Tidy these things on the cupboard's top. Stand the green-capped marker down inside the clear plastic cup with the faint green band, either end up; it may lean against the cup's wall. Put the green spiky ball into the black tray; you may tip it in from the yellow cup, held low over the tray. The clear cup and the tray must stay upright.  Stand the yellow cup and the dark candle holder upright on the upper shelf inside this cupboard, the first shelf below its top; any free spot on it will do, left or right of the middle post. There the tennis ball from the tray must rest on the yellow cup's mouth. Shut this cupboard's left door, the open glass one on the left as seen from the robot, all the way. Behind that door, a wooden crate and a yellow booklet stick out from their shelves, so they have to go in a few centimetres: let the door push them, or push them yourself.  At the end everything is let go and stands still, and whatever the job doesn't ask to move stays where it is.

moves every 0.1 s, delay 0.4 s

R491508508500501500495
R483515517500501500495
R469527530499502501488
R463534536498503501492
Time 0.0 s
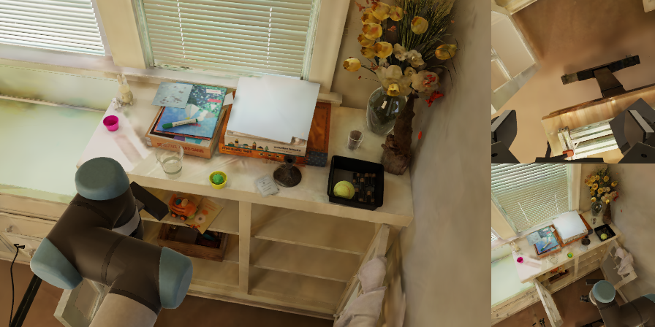C552 R441704343498600499580501440085

R456541541498504501485
R456541542498503501491
R455541543499503501484
R455540543499503501491
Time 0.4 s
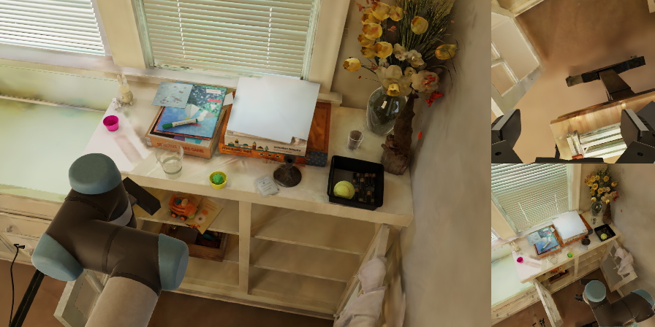C552 R434710350498600499579501439076

R454540543499504501484
R454540543498504501491
R455541543498504501484
R455541543498503501491
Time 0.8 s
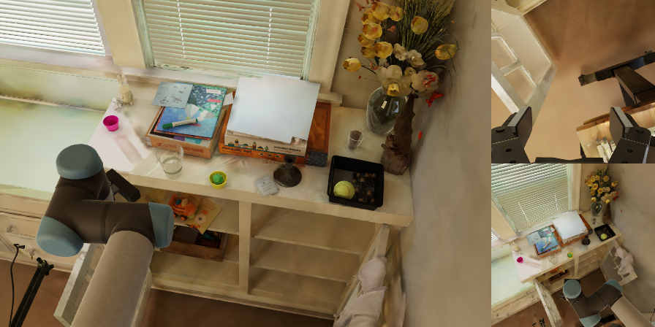C552 R418724366496600497576501435058

R455541543498503501483
R454541542498503501491
R455541542499504501482
R455541542499503501491
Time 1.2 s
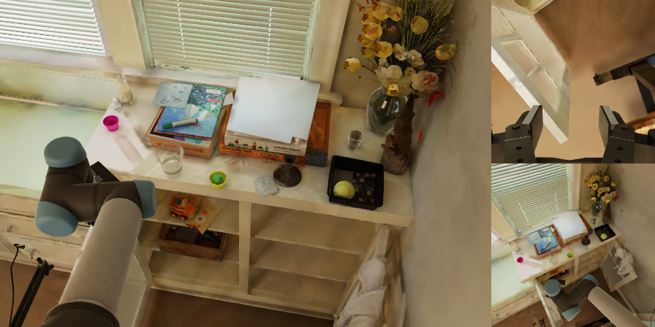C552 R401738382495600496573501432042

R456543542499503501484
R457544540498503501492
R462548535498503501486
R466551531498503501495
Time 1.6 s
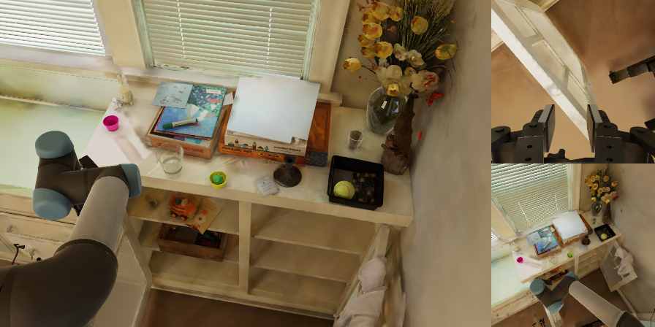C552 R385752398494600495570501429023

R474556524499502500492
R478558520
R485559512499501500495
R489559509
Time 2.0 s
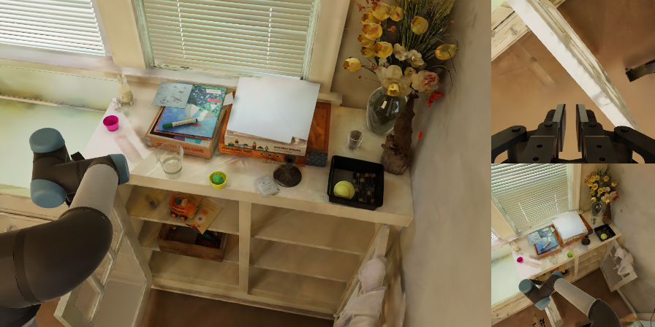C552 R370768412492600494568501426008

R495558503
R497557501
R499549498
R499542498
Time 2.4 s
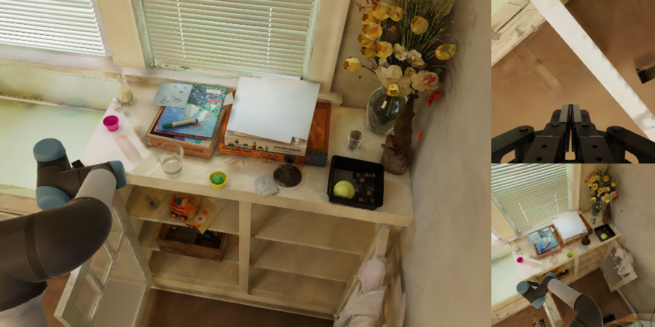C552 R362788419492599494566501425002

R500525498
R500513498
R500503498
R500503498
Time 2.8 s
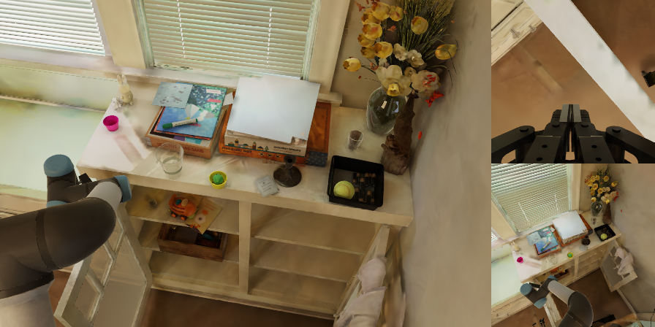C552 R361806421492599494566501425001

R500502498
R500502498
hold
hold
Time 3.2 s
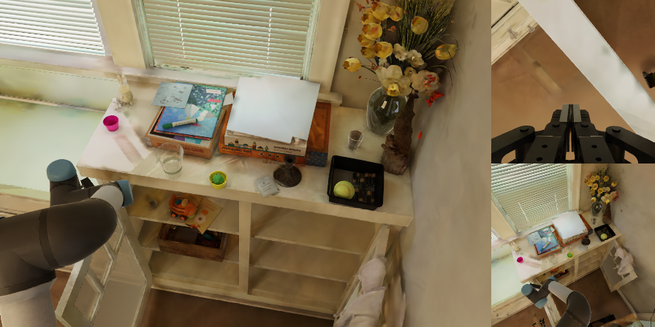C552 R361810420492599493566501425001

R513501496500499500499
R526501492500498499499
R538500487501495499499
R541498486502493498499
R543497486503490498499
R544496488503490497499
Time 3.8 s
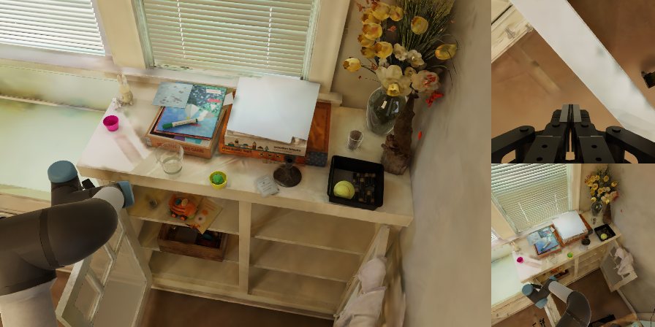C552 R362811420492599493566500425001

R545496492503490498499
R545496494503490498499
R545496499503490498499
R545495501503490498499
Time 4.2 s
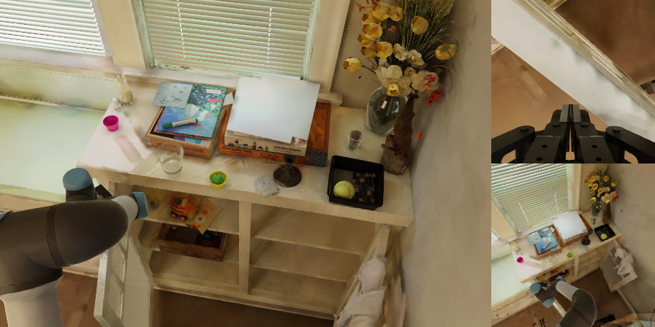C552 R376812414494600494572500431001

R546495506504491498499
R546495508504491498499
R544497512508491495499
R543498514512491493499
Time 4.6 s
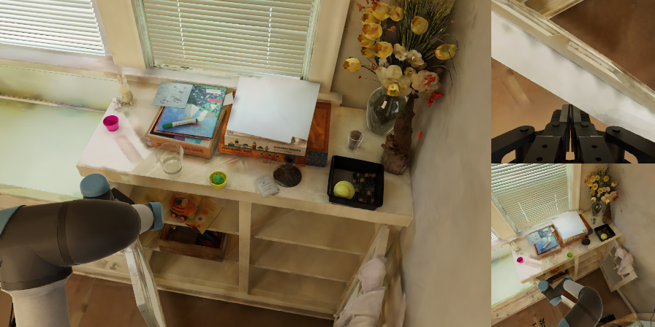C552 R393812411498600496581500442001

R541499517516492492499
R539500518516492492499
R538501519516493492499
R537502520517492492499
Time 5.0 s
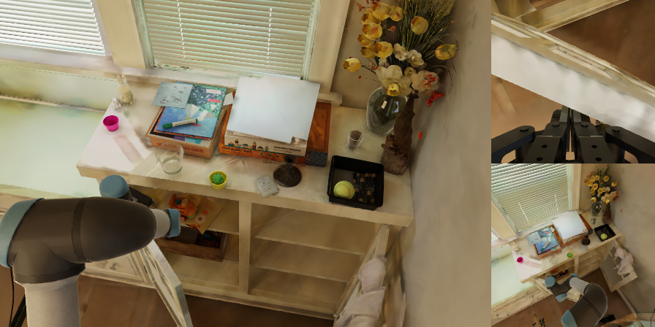C552 R409812414502600503588500452001

R536502523517493493499
R535503525517492493499
R534503527517493493499
R533503528517492494499
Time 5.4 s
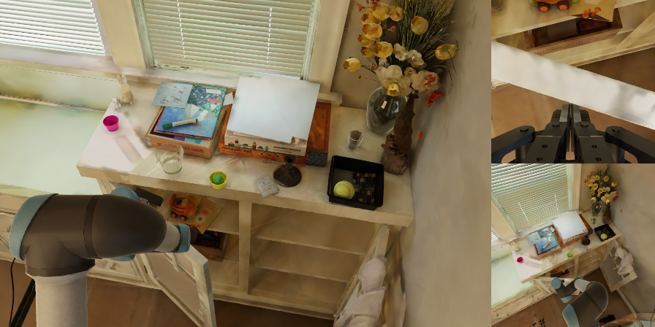C552 R422812421510597524592501461001

R529502527515493495499
R525502526514494496499
R520502524512495496499
R518501522511496497499
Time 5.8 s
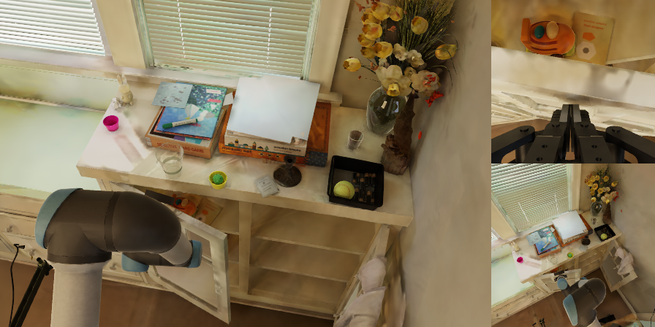C552 R434813430514588546595501470001

R514500518508496498499
R512500515507497498499
R508500511505498498499
R507500509504499499499
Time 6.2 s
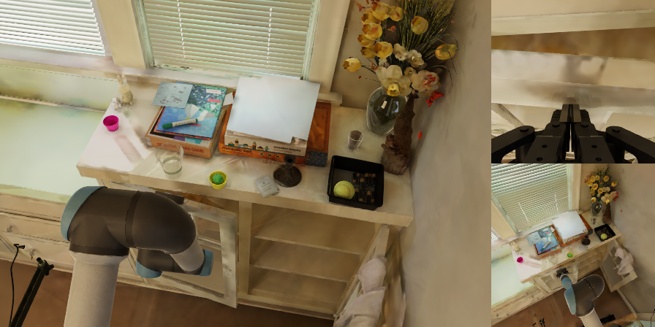C552 R442814439514578561597500478001

R504499505
R503499503
R502499501
R502499501
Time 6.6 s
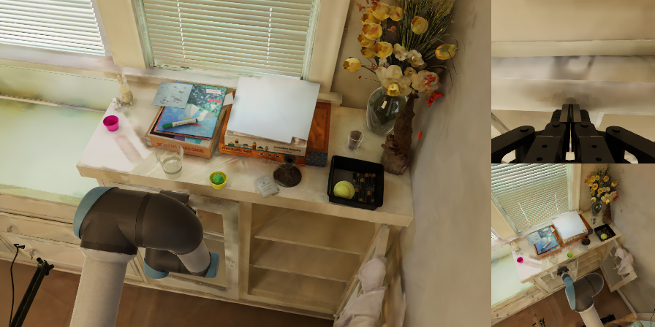C552 R446815444513572568598500481001

hold
hold
hold
R501500504
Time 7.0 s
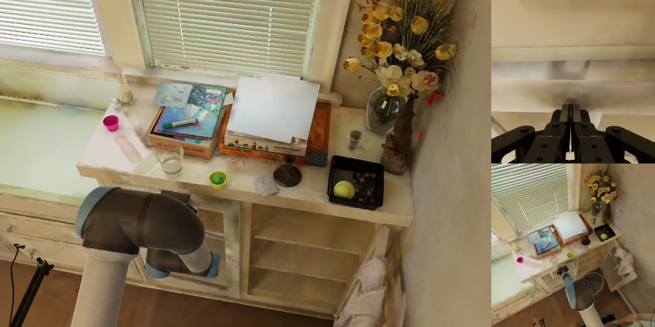C552 R446815445513571569598500481001

R501500507
R501500508
R501500507
R501500504
R500500502
hold
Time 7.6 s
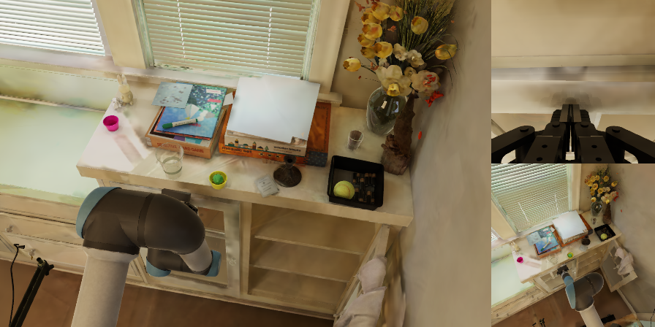C552 R447814447513571569598500481001

hold
R500500501
R500500502
hold
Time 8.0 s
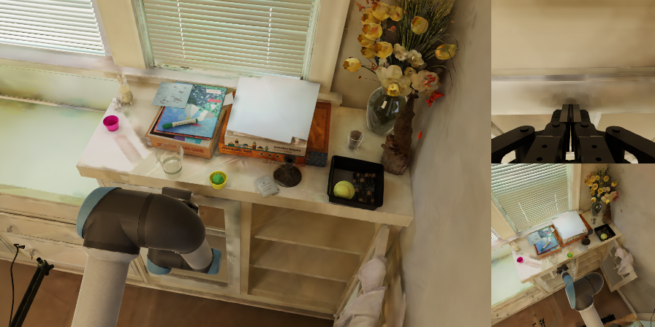C552 R447814448513571569598500481001

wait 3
R498491490
R496482480
R493465466
R491454461501502500499
R487440469501507499514
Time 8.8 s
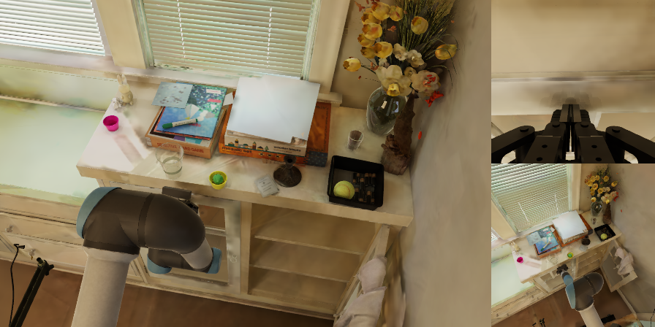C552 R447814448513571569598500481001

R485432482502511499507
R483426496502515499513
R483426500502516499500
R482427503502517499515
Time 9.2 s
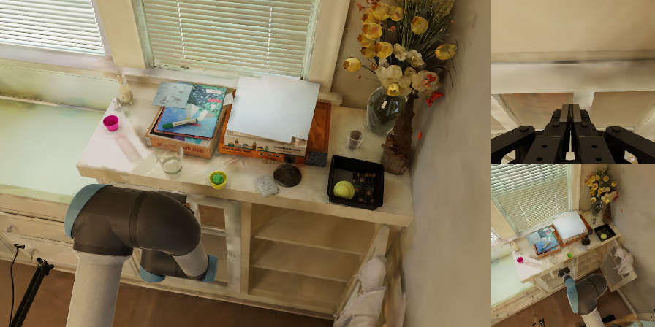C552 R445803436514572568598500480002

R483426503502517499509
R482427506502517499515
R482426510502518499507
R481435525503519499513
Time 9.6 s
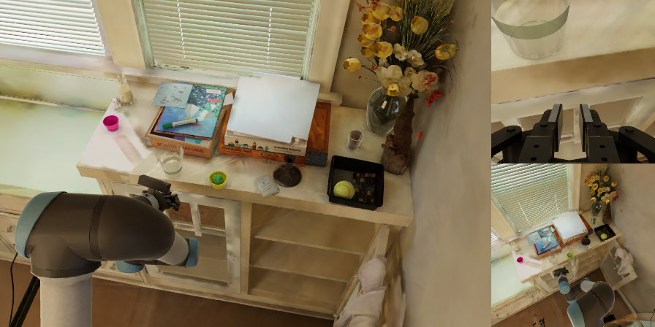C552 R439778434527570566593499462016

R481441537503521499506
R483461554503520499507
R485476562502518499500
R488495569502516499500
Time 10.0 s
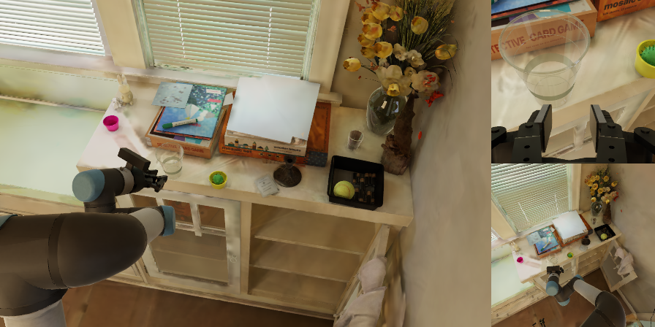C552 R434756436541569560584498445032

R489502569501515499500
R490508567501513499500
R490508564501512499500
R492507551501510499500
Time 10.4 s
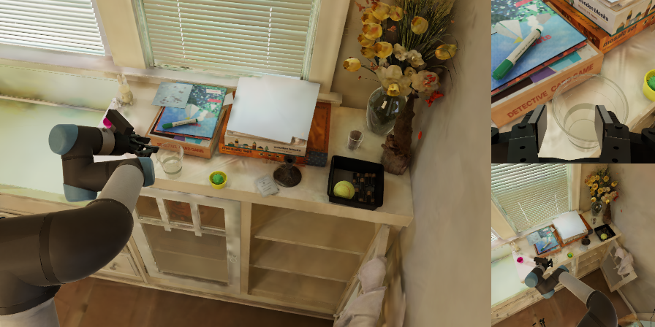C552 R427740456557566549566499424039

R494505539501508499500
R497503519500504500500
R498502507
R499502499
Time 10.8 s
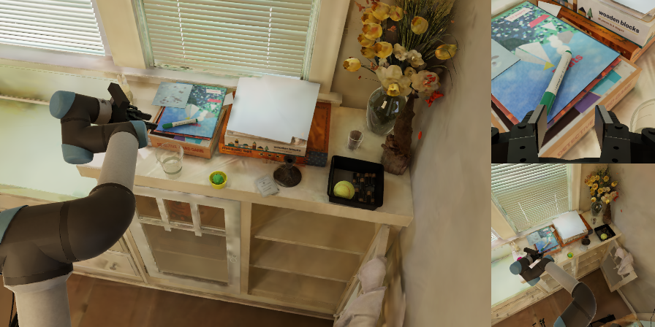C552 R424741481565565539552500415039

hold
hold
hold
hold
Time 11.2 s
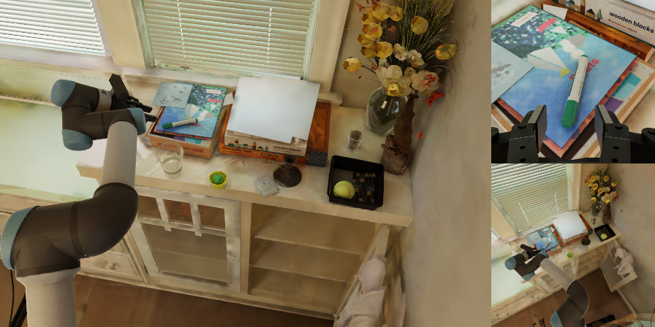C552 R423743488567565536548500412039

hold
R507510504
R514520508
R521530512
R523532513500501500500
R521531512
R517529510
R511523506
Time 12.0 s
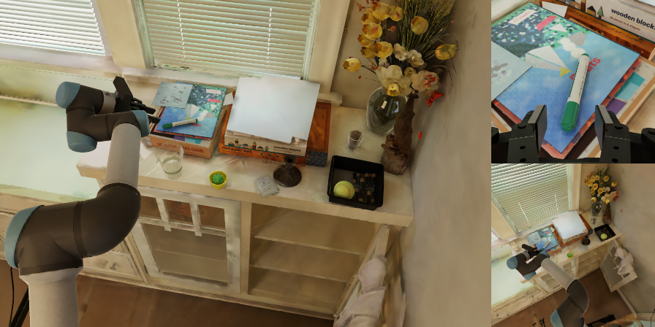C552 R425747490567565536547500412039

R508518504
R504510502
R503506502
R502503501500500500461
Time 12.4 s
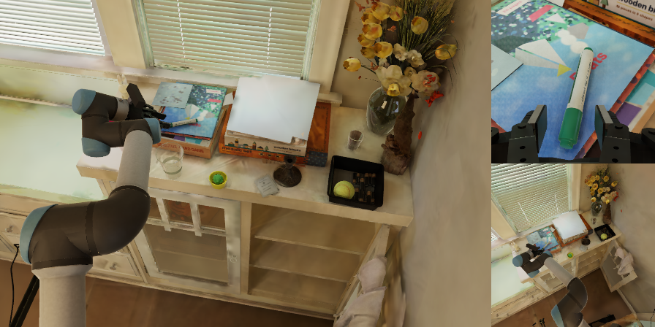C552 R431756493567565535547500412039

R502502501500500500461
R501502500500500500463
R501502500500500500478
R501502500500500500484
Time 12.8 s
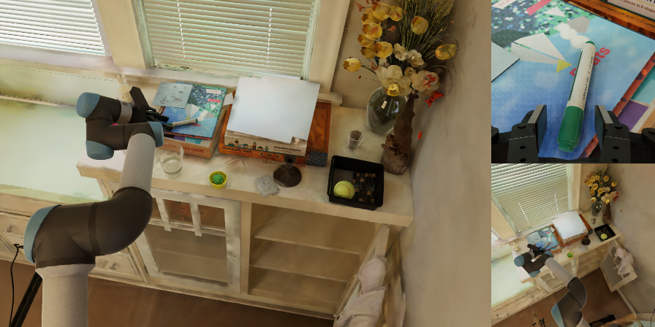C552 R433760494567565536547500412038

R501501500500500500484
R501501500500500500484
hold
hold
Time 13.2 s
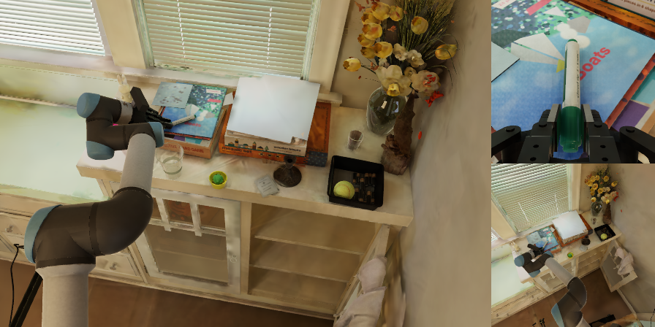C552 R433760494567565536547500412016

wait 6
R500488500499500501490
R500475500498500503490
R500455495495500509490
R500441491494500513490
R500441479491501521490
R501450471489501525490
R501463463487501529490
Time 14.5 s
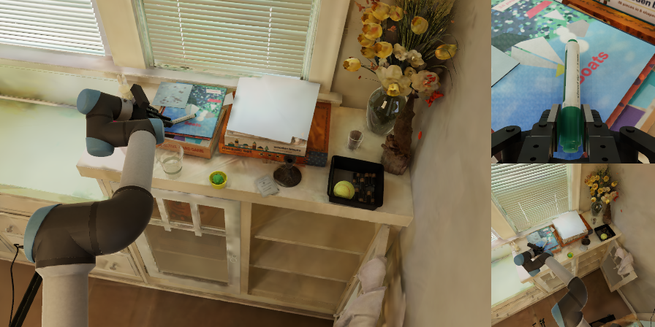C552 R433758494567566535547499412016

R501469463487500528490
R501474462487500528490
R501474462487500528490
R501474462487501528490
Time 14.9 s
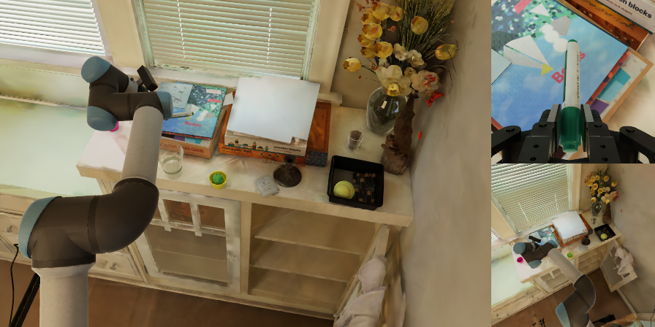C552 R434741486546586523546499411016

R501474462487500528490
R501475463488500526490
R501475464489500525490
R501478472491500520490
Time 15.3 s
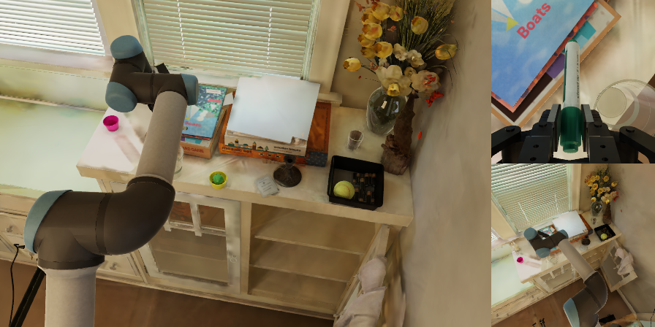C552 R434734472512599505546499411016

R501481478493500515490
R500486489497500507490
R500491495
R500492500
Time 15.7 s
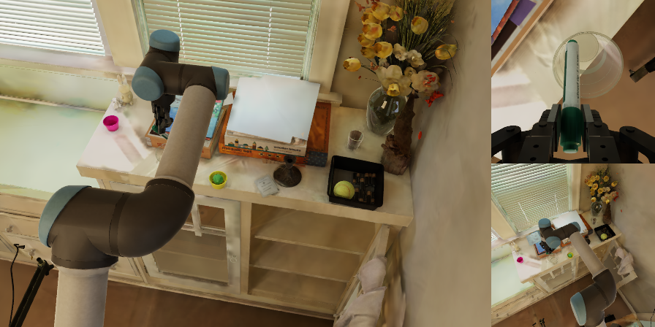C552 R435729460482598490546499411016

R500492500
R500492500
R500495500
R500497500
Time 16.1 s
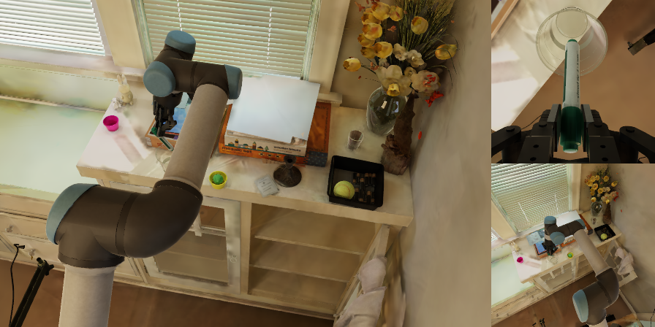C552 R435726454469594483546499411016

R500498500
hold
hold
hold
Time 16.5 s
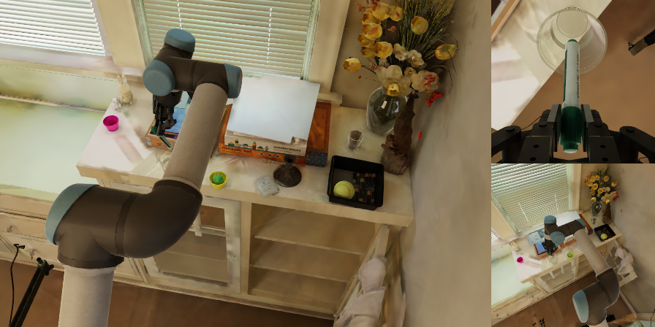C552 R435725454469594484546500411016

R500513501
R500527501
R500547500
R500558500
R500558499
R500552500
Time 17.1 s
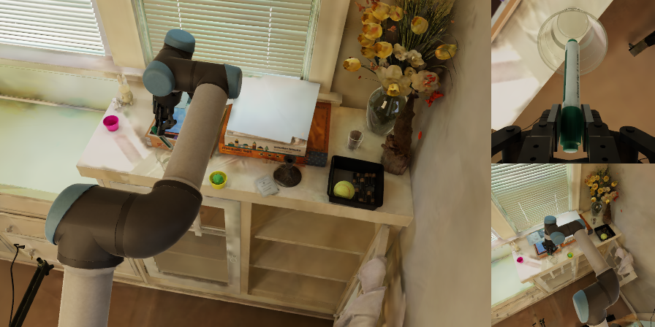C552 R435727454469594484546500411016

R500539499
R500532499
R500520498
R500513499
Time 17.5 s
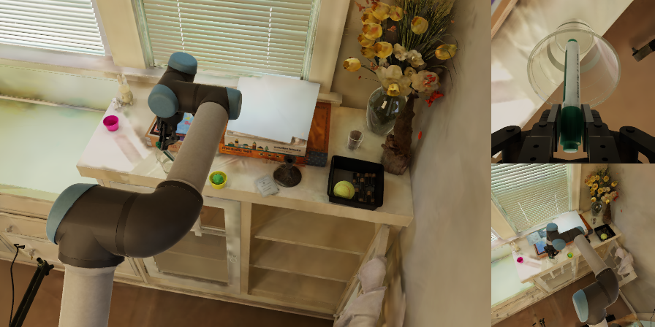C552 R435744455470594485546501411016

R500508499
R500507499
R500507499
R500507499
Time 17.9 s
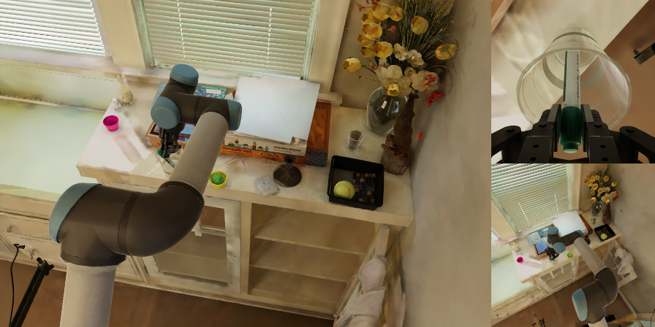C552 R435752455470594485546501411016

R500505499
R500503499
hold
R500501500500500500514
R500499500500500500514
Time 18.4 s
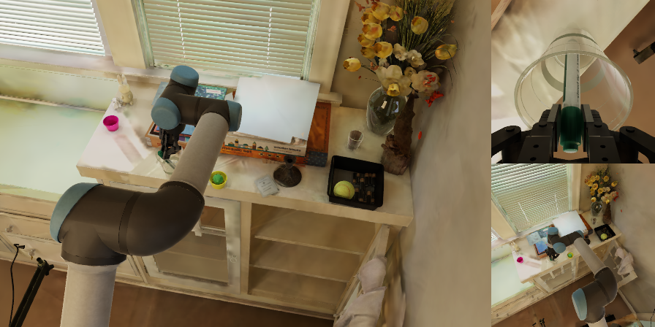C552 R435754455470594484546500411016

R500499500500500500514
R500498500500500500505
R500486500
R500474500
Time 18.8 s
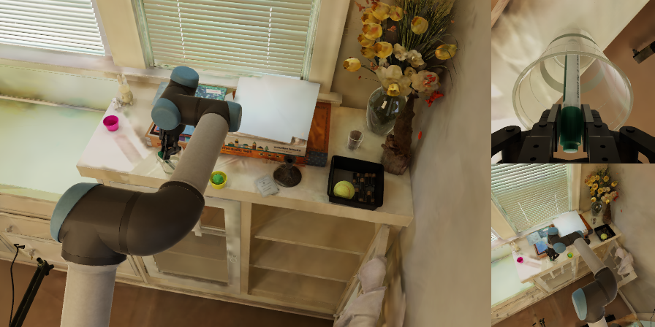C552 R435754454469594484546500411021

R500462501
R501458501
R501469501
R500483500
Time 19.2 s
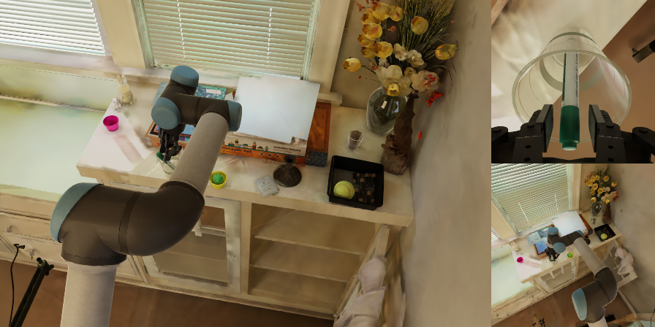C552 R435752454469594484546499411030

R500493501
R500493501
R500493501
R500495500
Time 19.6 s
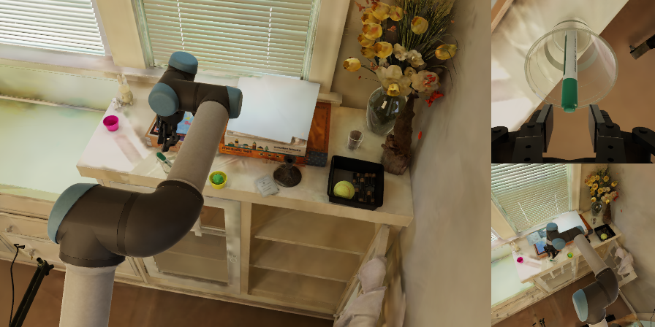C552 R435742454469594483546499411030

R500496500
R500497500
hold
hold
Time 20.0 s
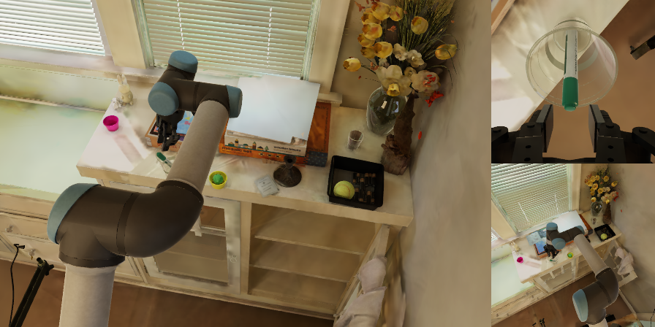C552 R435741454469594484546500411030

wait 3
R513499498505498497500
R525498496509495493500
R545498492515491488500
R555497490517489484500
R566499488520488482500
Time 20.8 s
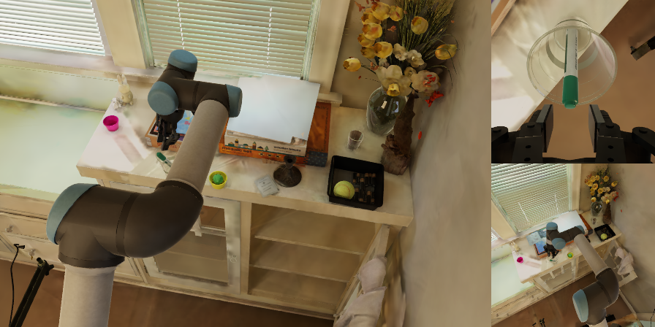C552 R436740454470594484546500411030

R568501488521487481500
R569505488522487482505
R568507487522487481505
R567510487521487481510
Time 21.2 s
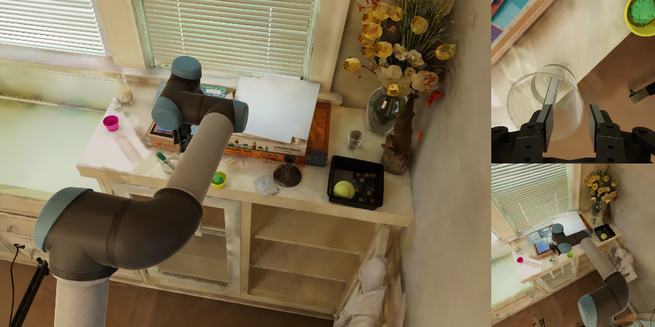C552 R452740452486599500556508418030

R566512487521487481505
R566514488521487482509
R565514488522487482500
R565514488521486481508
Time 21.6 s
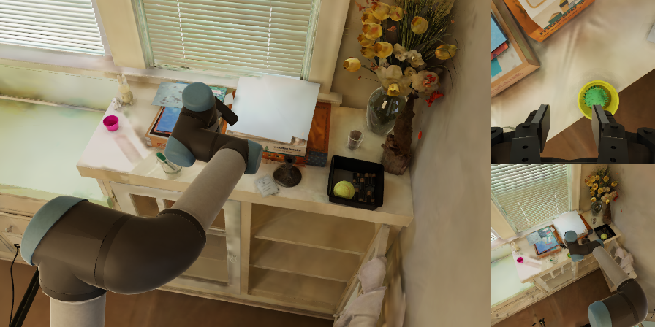C552 R474740449504597524570514430035

R564515487521486481500
R562516487520487482508
R559517488519488484505
R547516490514491488506
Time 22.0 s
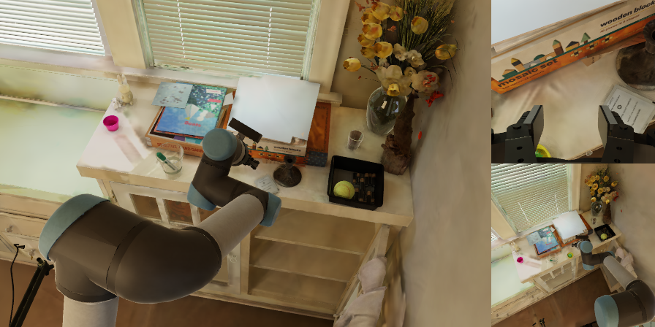C552 R498743445520583552584513447045

R536514492511493491500
R517511495505496496500
R507509497
R499506499
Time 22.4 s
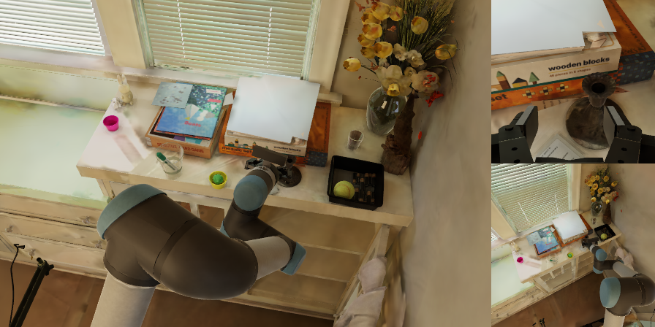C552 R523747441526557577594503466053

R500505499
R499505500
R499504500
R500503500
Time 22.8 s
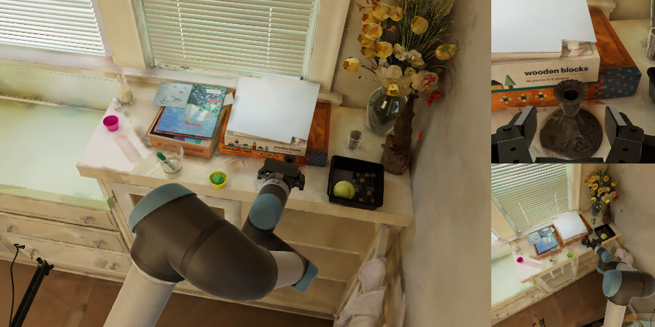C552 R530749439526550583596500470055

hold
hold
R501509507
R503517514
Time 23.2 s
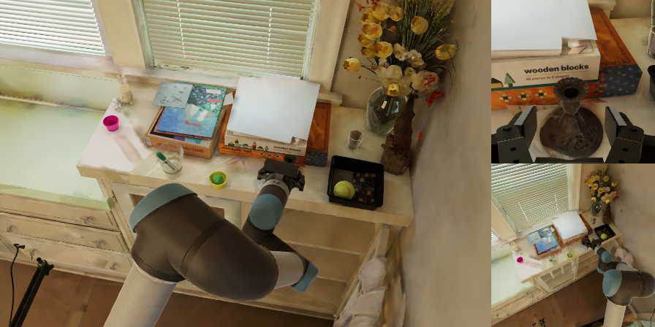C552 R530750439525550583596500470055

R506523522
R507522524
R507520525
R507518524
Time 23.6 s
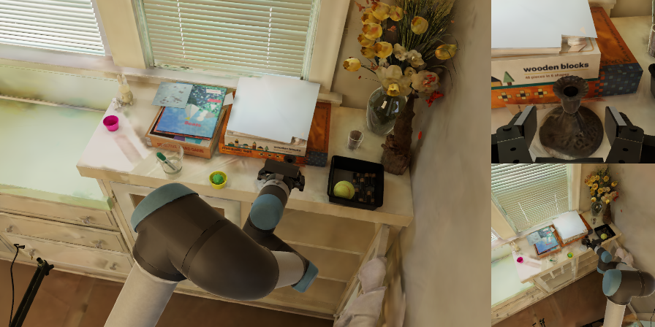C552 R530752440525551582596500471055

R506514520
R505511516
R502506509
R501503505
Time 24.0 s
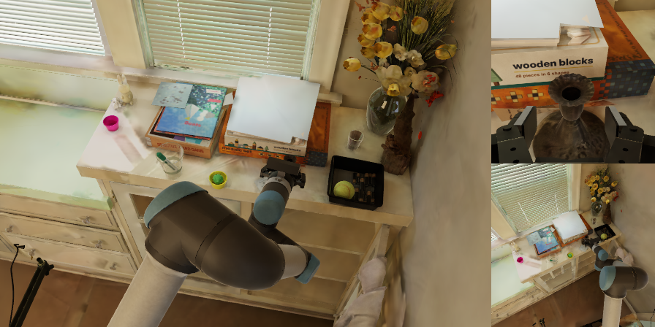C552 R533759447525551582596500471055

R500501502500501500460
R500501501500501500460
R500500501500500500460
R500500501500500500463
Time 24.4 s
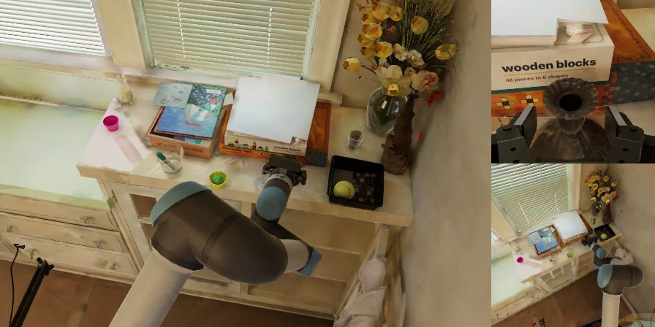C552 R534763453525550583596500471055

R500500501500500500476
R500500500500500500476
R500500500500500500476
hold
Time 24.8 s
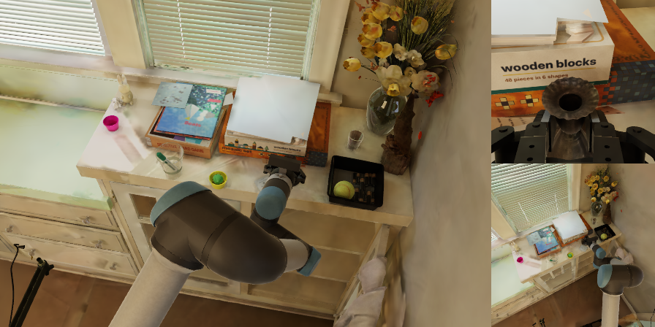C552 R535763454526551582595500470024

hold
hold
hold
hold
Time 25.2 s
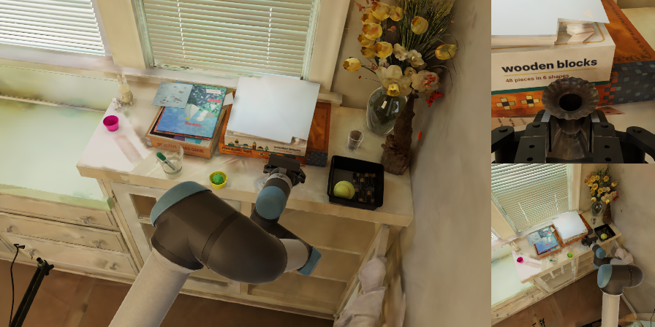C552 R534763454526551582595500470024

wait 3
R499487492
R497474485
R498473461
R500481444500501500490
R503492427500502500490
R503496426
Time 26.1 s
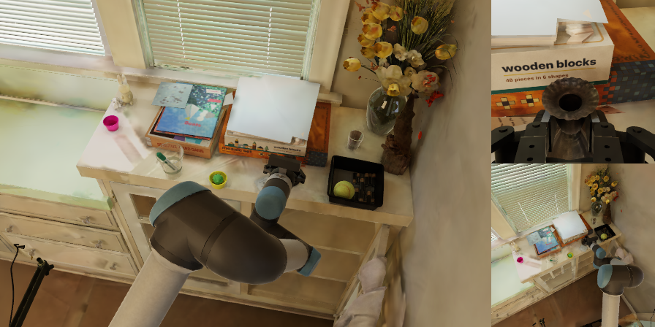C552 R534762452526551582595500470024

R506509427501502499490
R508519431501502499490
R513540449
R515556465501502499490
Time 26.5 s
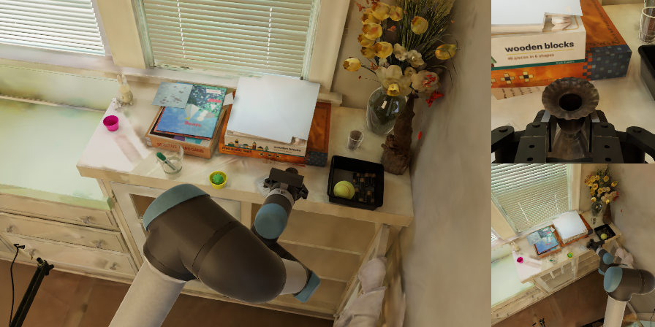C552 R534757432527552581595501469024

R517570486
R518572494
R519573501
R519573500500501500490
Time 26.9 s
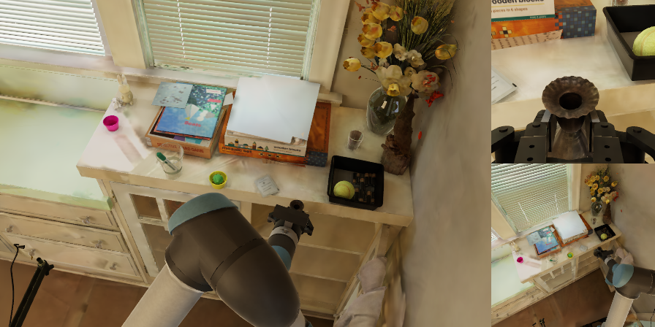C552 R538767410529551581594500466024

R518573503
R518573504
R519571514
R520568522
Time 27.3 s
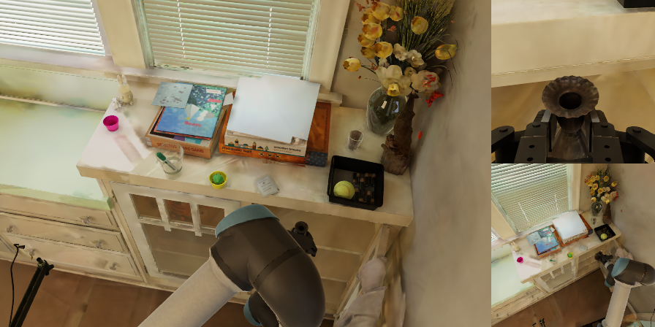C552 R544794407530550581594500465023

R521561538500501500490
R520555546
R518545557
R517539562
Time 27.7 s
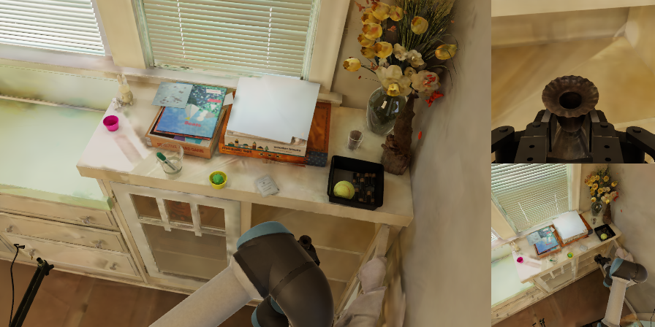C552 R551820410531550581594500465023

R516533567
R516531568
R513528560
R512525551
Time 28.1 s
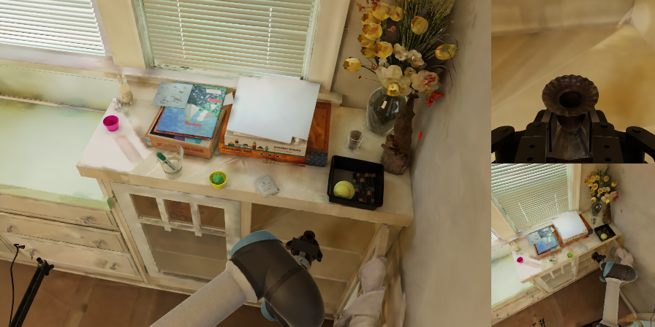C552 R558840428531551580593500464023

R507523531
R503521518
R500518506
R500514503
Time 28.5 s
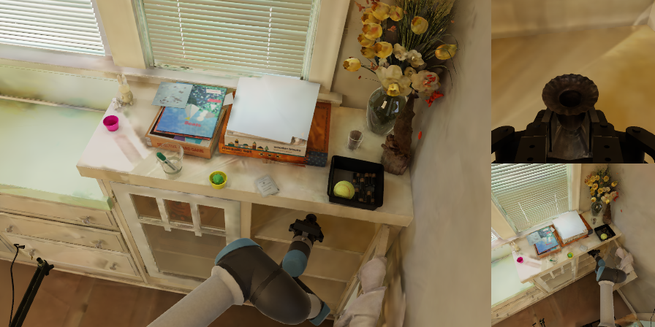C552 R563851451531551580593500464023

R500508500
R499503500
hold
hold
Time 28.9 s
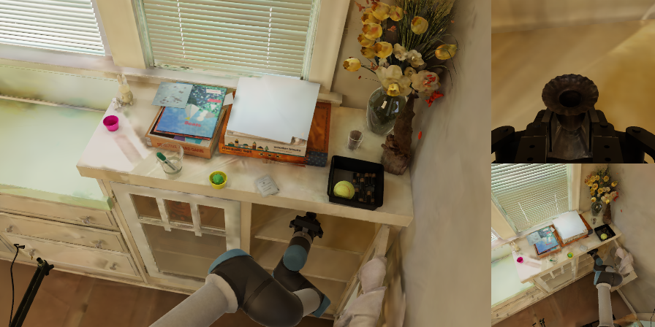C552 R565858457531551580593500464023

R500499500500500500532
R500499500500500500532
R500499499500500500532
R500498499500500500522
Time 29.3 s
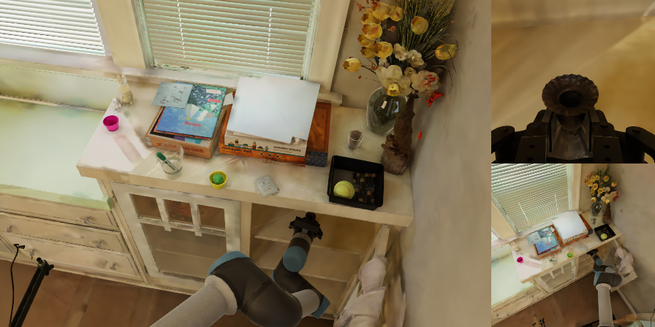C552 R565860457531551580593500464023

R496491490500500500510
R493484481
R490479473
R491477471
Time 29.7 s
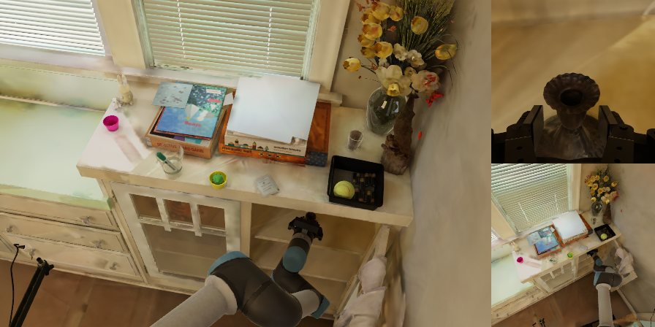C552 R564860457531551580593500464050

R495483482
R500490493
R503496502
R502497500
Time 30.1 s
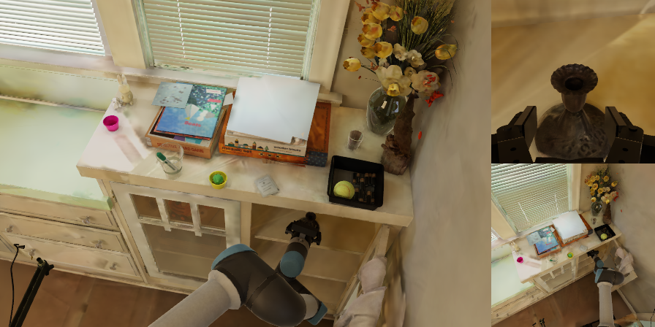C552 R561856450531551580593501464055

R501498500
R501498500
R501498501
R501498501
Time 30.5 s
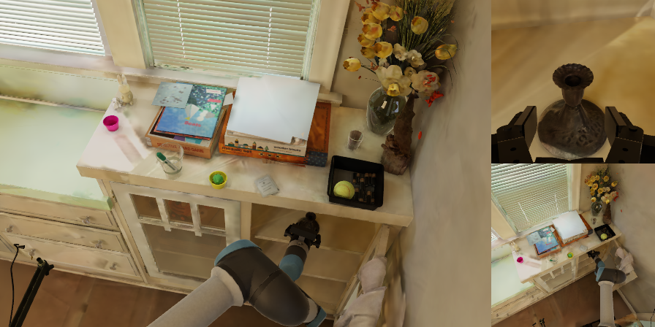C552 R560853446531551580593500464055

R501498501
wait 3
R493493490
R485486479
R473475463
R467469455500499500500
R459463452501498500500
R457459455
R453454465501498500500
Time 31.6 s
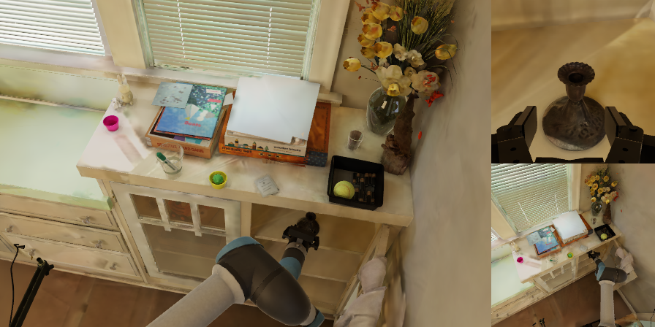C552 R558851443531551580593500464055

R452450472500497500500
R450447485501496499505
R449445493501496499505
R449444504502496499508
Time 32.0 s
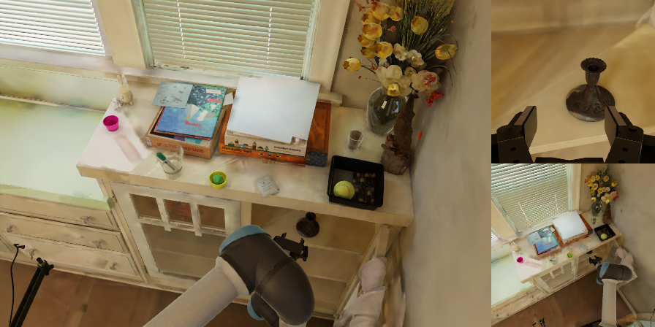C552 R542836425530550581594501466055

R449443508501496500500
R450444510501496500506
R449444510501496500500
R450444510502496500505
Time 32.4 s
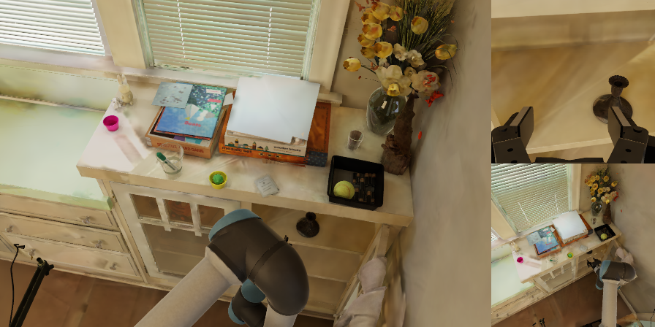C552 R524817420526549583595500470060

R449444510502496500500
R450444509501496500505
R449445510501496500500
R451446509501496500506
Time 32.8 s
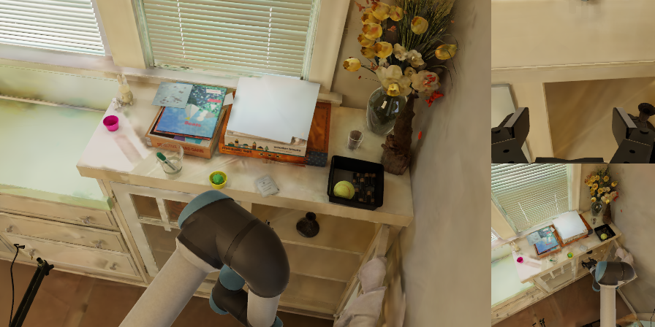C552 R506796423522547585597500475066

R453448509501497500500
R463459507500497500500
R470469506
R484486502
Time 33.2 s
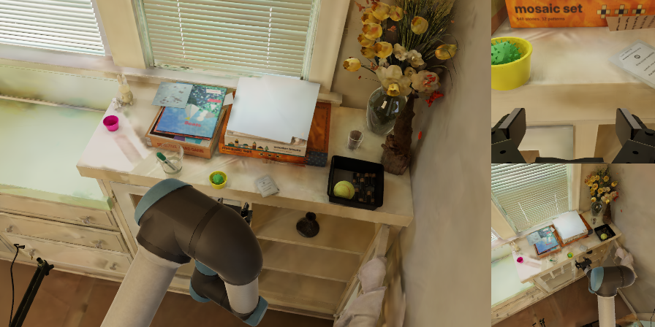C552 R488775427518545587598500480072

R492495500
R499502499
R499502499
R499502499
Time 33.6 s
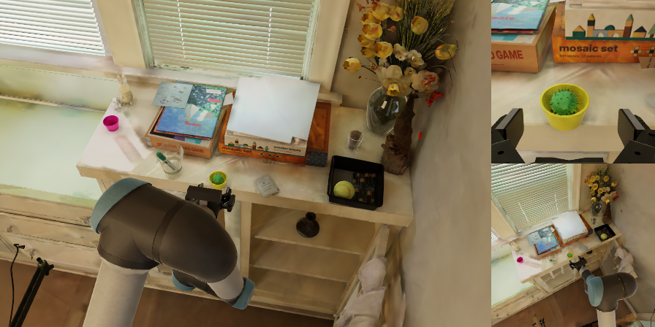C552 R476760430515544588599499484075

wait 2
R501509507
R502516515
R503522524
R504522526
R504521526
R504519525
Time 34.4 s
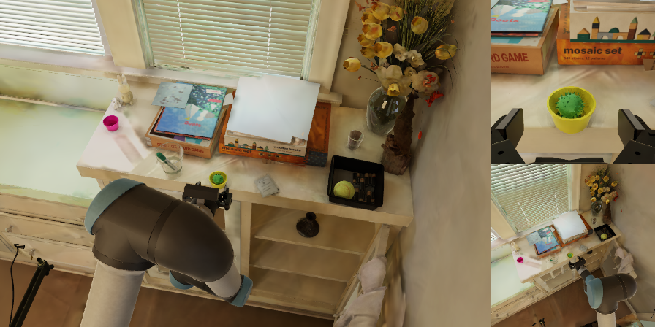C552 R475761431515545588599500483075

R503516521
R503513517
R502509509
R501506505
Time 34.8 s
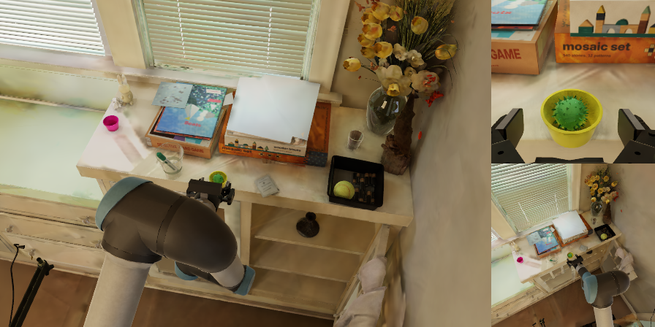C552 R476768440515544588599500483075

R500504501500500500460
R500503501500500500460
R500503500500500500460
R500503500500500500460
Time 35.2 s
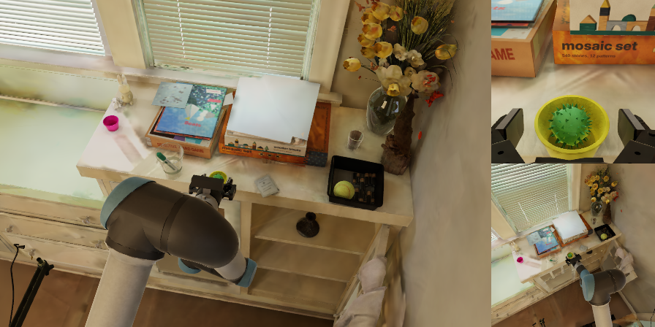C552 R477771445515544588599500483075

R500502500500500500460
R500502500500500500460
R500503500499500501460
R500502500
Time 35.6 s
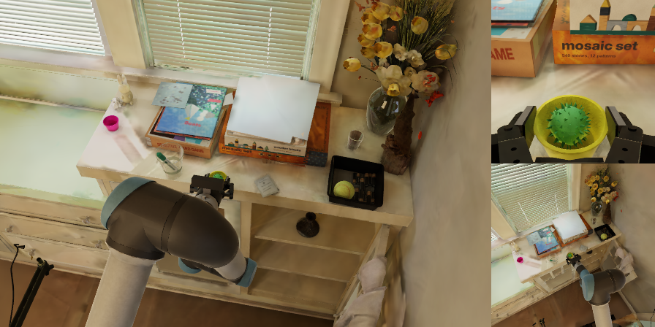C552 R477771446515544588599500483054

R500502500
R499502499
R499502499
R500502499
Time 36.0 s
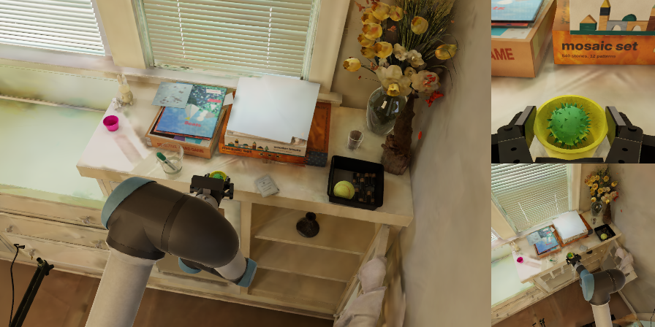C552 R477771446515544589599500483054

R500502499
R499502499
R500502499
R500502499
R500502499
R500502499
R500502499
R500488500
R500474500
R500451499
R500438499
R505428499500499499490
R510427498499499498490
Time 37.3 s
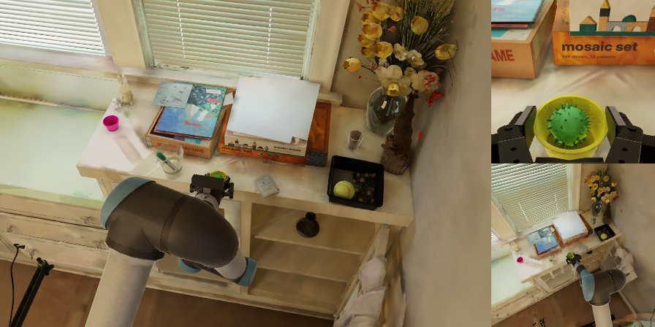C552 R477769446515545588599500483054

R532442493496497494490
R550457489493495491490
R568479486490494488490
R571489486489493487490
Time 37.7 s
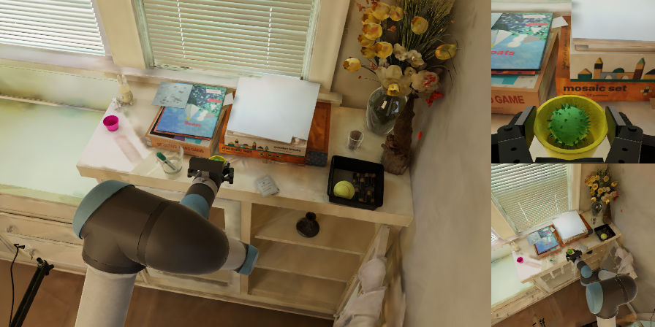C552 R478748446514545588599500484054

R573497486489493487490
R573497487489493487490
R574499490489494487490
R574501492489494487490
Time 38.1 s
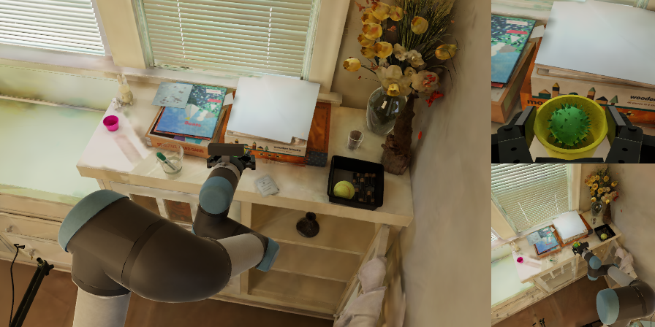C552 R496735442515552584599488490054

R574505496489493487490
R574508498489493488490
R574512503489493488490
R573515505489494488490
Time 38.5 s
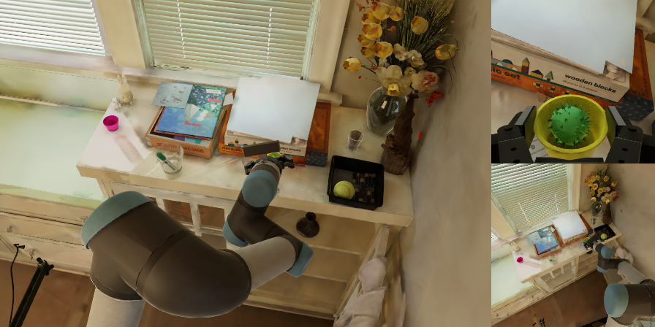C552 R522736438517562577596471502054

R572519508489494488490
R571521510489494488490
R571522512489494489490
R571522512490494489490
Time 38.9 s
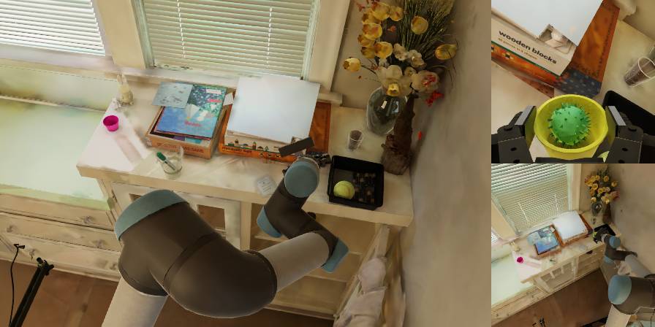C552 R546739438520568570591460513054

R568522512490494489490
R566521511490494489490
R552517509492495491490
R542513506494497494490
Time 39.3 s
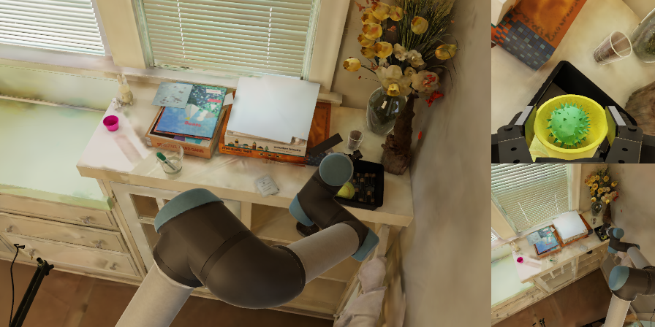C552 R571746442526574562582450526054

R521508502497499497490
R510504500
R501502499
hold
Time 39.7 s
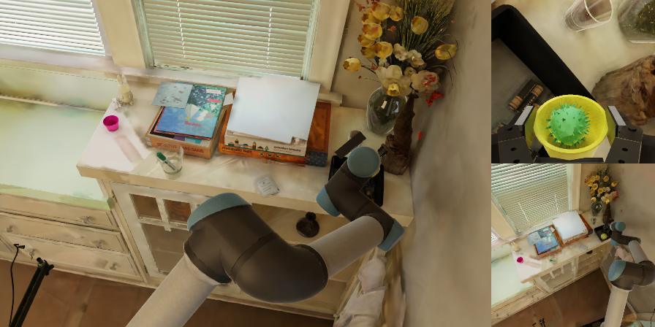C552 R594753446532577555573443538054

hold
hold
hold
R500503500496497496490
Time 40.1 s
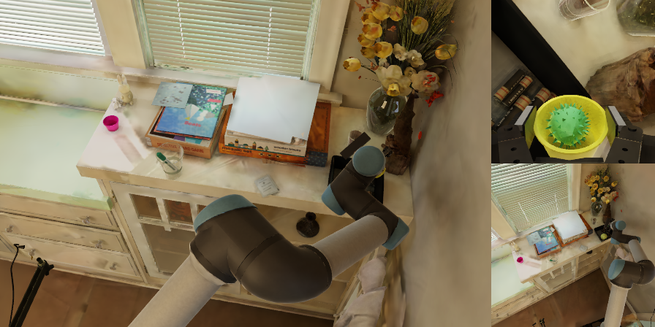C552 R599755447533578553571442540054

R499505501492494492490
R498509502486491487490
R496511503483489484490
R496512503481488482490
R495511503481487482490
R496508504482488483490
R495507504483488483490
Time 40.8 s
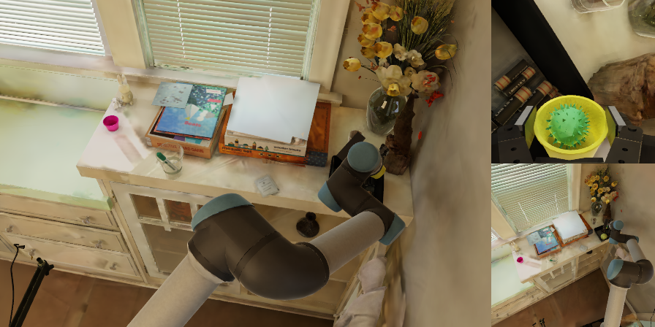C552 R599756447537579548563440549054

R496505503484489484490
R495505503485490485490
R496504502486491487490
R495503503487491487490
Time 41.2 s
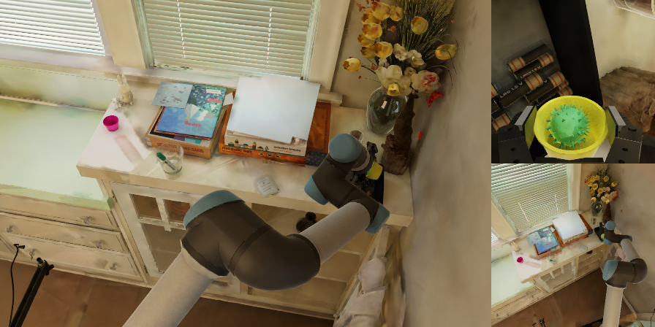C552 R598761448550579535538444574054

R496502502488492489490
R496501503490493490490
R498501502494496495490
R498501502498498497490
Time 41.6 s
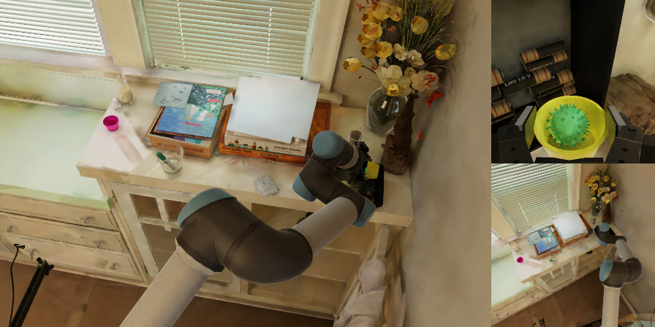C552 R597762448561575527518454587054

hold
hold
hold
R499490501504503505490
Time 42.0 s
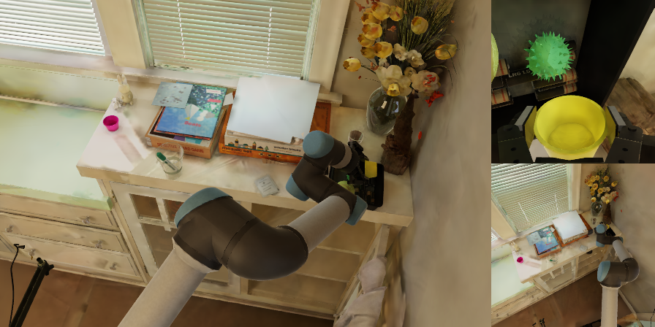C552 R596763449566571524507463592054

R499479500509506509490
R498467498514509514490
R498462495516510516490
R488470480519512519490
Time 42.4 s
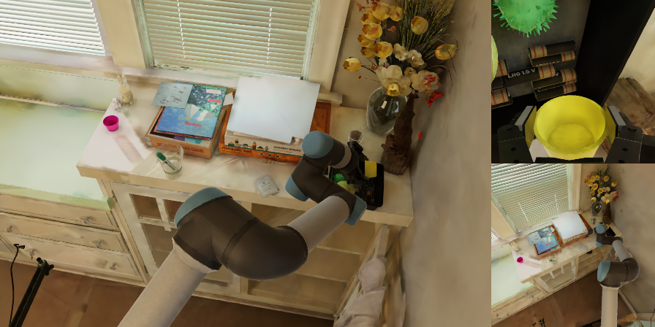C552 R596763449567570524507462592054

R480480466521513520490
R470492451522514522490
R468494447522514522490
R466497443523514523490
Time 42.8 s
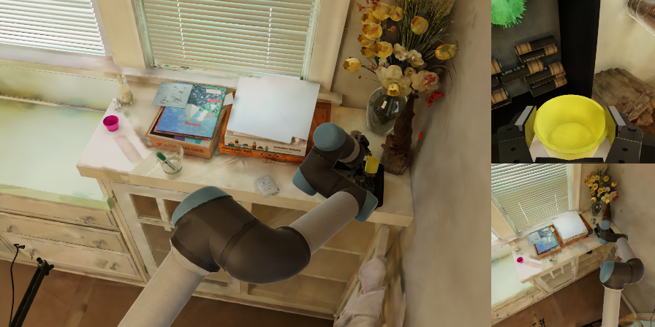C552 R594754448556578529524451584054

R466497444523514522490
R465504448523514523490
R464512452523515523490
R464531465522514522490
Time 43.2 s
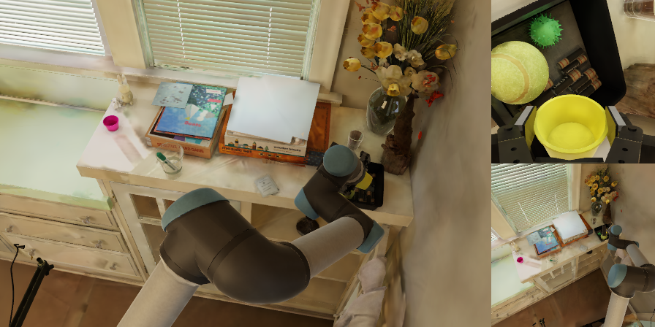C552 R584753431539582542553443563054

R464546475520513520490
R468560492517511517490
R471566500515510515490
R473569507513508514490
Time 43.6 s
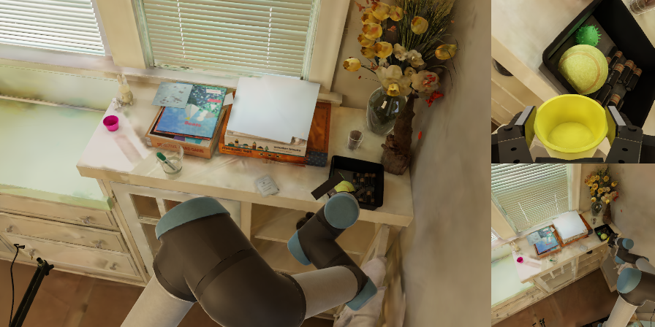C552 R571757412524577559578448535054

R472570508512508514490
R472570508512508514490
R473570509513508513490
R473570509513508513490
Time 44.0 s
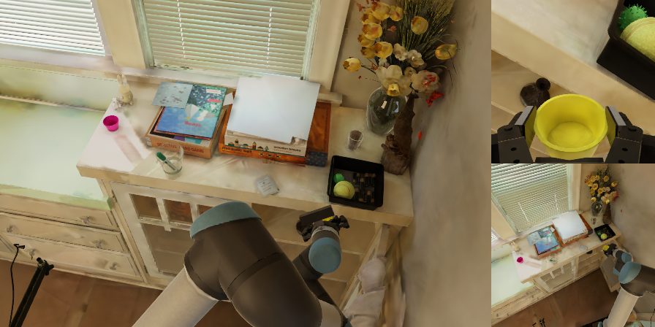C552 R561775409519568571590460515054

R473570510513508513490
R475569515511507512490
R476568521511507511490
R480564533509505509490
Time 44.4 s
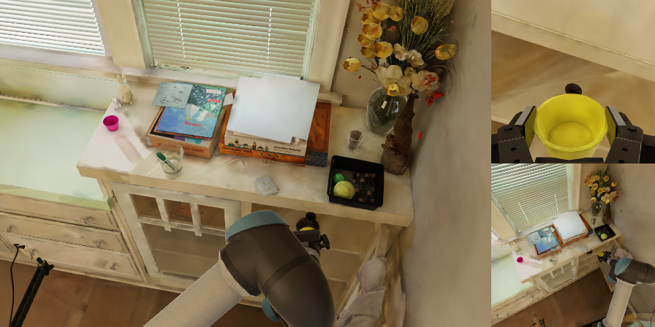C552 R551801411515559579597475500054

R483560541508505508490
R489552553504502505490
R491547559503502503490
R495541564
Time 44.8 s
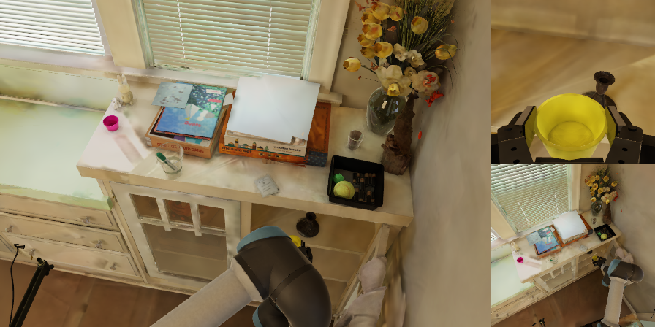C552 R542827416514550586599491489054

R496539565
R498533558
R498530550
R500525531
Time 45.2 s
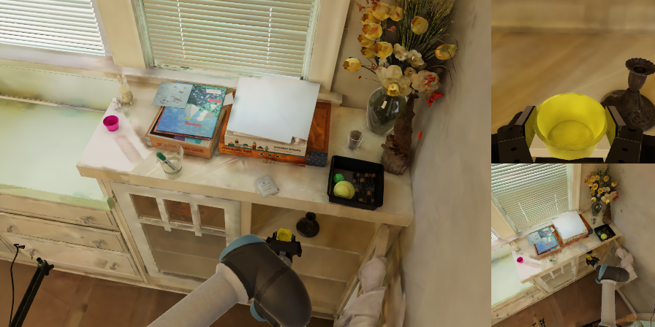C552 R536849437515544588599499484054

R500523518
R500518505
R500514502
R500508500
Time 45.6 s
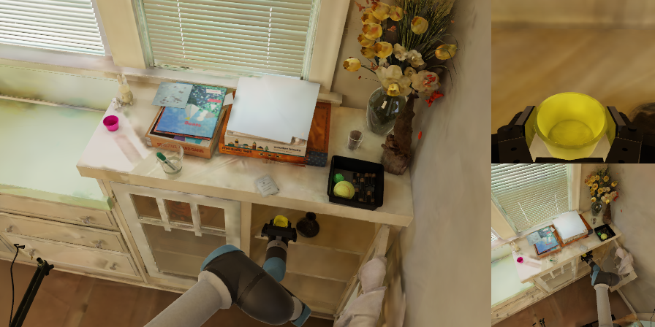C552 R535861457515544589599500484054

R500503501
hold
hold
hold
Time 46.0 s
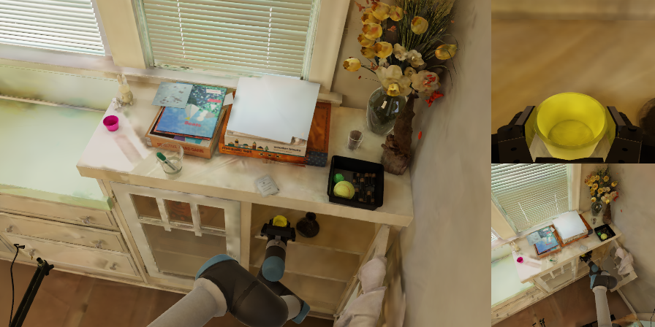C552 R535867460515544589599500484054

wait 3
R499501499499500500519
R499501499499500500519
R499500499499500501519
R500500499500500501512
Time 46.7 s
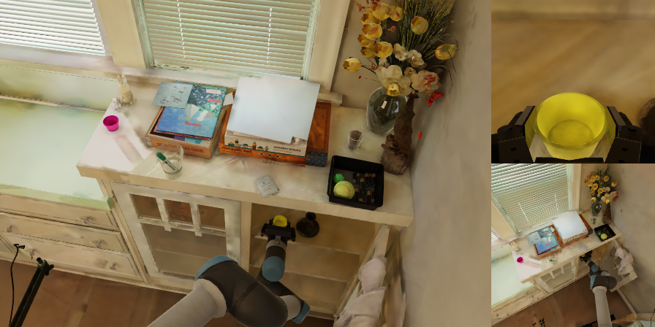C552 R536868460515544589599500484054

R498489488
R498478478
R496469469
R497466469
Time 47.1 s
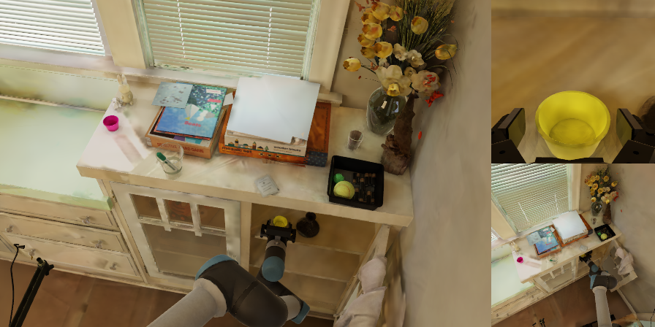C552 R535868459515545588599500484073

R499475481
R502486493
R504494503
R502495502
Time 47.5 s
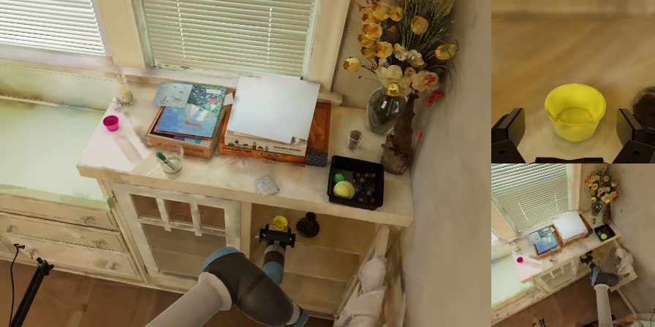C552 R533863451514545588599501484073

R502495502
R502495501
R502496501
R501497501
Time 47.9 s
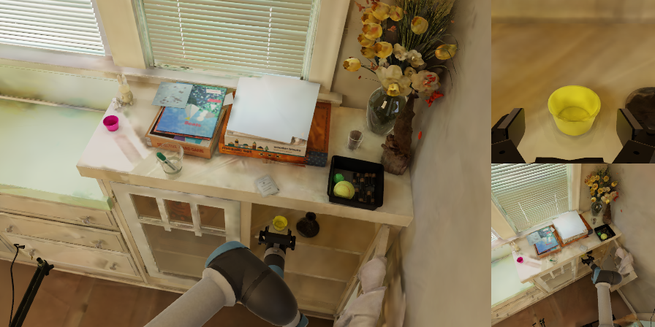C552 R533859447514545588599501484073

R501498501
hold
hold
hold
R502491489
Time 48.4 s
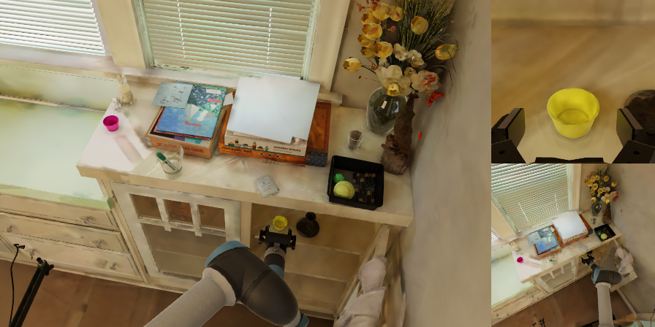C552 R533858447514545588599500484073

R504482478499499500500
R507468460497499501500
R509461452496498501500
R512452448496498502500
R515449451495498502500
R519443458494498503500
R522440463493497503500
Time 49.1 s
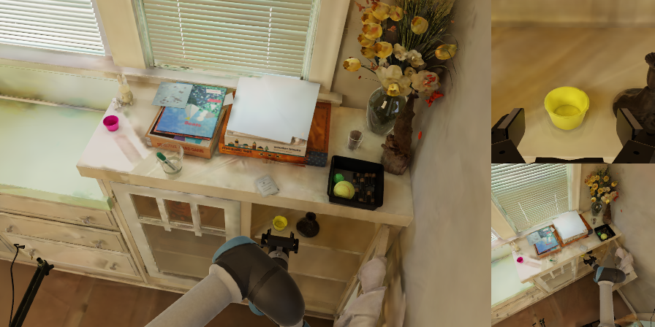C552 R535850438513547588599501485073

R525436474492496504500
R527435480491496504500
R530434488490496504500
R531434491490496504500
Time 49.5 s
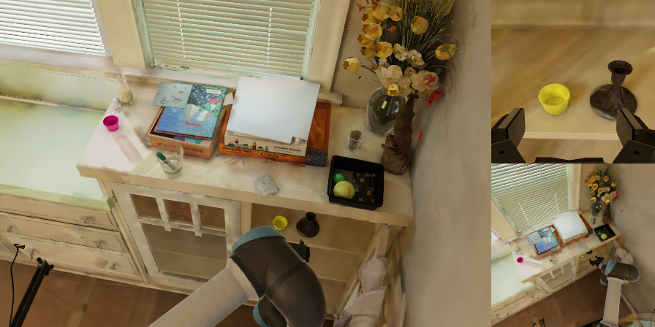C552 R541831421510553584599502487073

R531434493489495504500
R530434493489495504500
R531434493489495504500
R532434494490496504500
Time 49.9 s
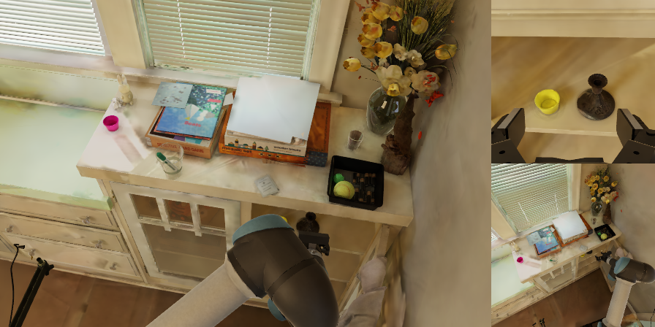C552 R551807414503562578599506492073

R534436501489495505500
R535437508487495505500
R536445522485493506500
R535452530484493506500
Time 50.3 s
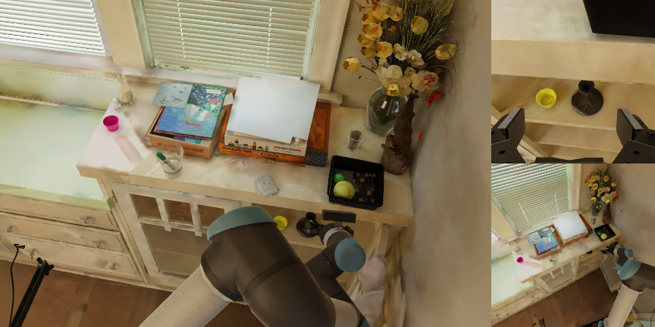C552 R562783412494572569599511497073

R528468532486494505500
R521480527489495504500
R510495516494497502500
R504501507498499502500
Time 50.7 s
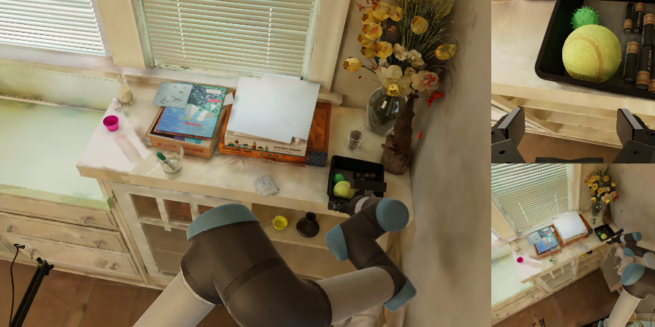C552 R575761416485582555598517502073

R498506500
R498506500
R499506500
R499505500
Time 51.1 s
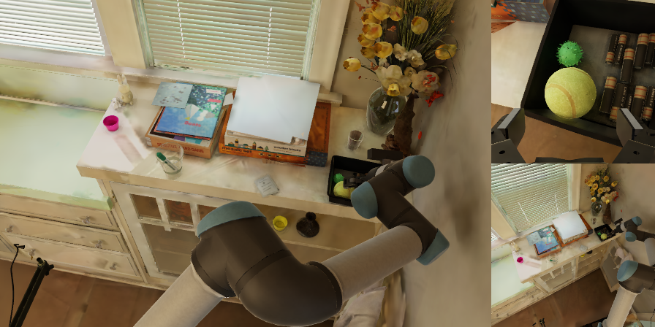C552 R582752425479587544598521505073

R499504500
R499503500
R499502500
hold
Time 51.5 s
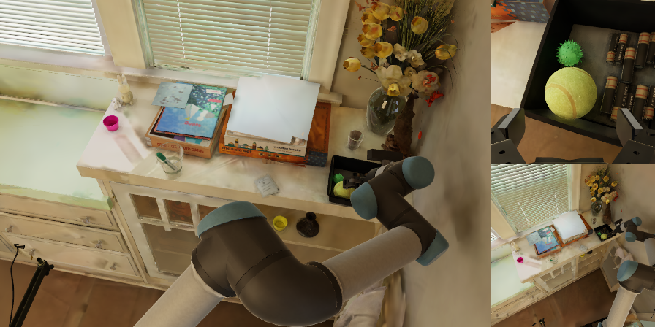C552 R582753425478587544597522505073

hold
hold
R497510505
R495518510
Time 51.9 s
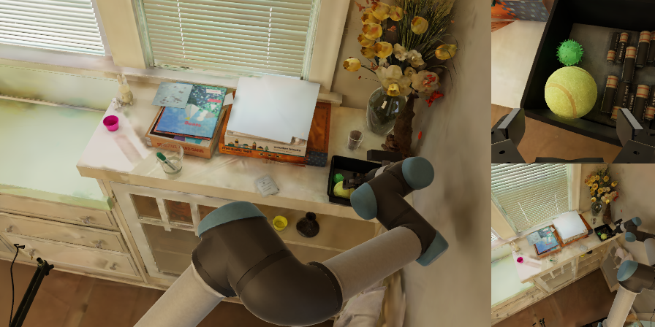C552 R582753425478587544597522504073

R493525513
R493525513500501499500
R494524512
R495522512
R496518509
R497515508
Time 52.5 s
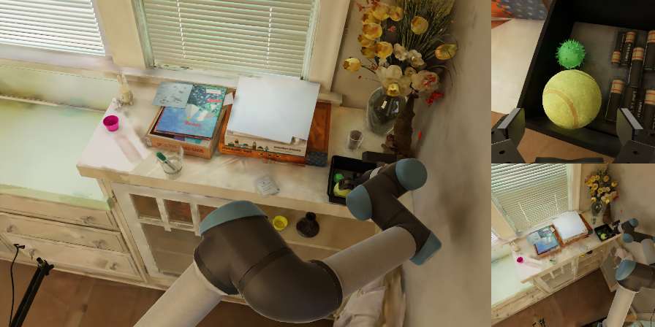C552 R580760428478587544597522504073

R499507505
R500503503
R501499501
hold
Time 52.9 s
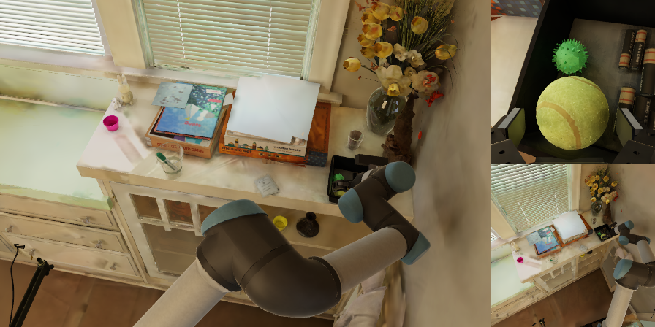C552 R578768432479587544598522504073

hold
R501499500500500500460
R501499500500500500460
R501499500500500500460
R500500500500500500460
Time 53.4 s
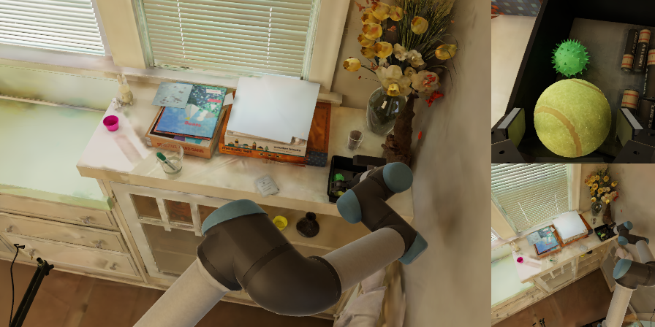C552 R578769433479587544598522504073

R500500500500500500460
R500500500500500500460
hold
hold
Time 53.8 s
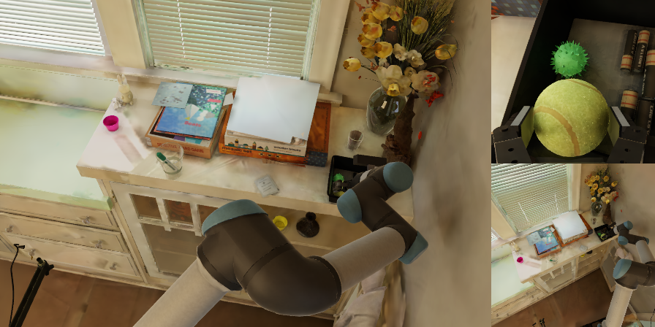C552 R578769433479587544598522504058

hold
hold
hold
hold
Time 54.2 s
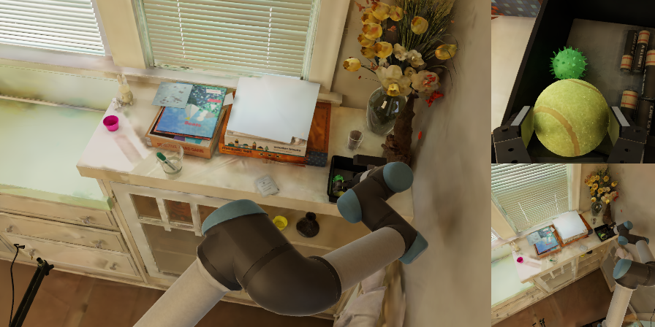C552 R578769433479587544598522504058

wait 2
R500486500
R500471500
R496454494502501499490
R493446489504502498490
R479459470510505494490
R469477455515508492490
R458504445518509490490
R458515449518509490490
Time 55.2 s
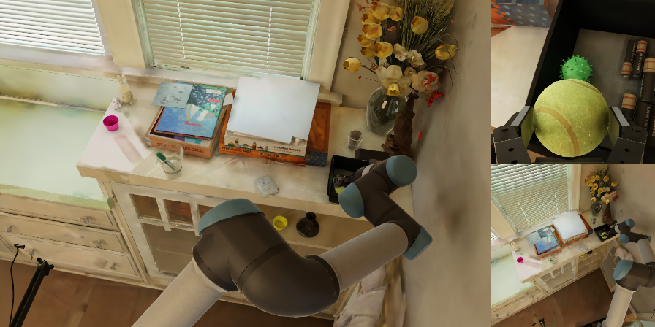C552 R577760432479587545598522503058

R461537465515508491490
R465549479513507493490
R471562497509505496490
R473566503507503497490
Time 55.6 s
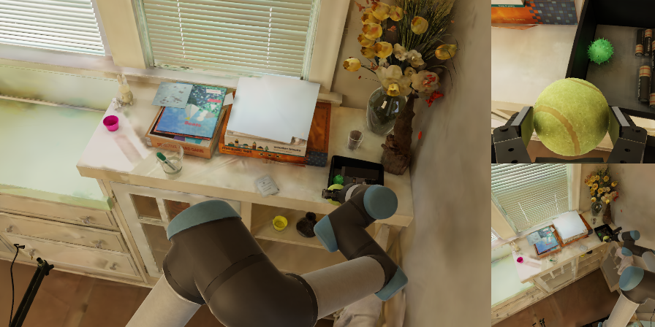C552 R565755416492579561599513497058

R476569509505503498490
R476570508505503497490
R475571509505503497490
R475571509506502497490
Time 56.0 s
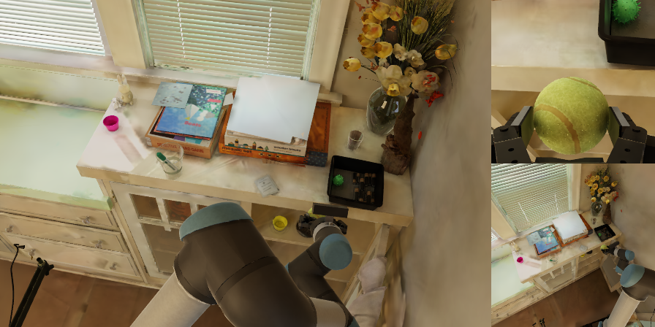C552 R554771409503570572599505491058

R477570514505502498490
R479569519505502498490
R483564532504502498490
R486560540503502498490
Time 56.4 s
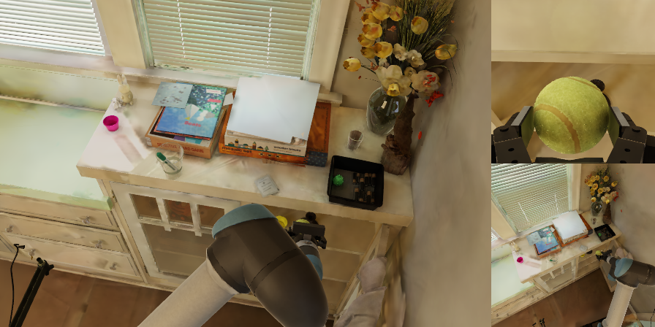C552 R545800413508564576599502487058

R491552552
R494548557
R498541563
R499539563
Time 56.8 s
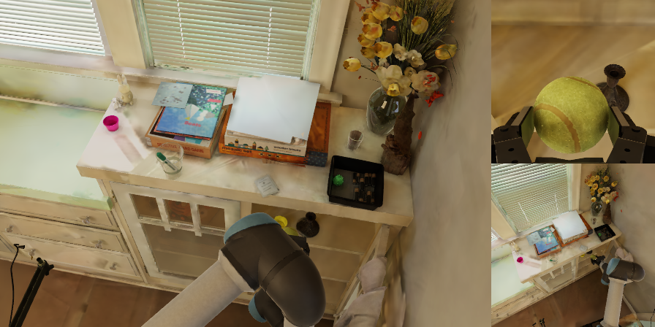C552 R537824421512559580599500485058

R500534556
R500531547
R500525529
R501522517
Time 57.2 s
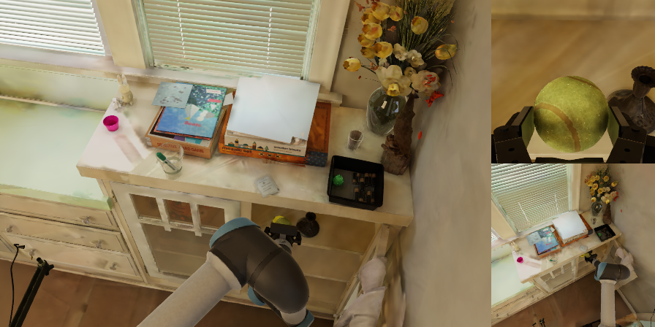C552 R535842442513558580599500484058

R500518505
R500515502
R499513500
R500512501
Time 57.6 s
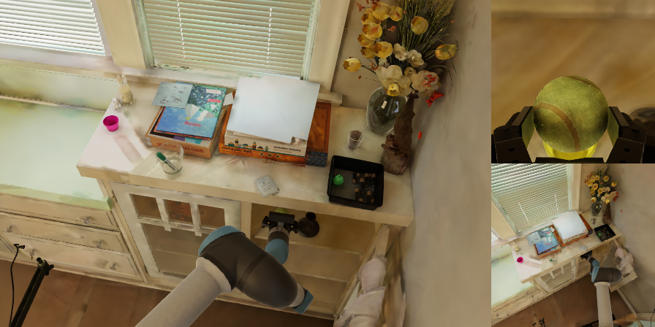C552 R535853457513558580599500484057

R500508501
R500503500
hold
hold
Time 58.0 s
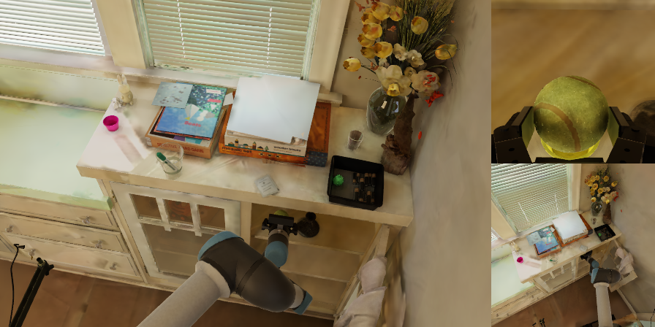C552 R536858458513558580599500484057

hold
R500499500501500500523
R500498500501500500523
R500498500501500500523
R500499499500500500515
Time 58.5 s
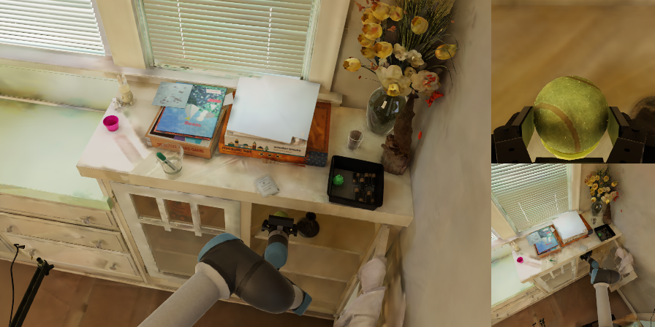C552 R536860458513559580599500484057

R499489488
R497479477
R494465463
R493458457
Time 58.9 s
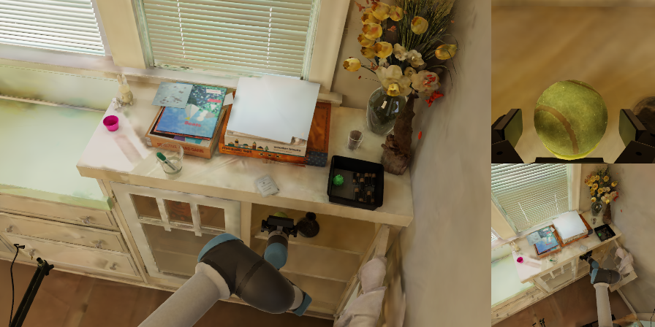C552 R535860457513558580599500484078

R494460460
R496467469
R499481485
R501490494
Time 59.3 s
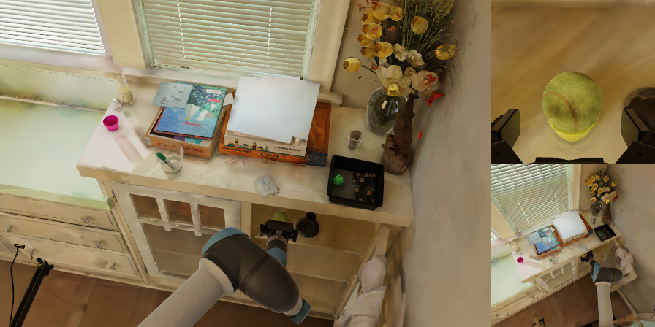C552 R533853448513559580599501484080

R502496501
R502497501
R501498501
hold
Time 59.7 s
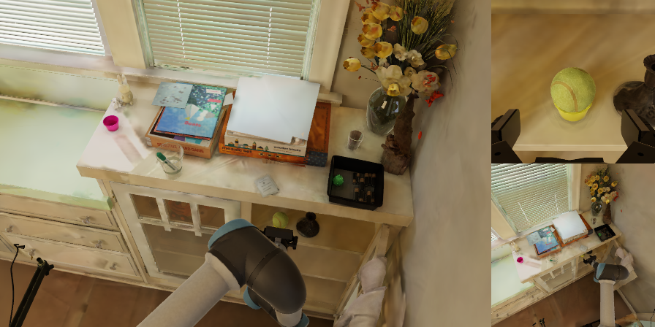C552 R532844437513558580599500484080

hold
hold
hold
hold
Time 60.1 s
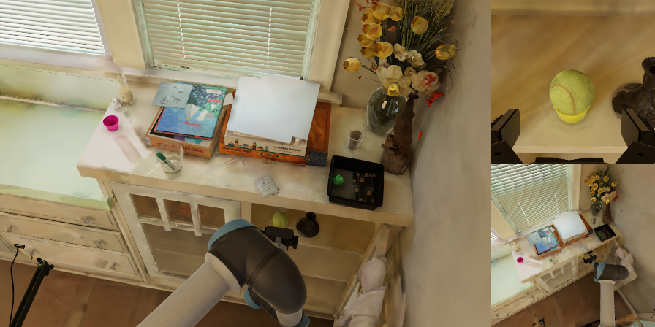C552 R532843437513558580599500484080

hold
hold
hold
hold
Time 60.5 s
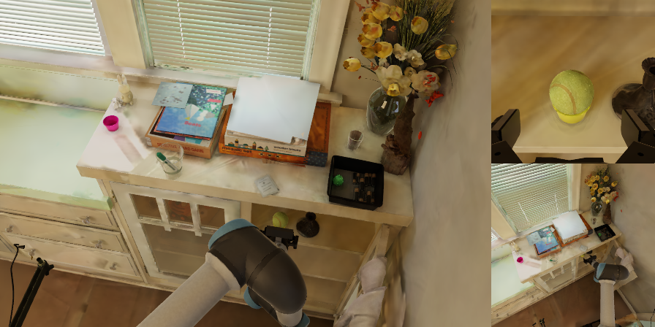C552 R532843437513558580599500484080

hold
hold
hold
hold
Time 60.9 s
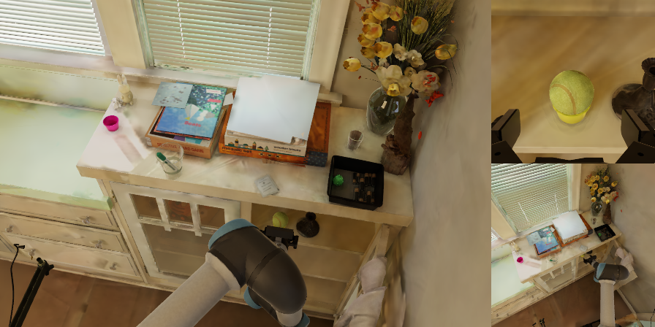C552 R532843438513558580599500484080

done
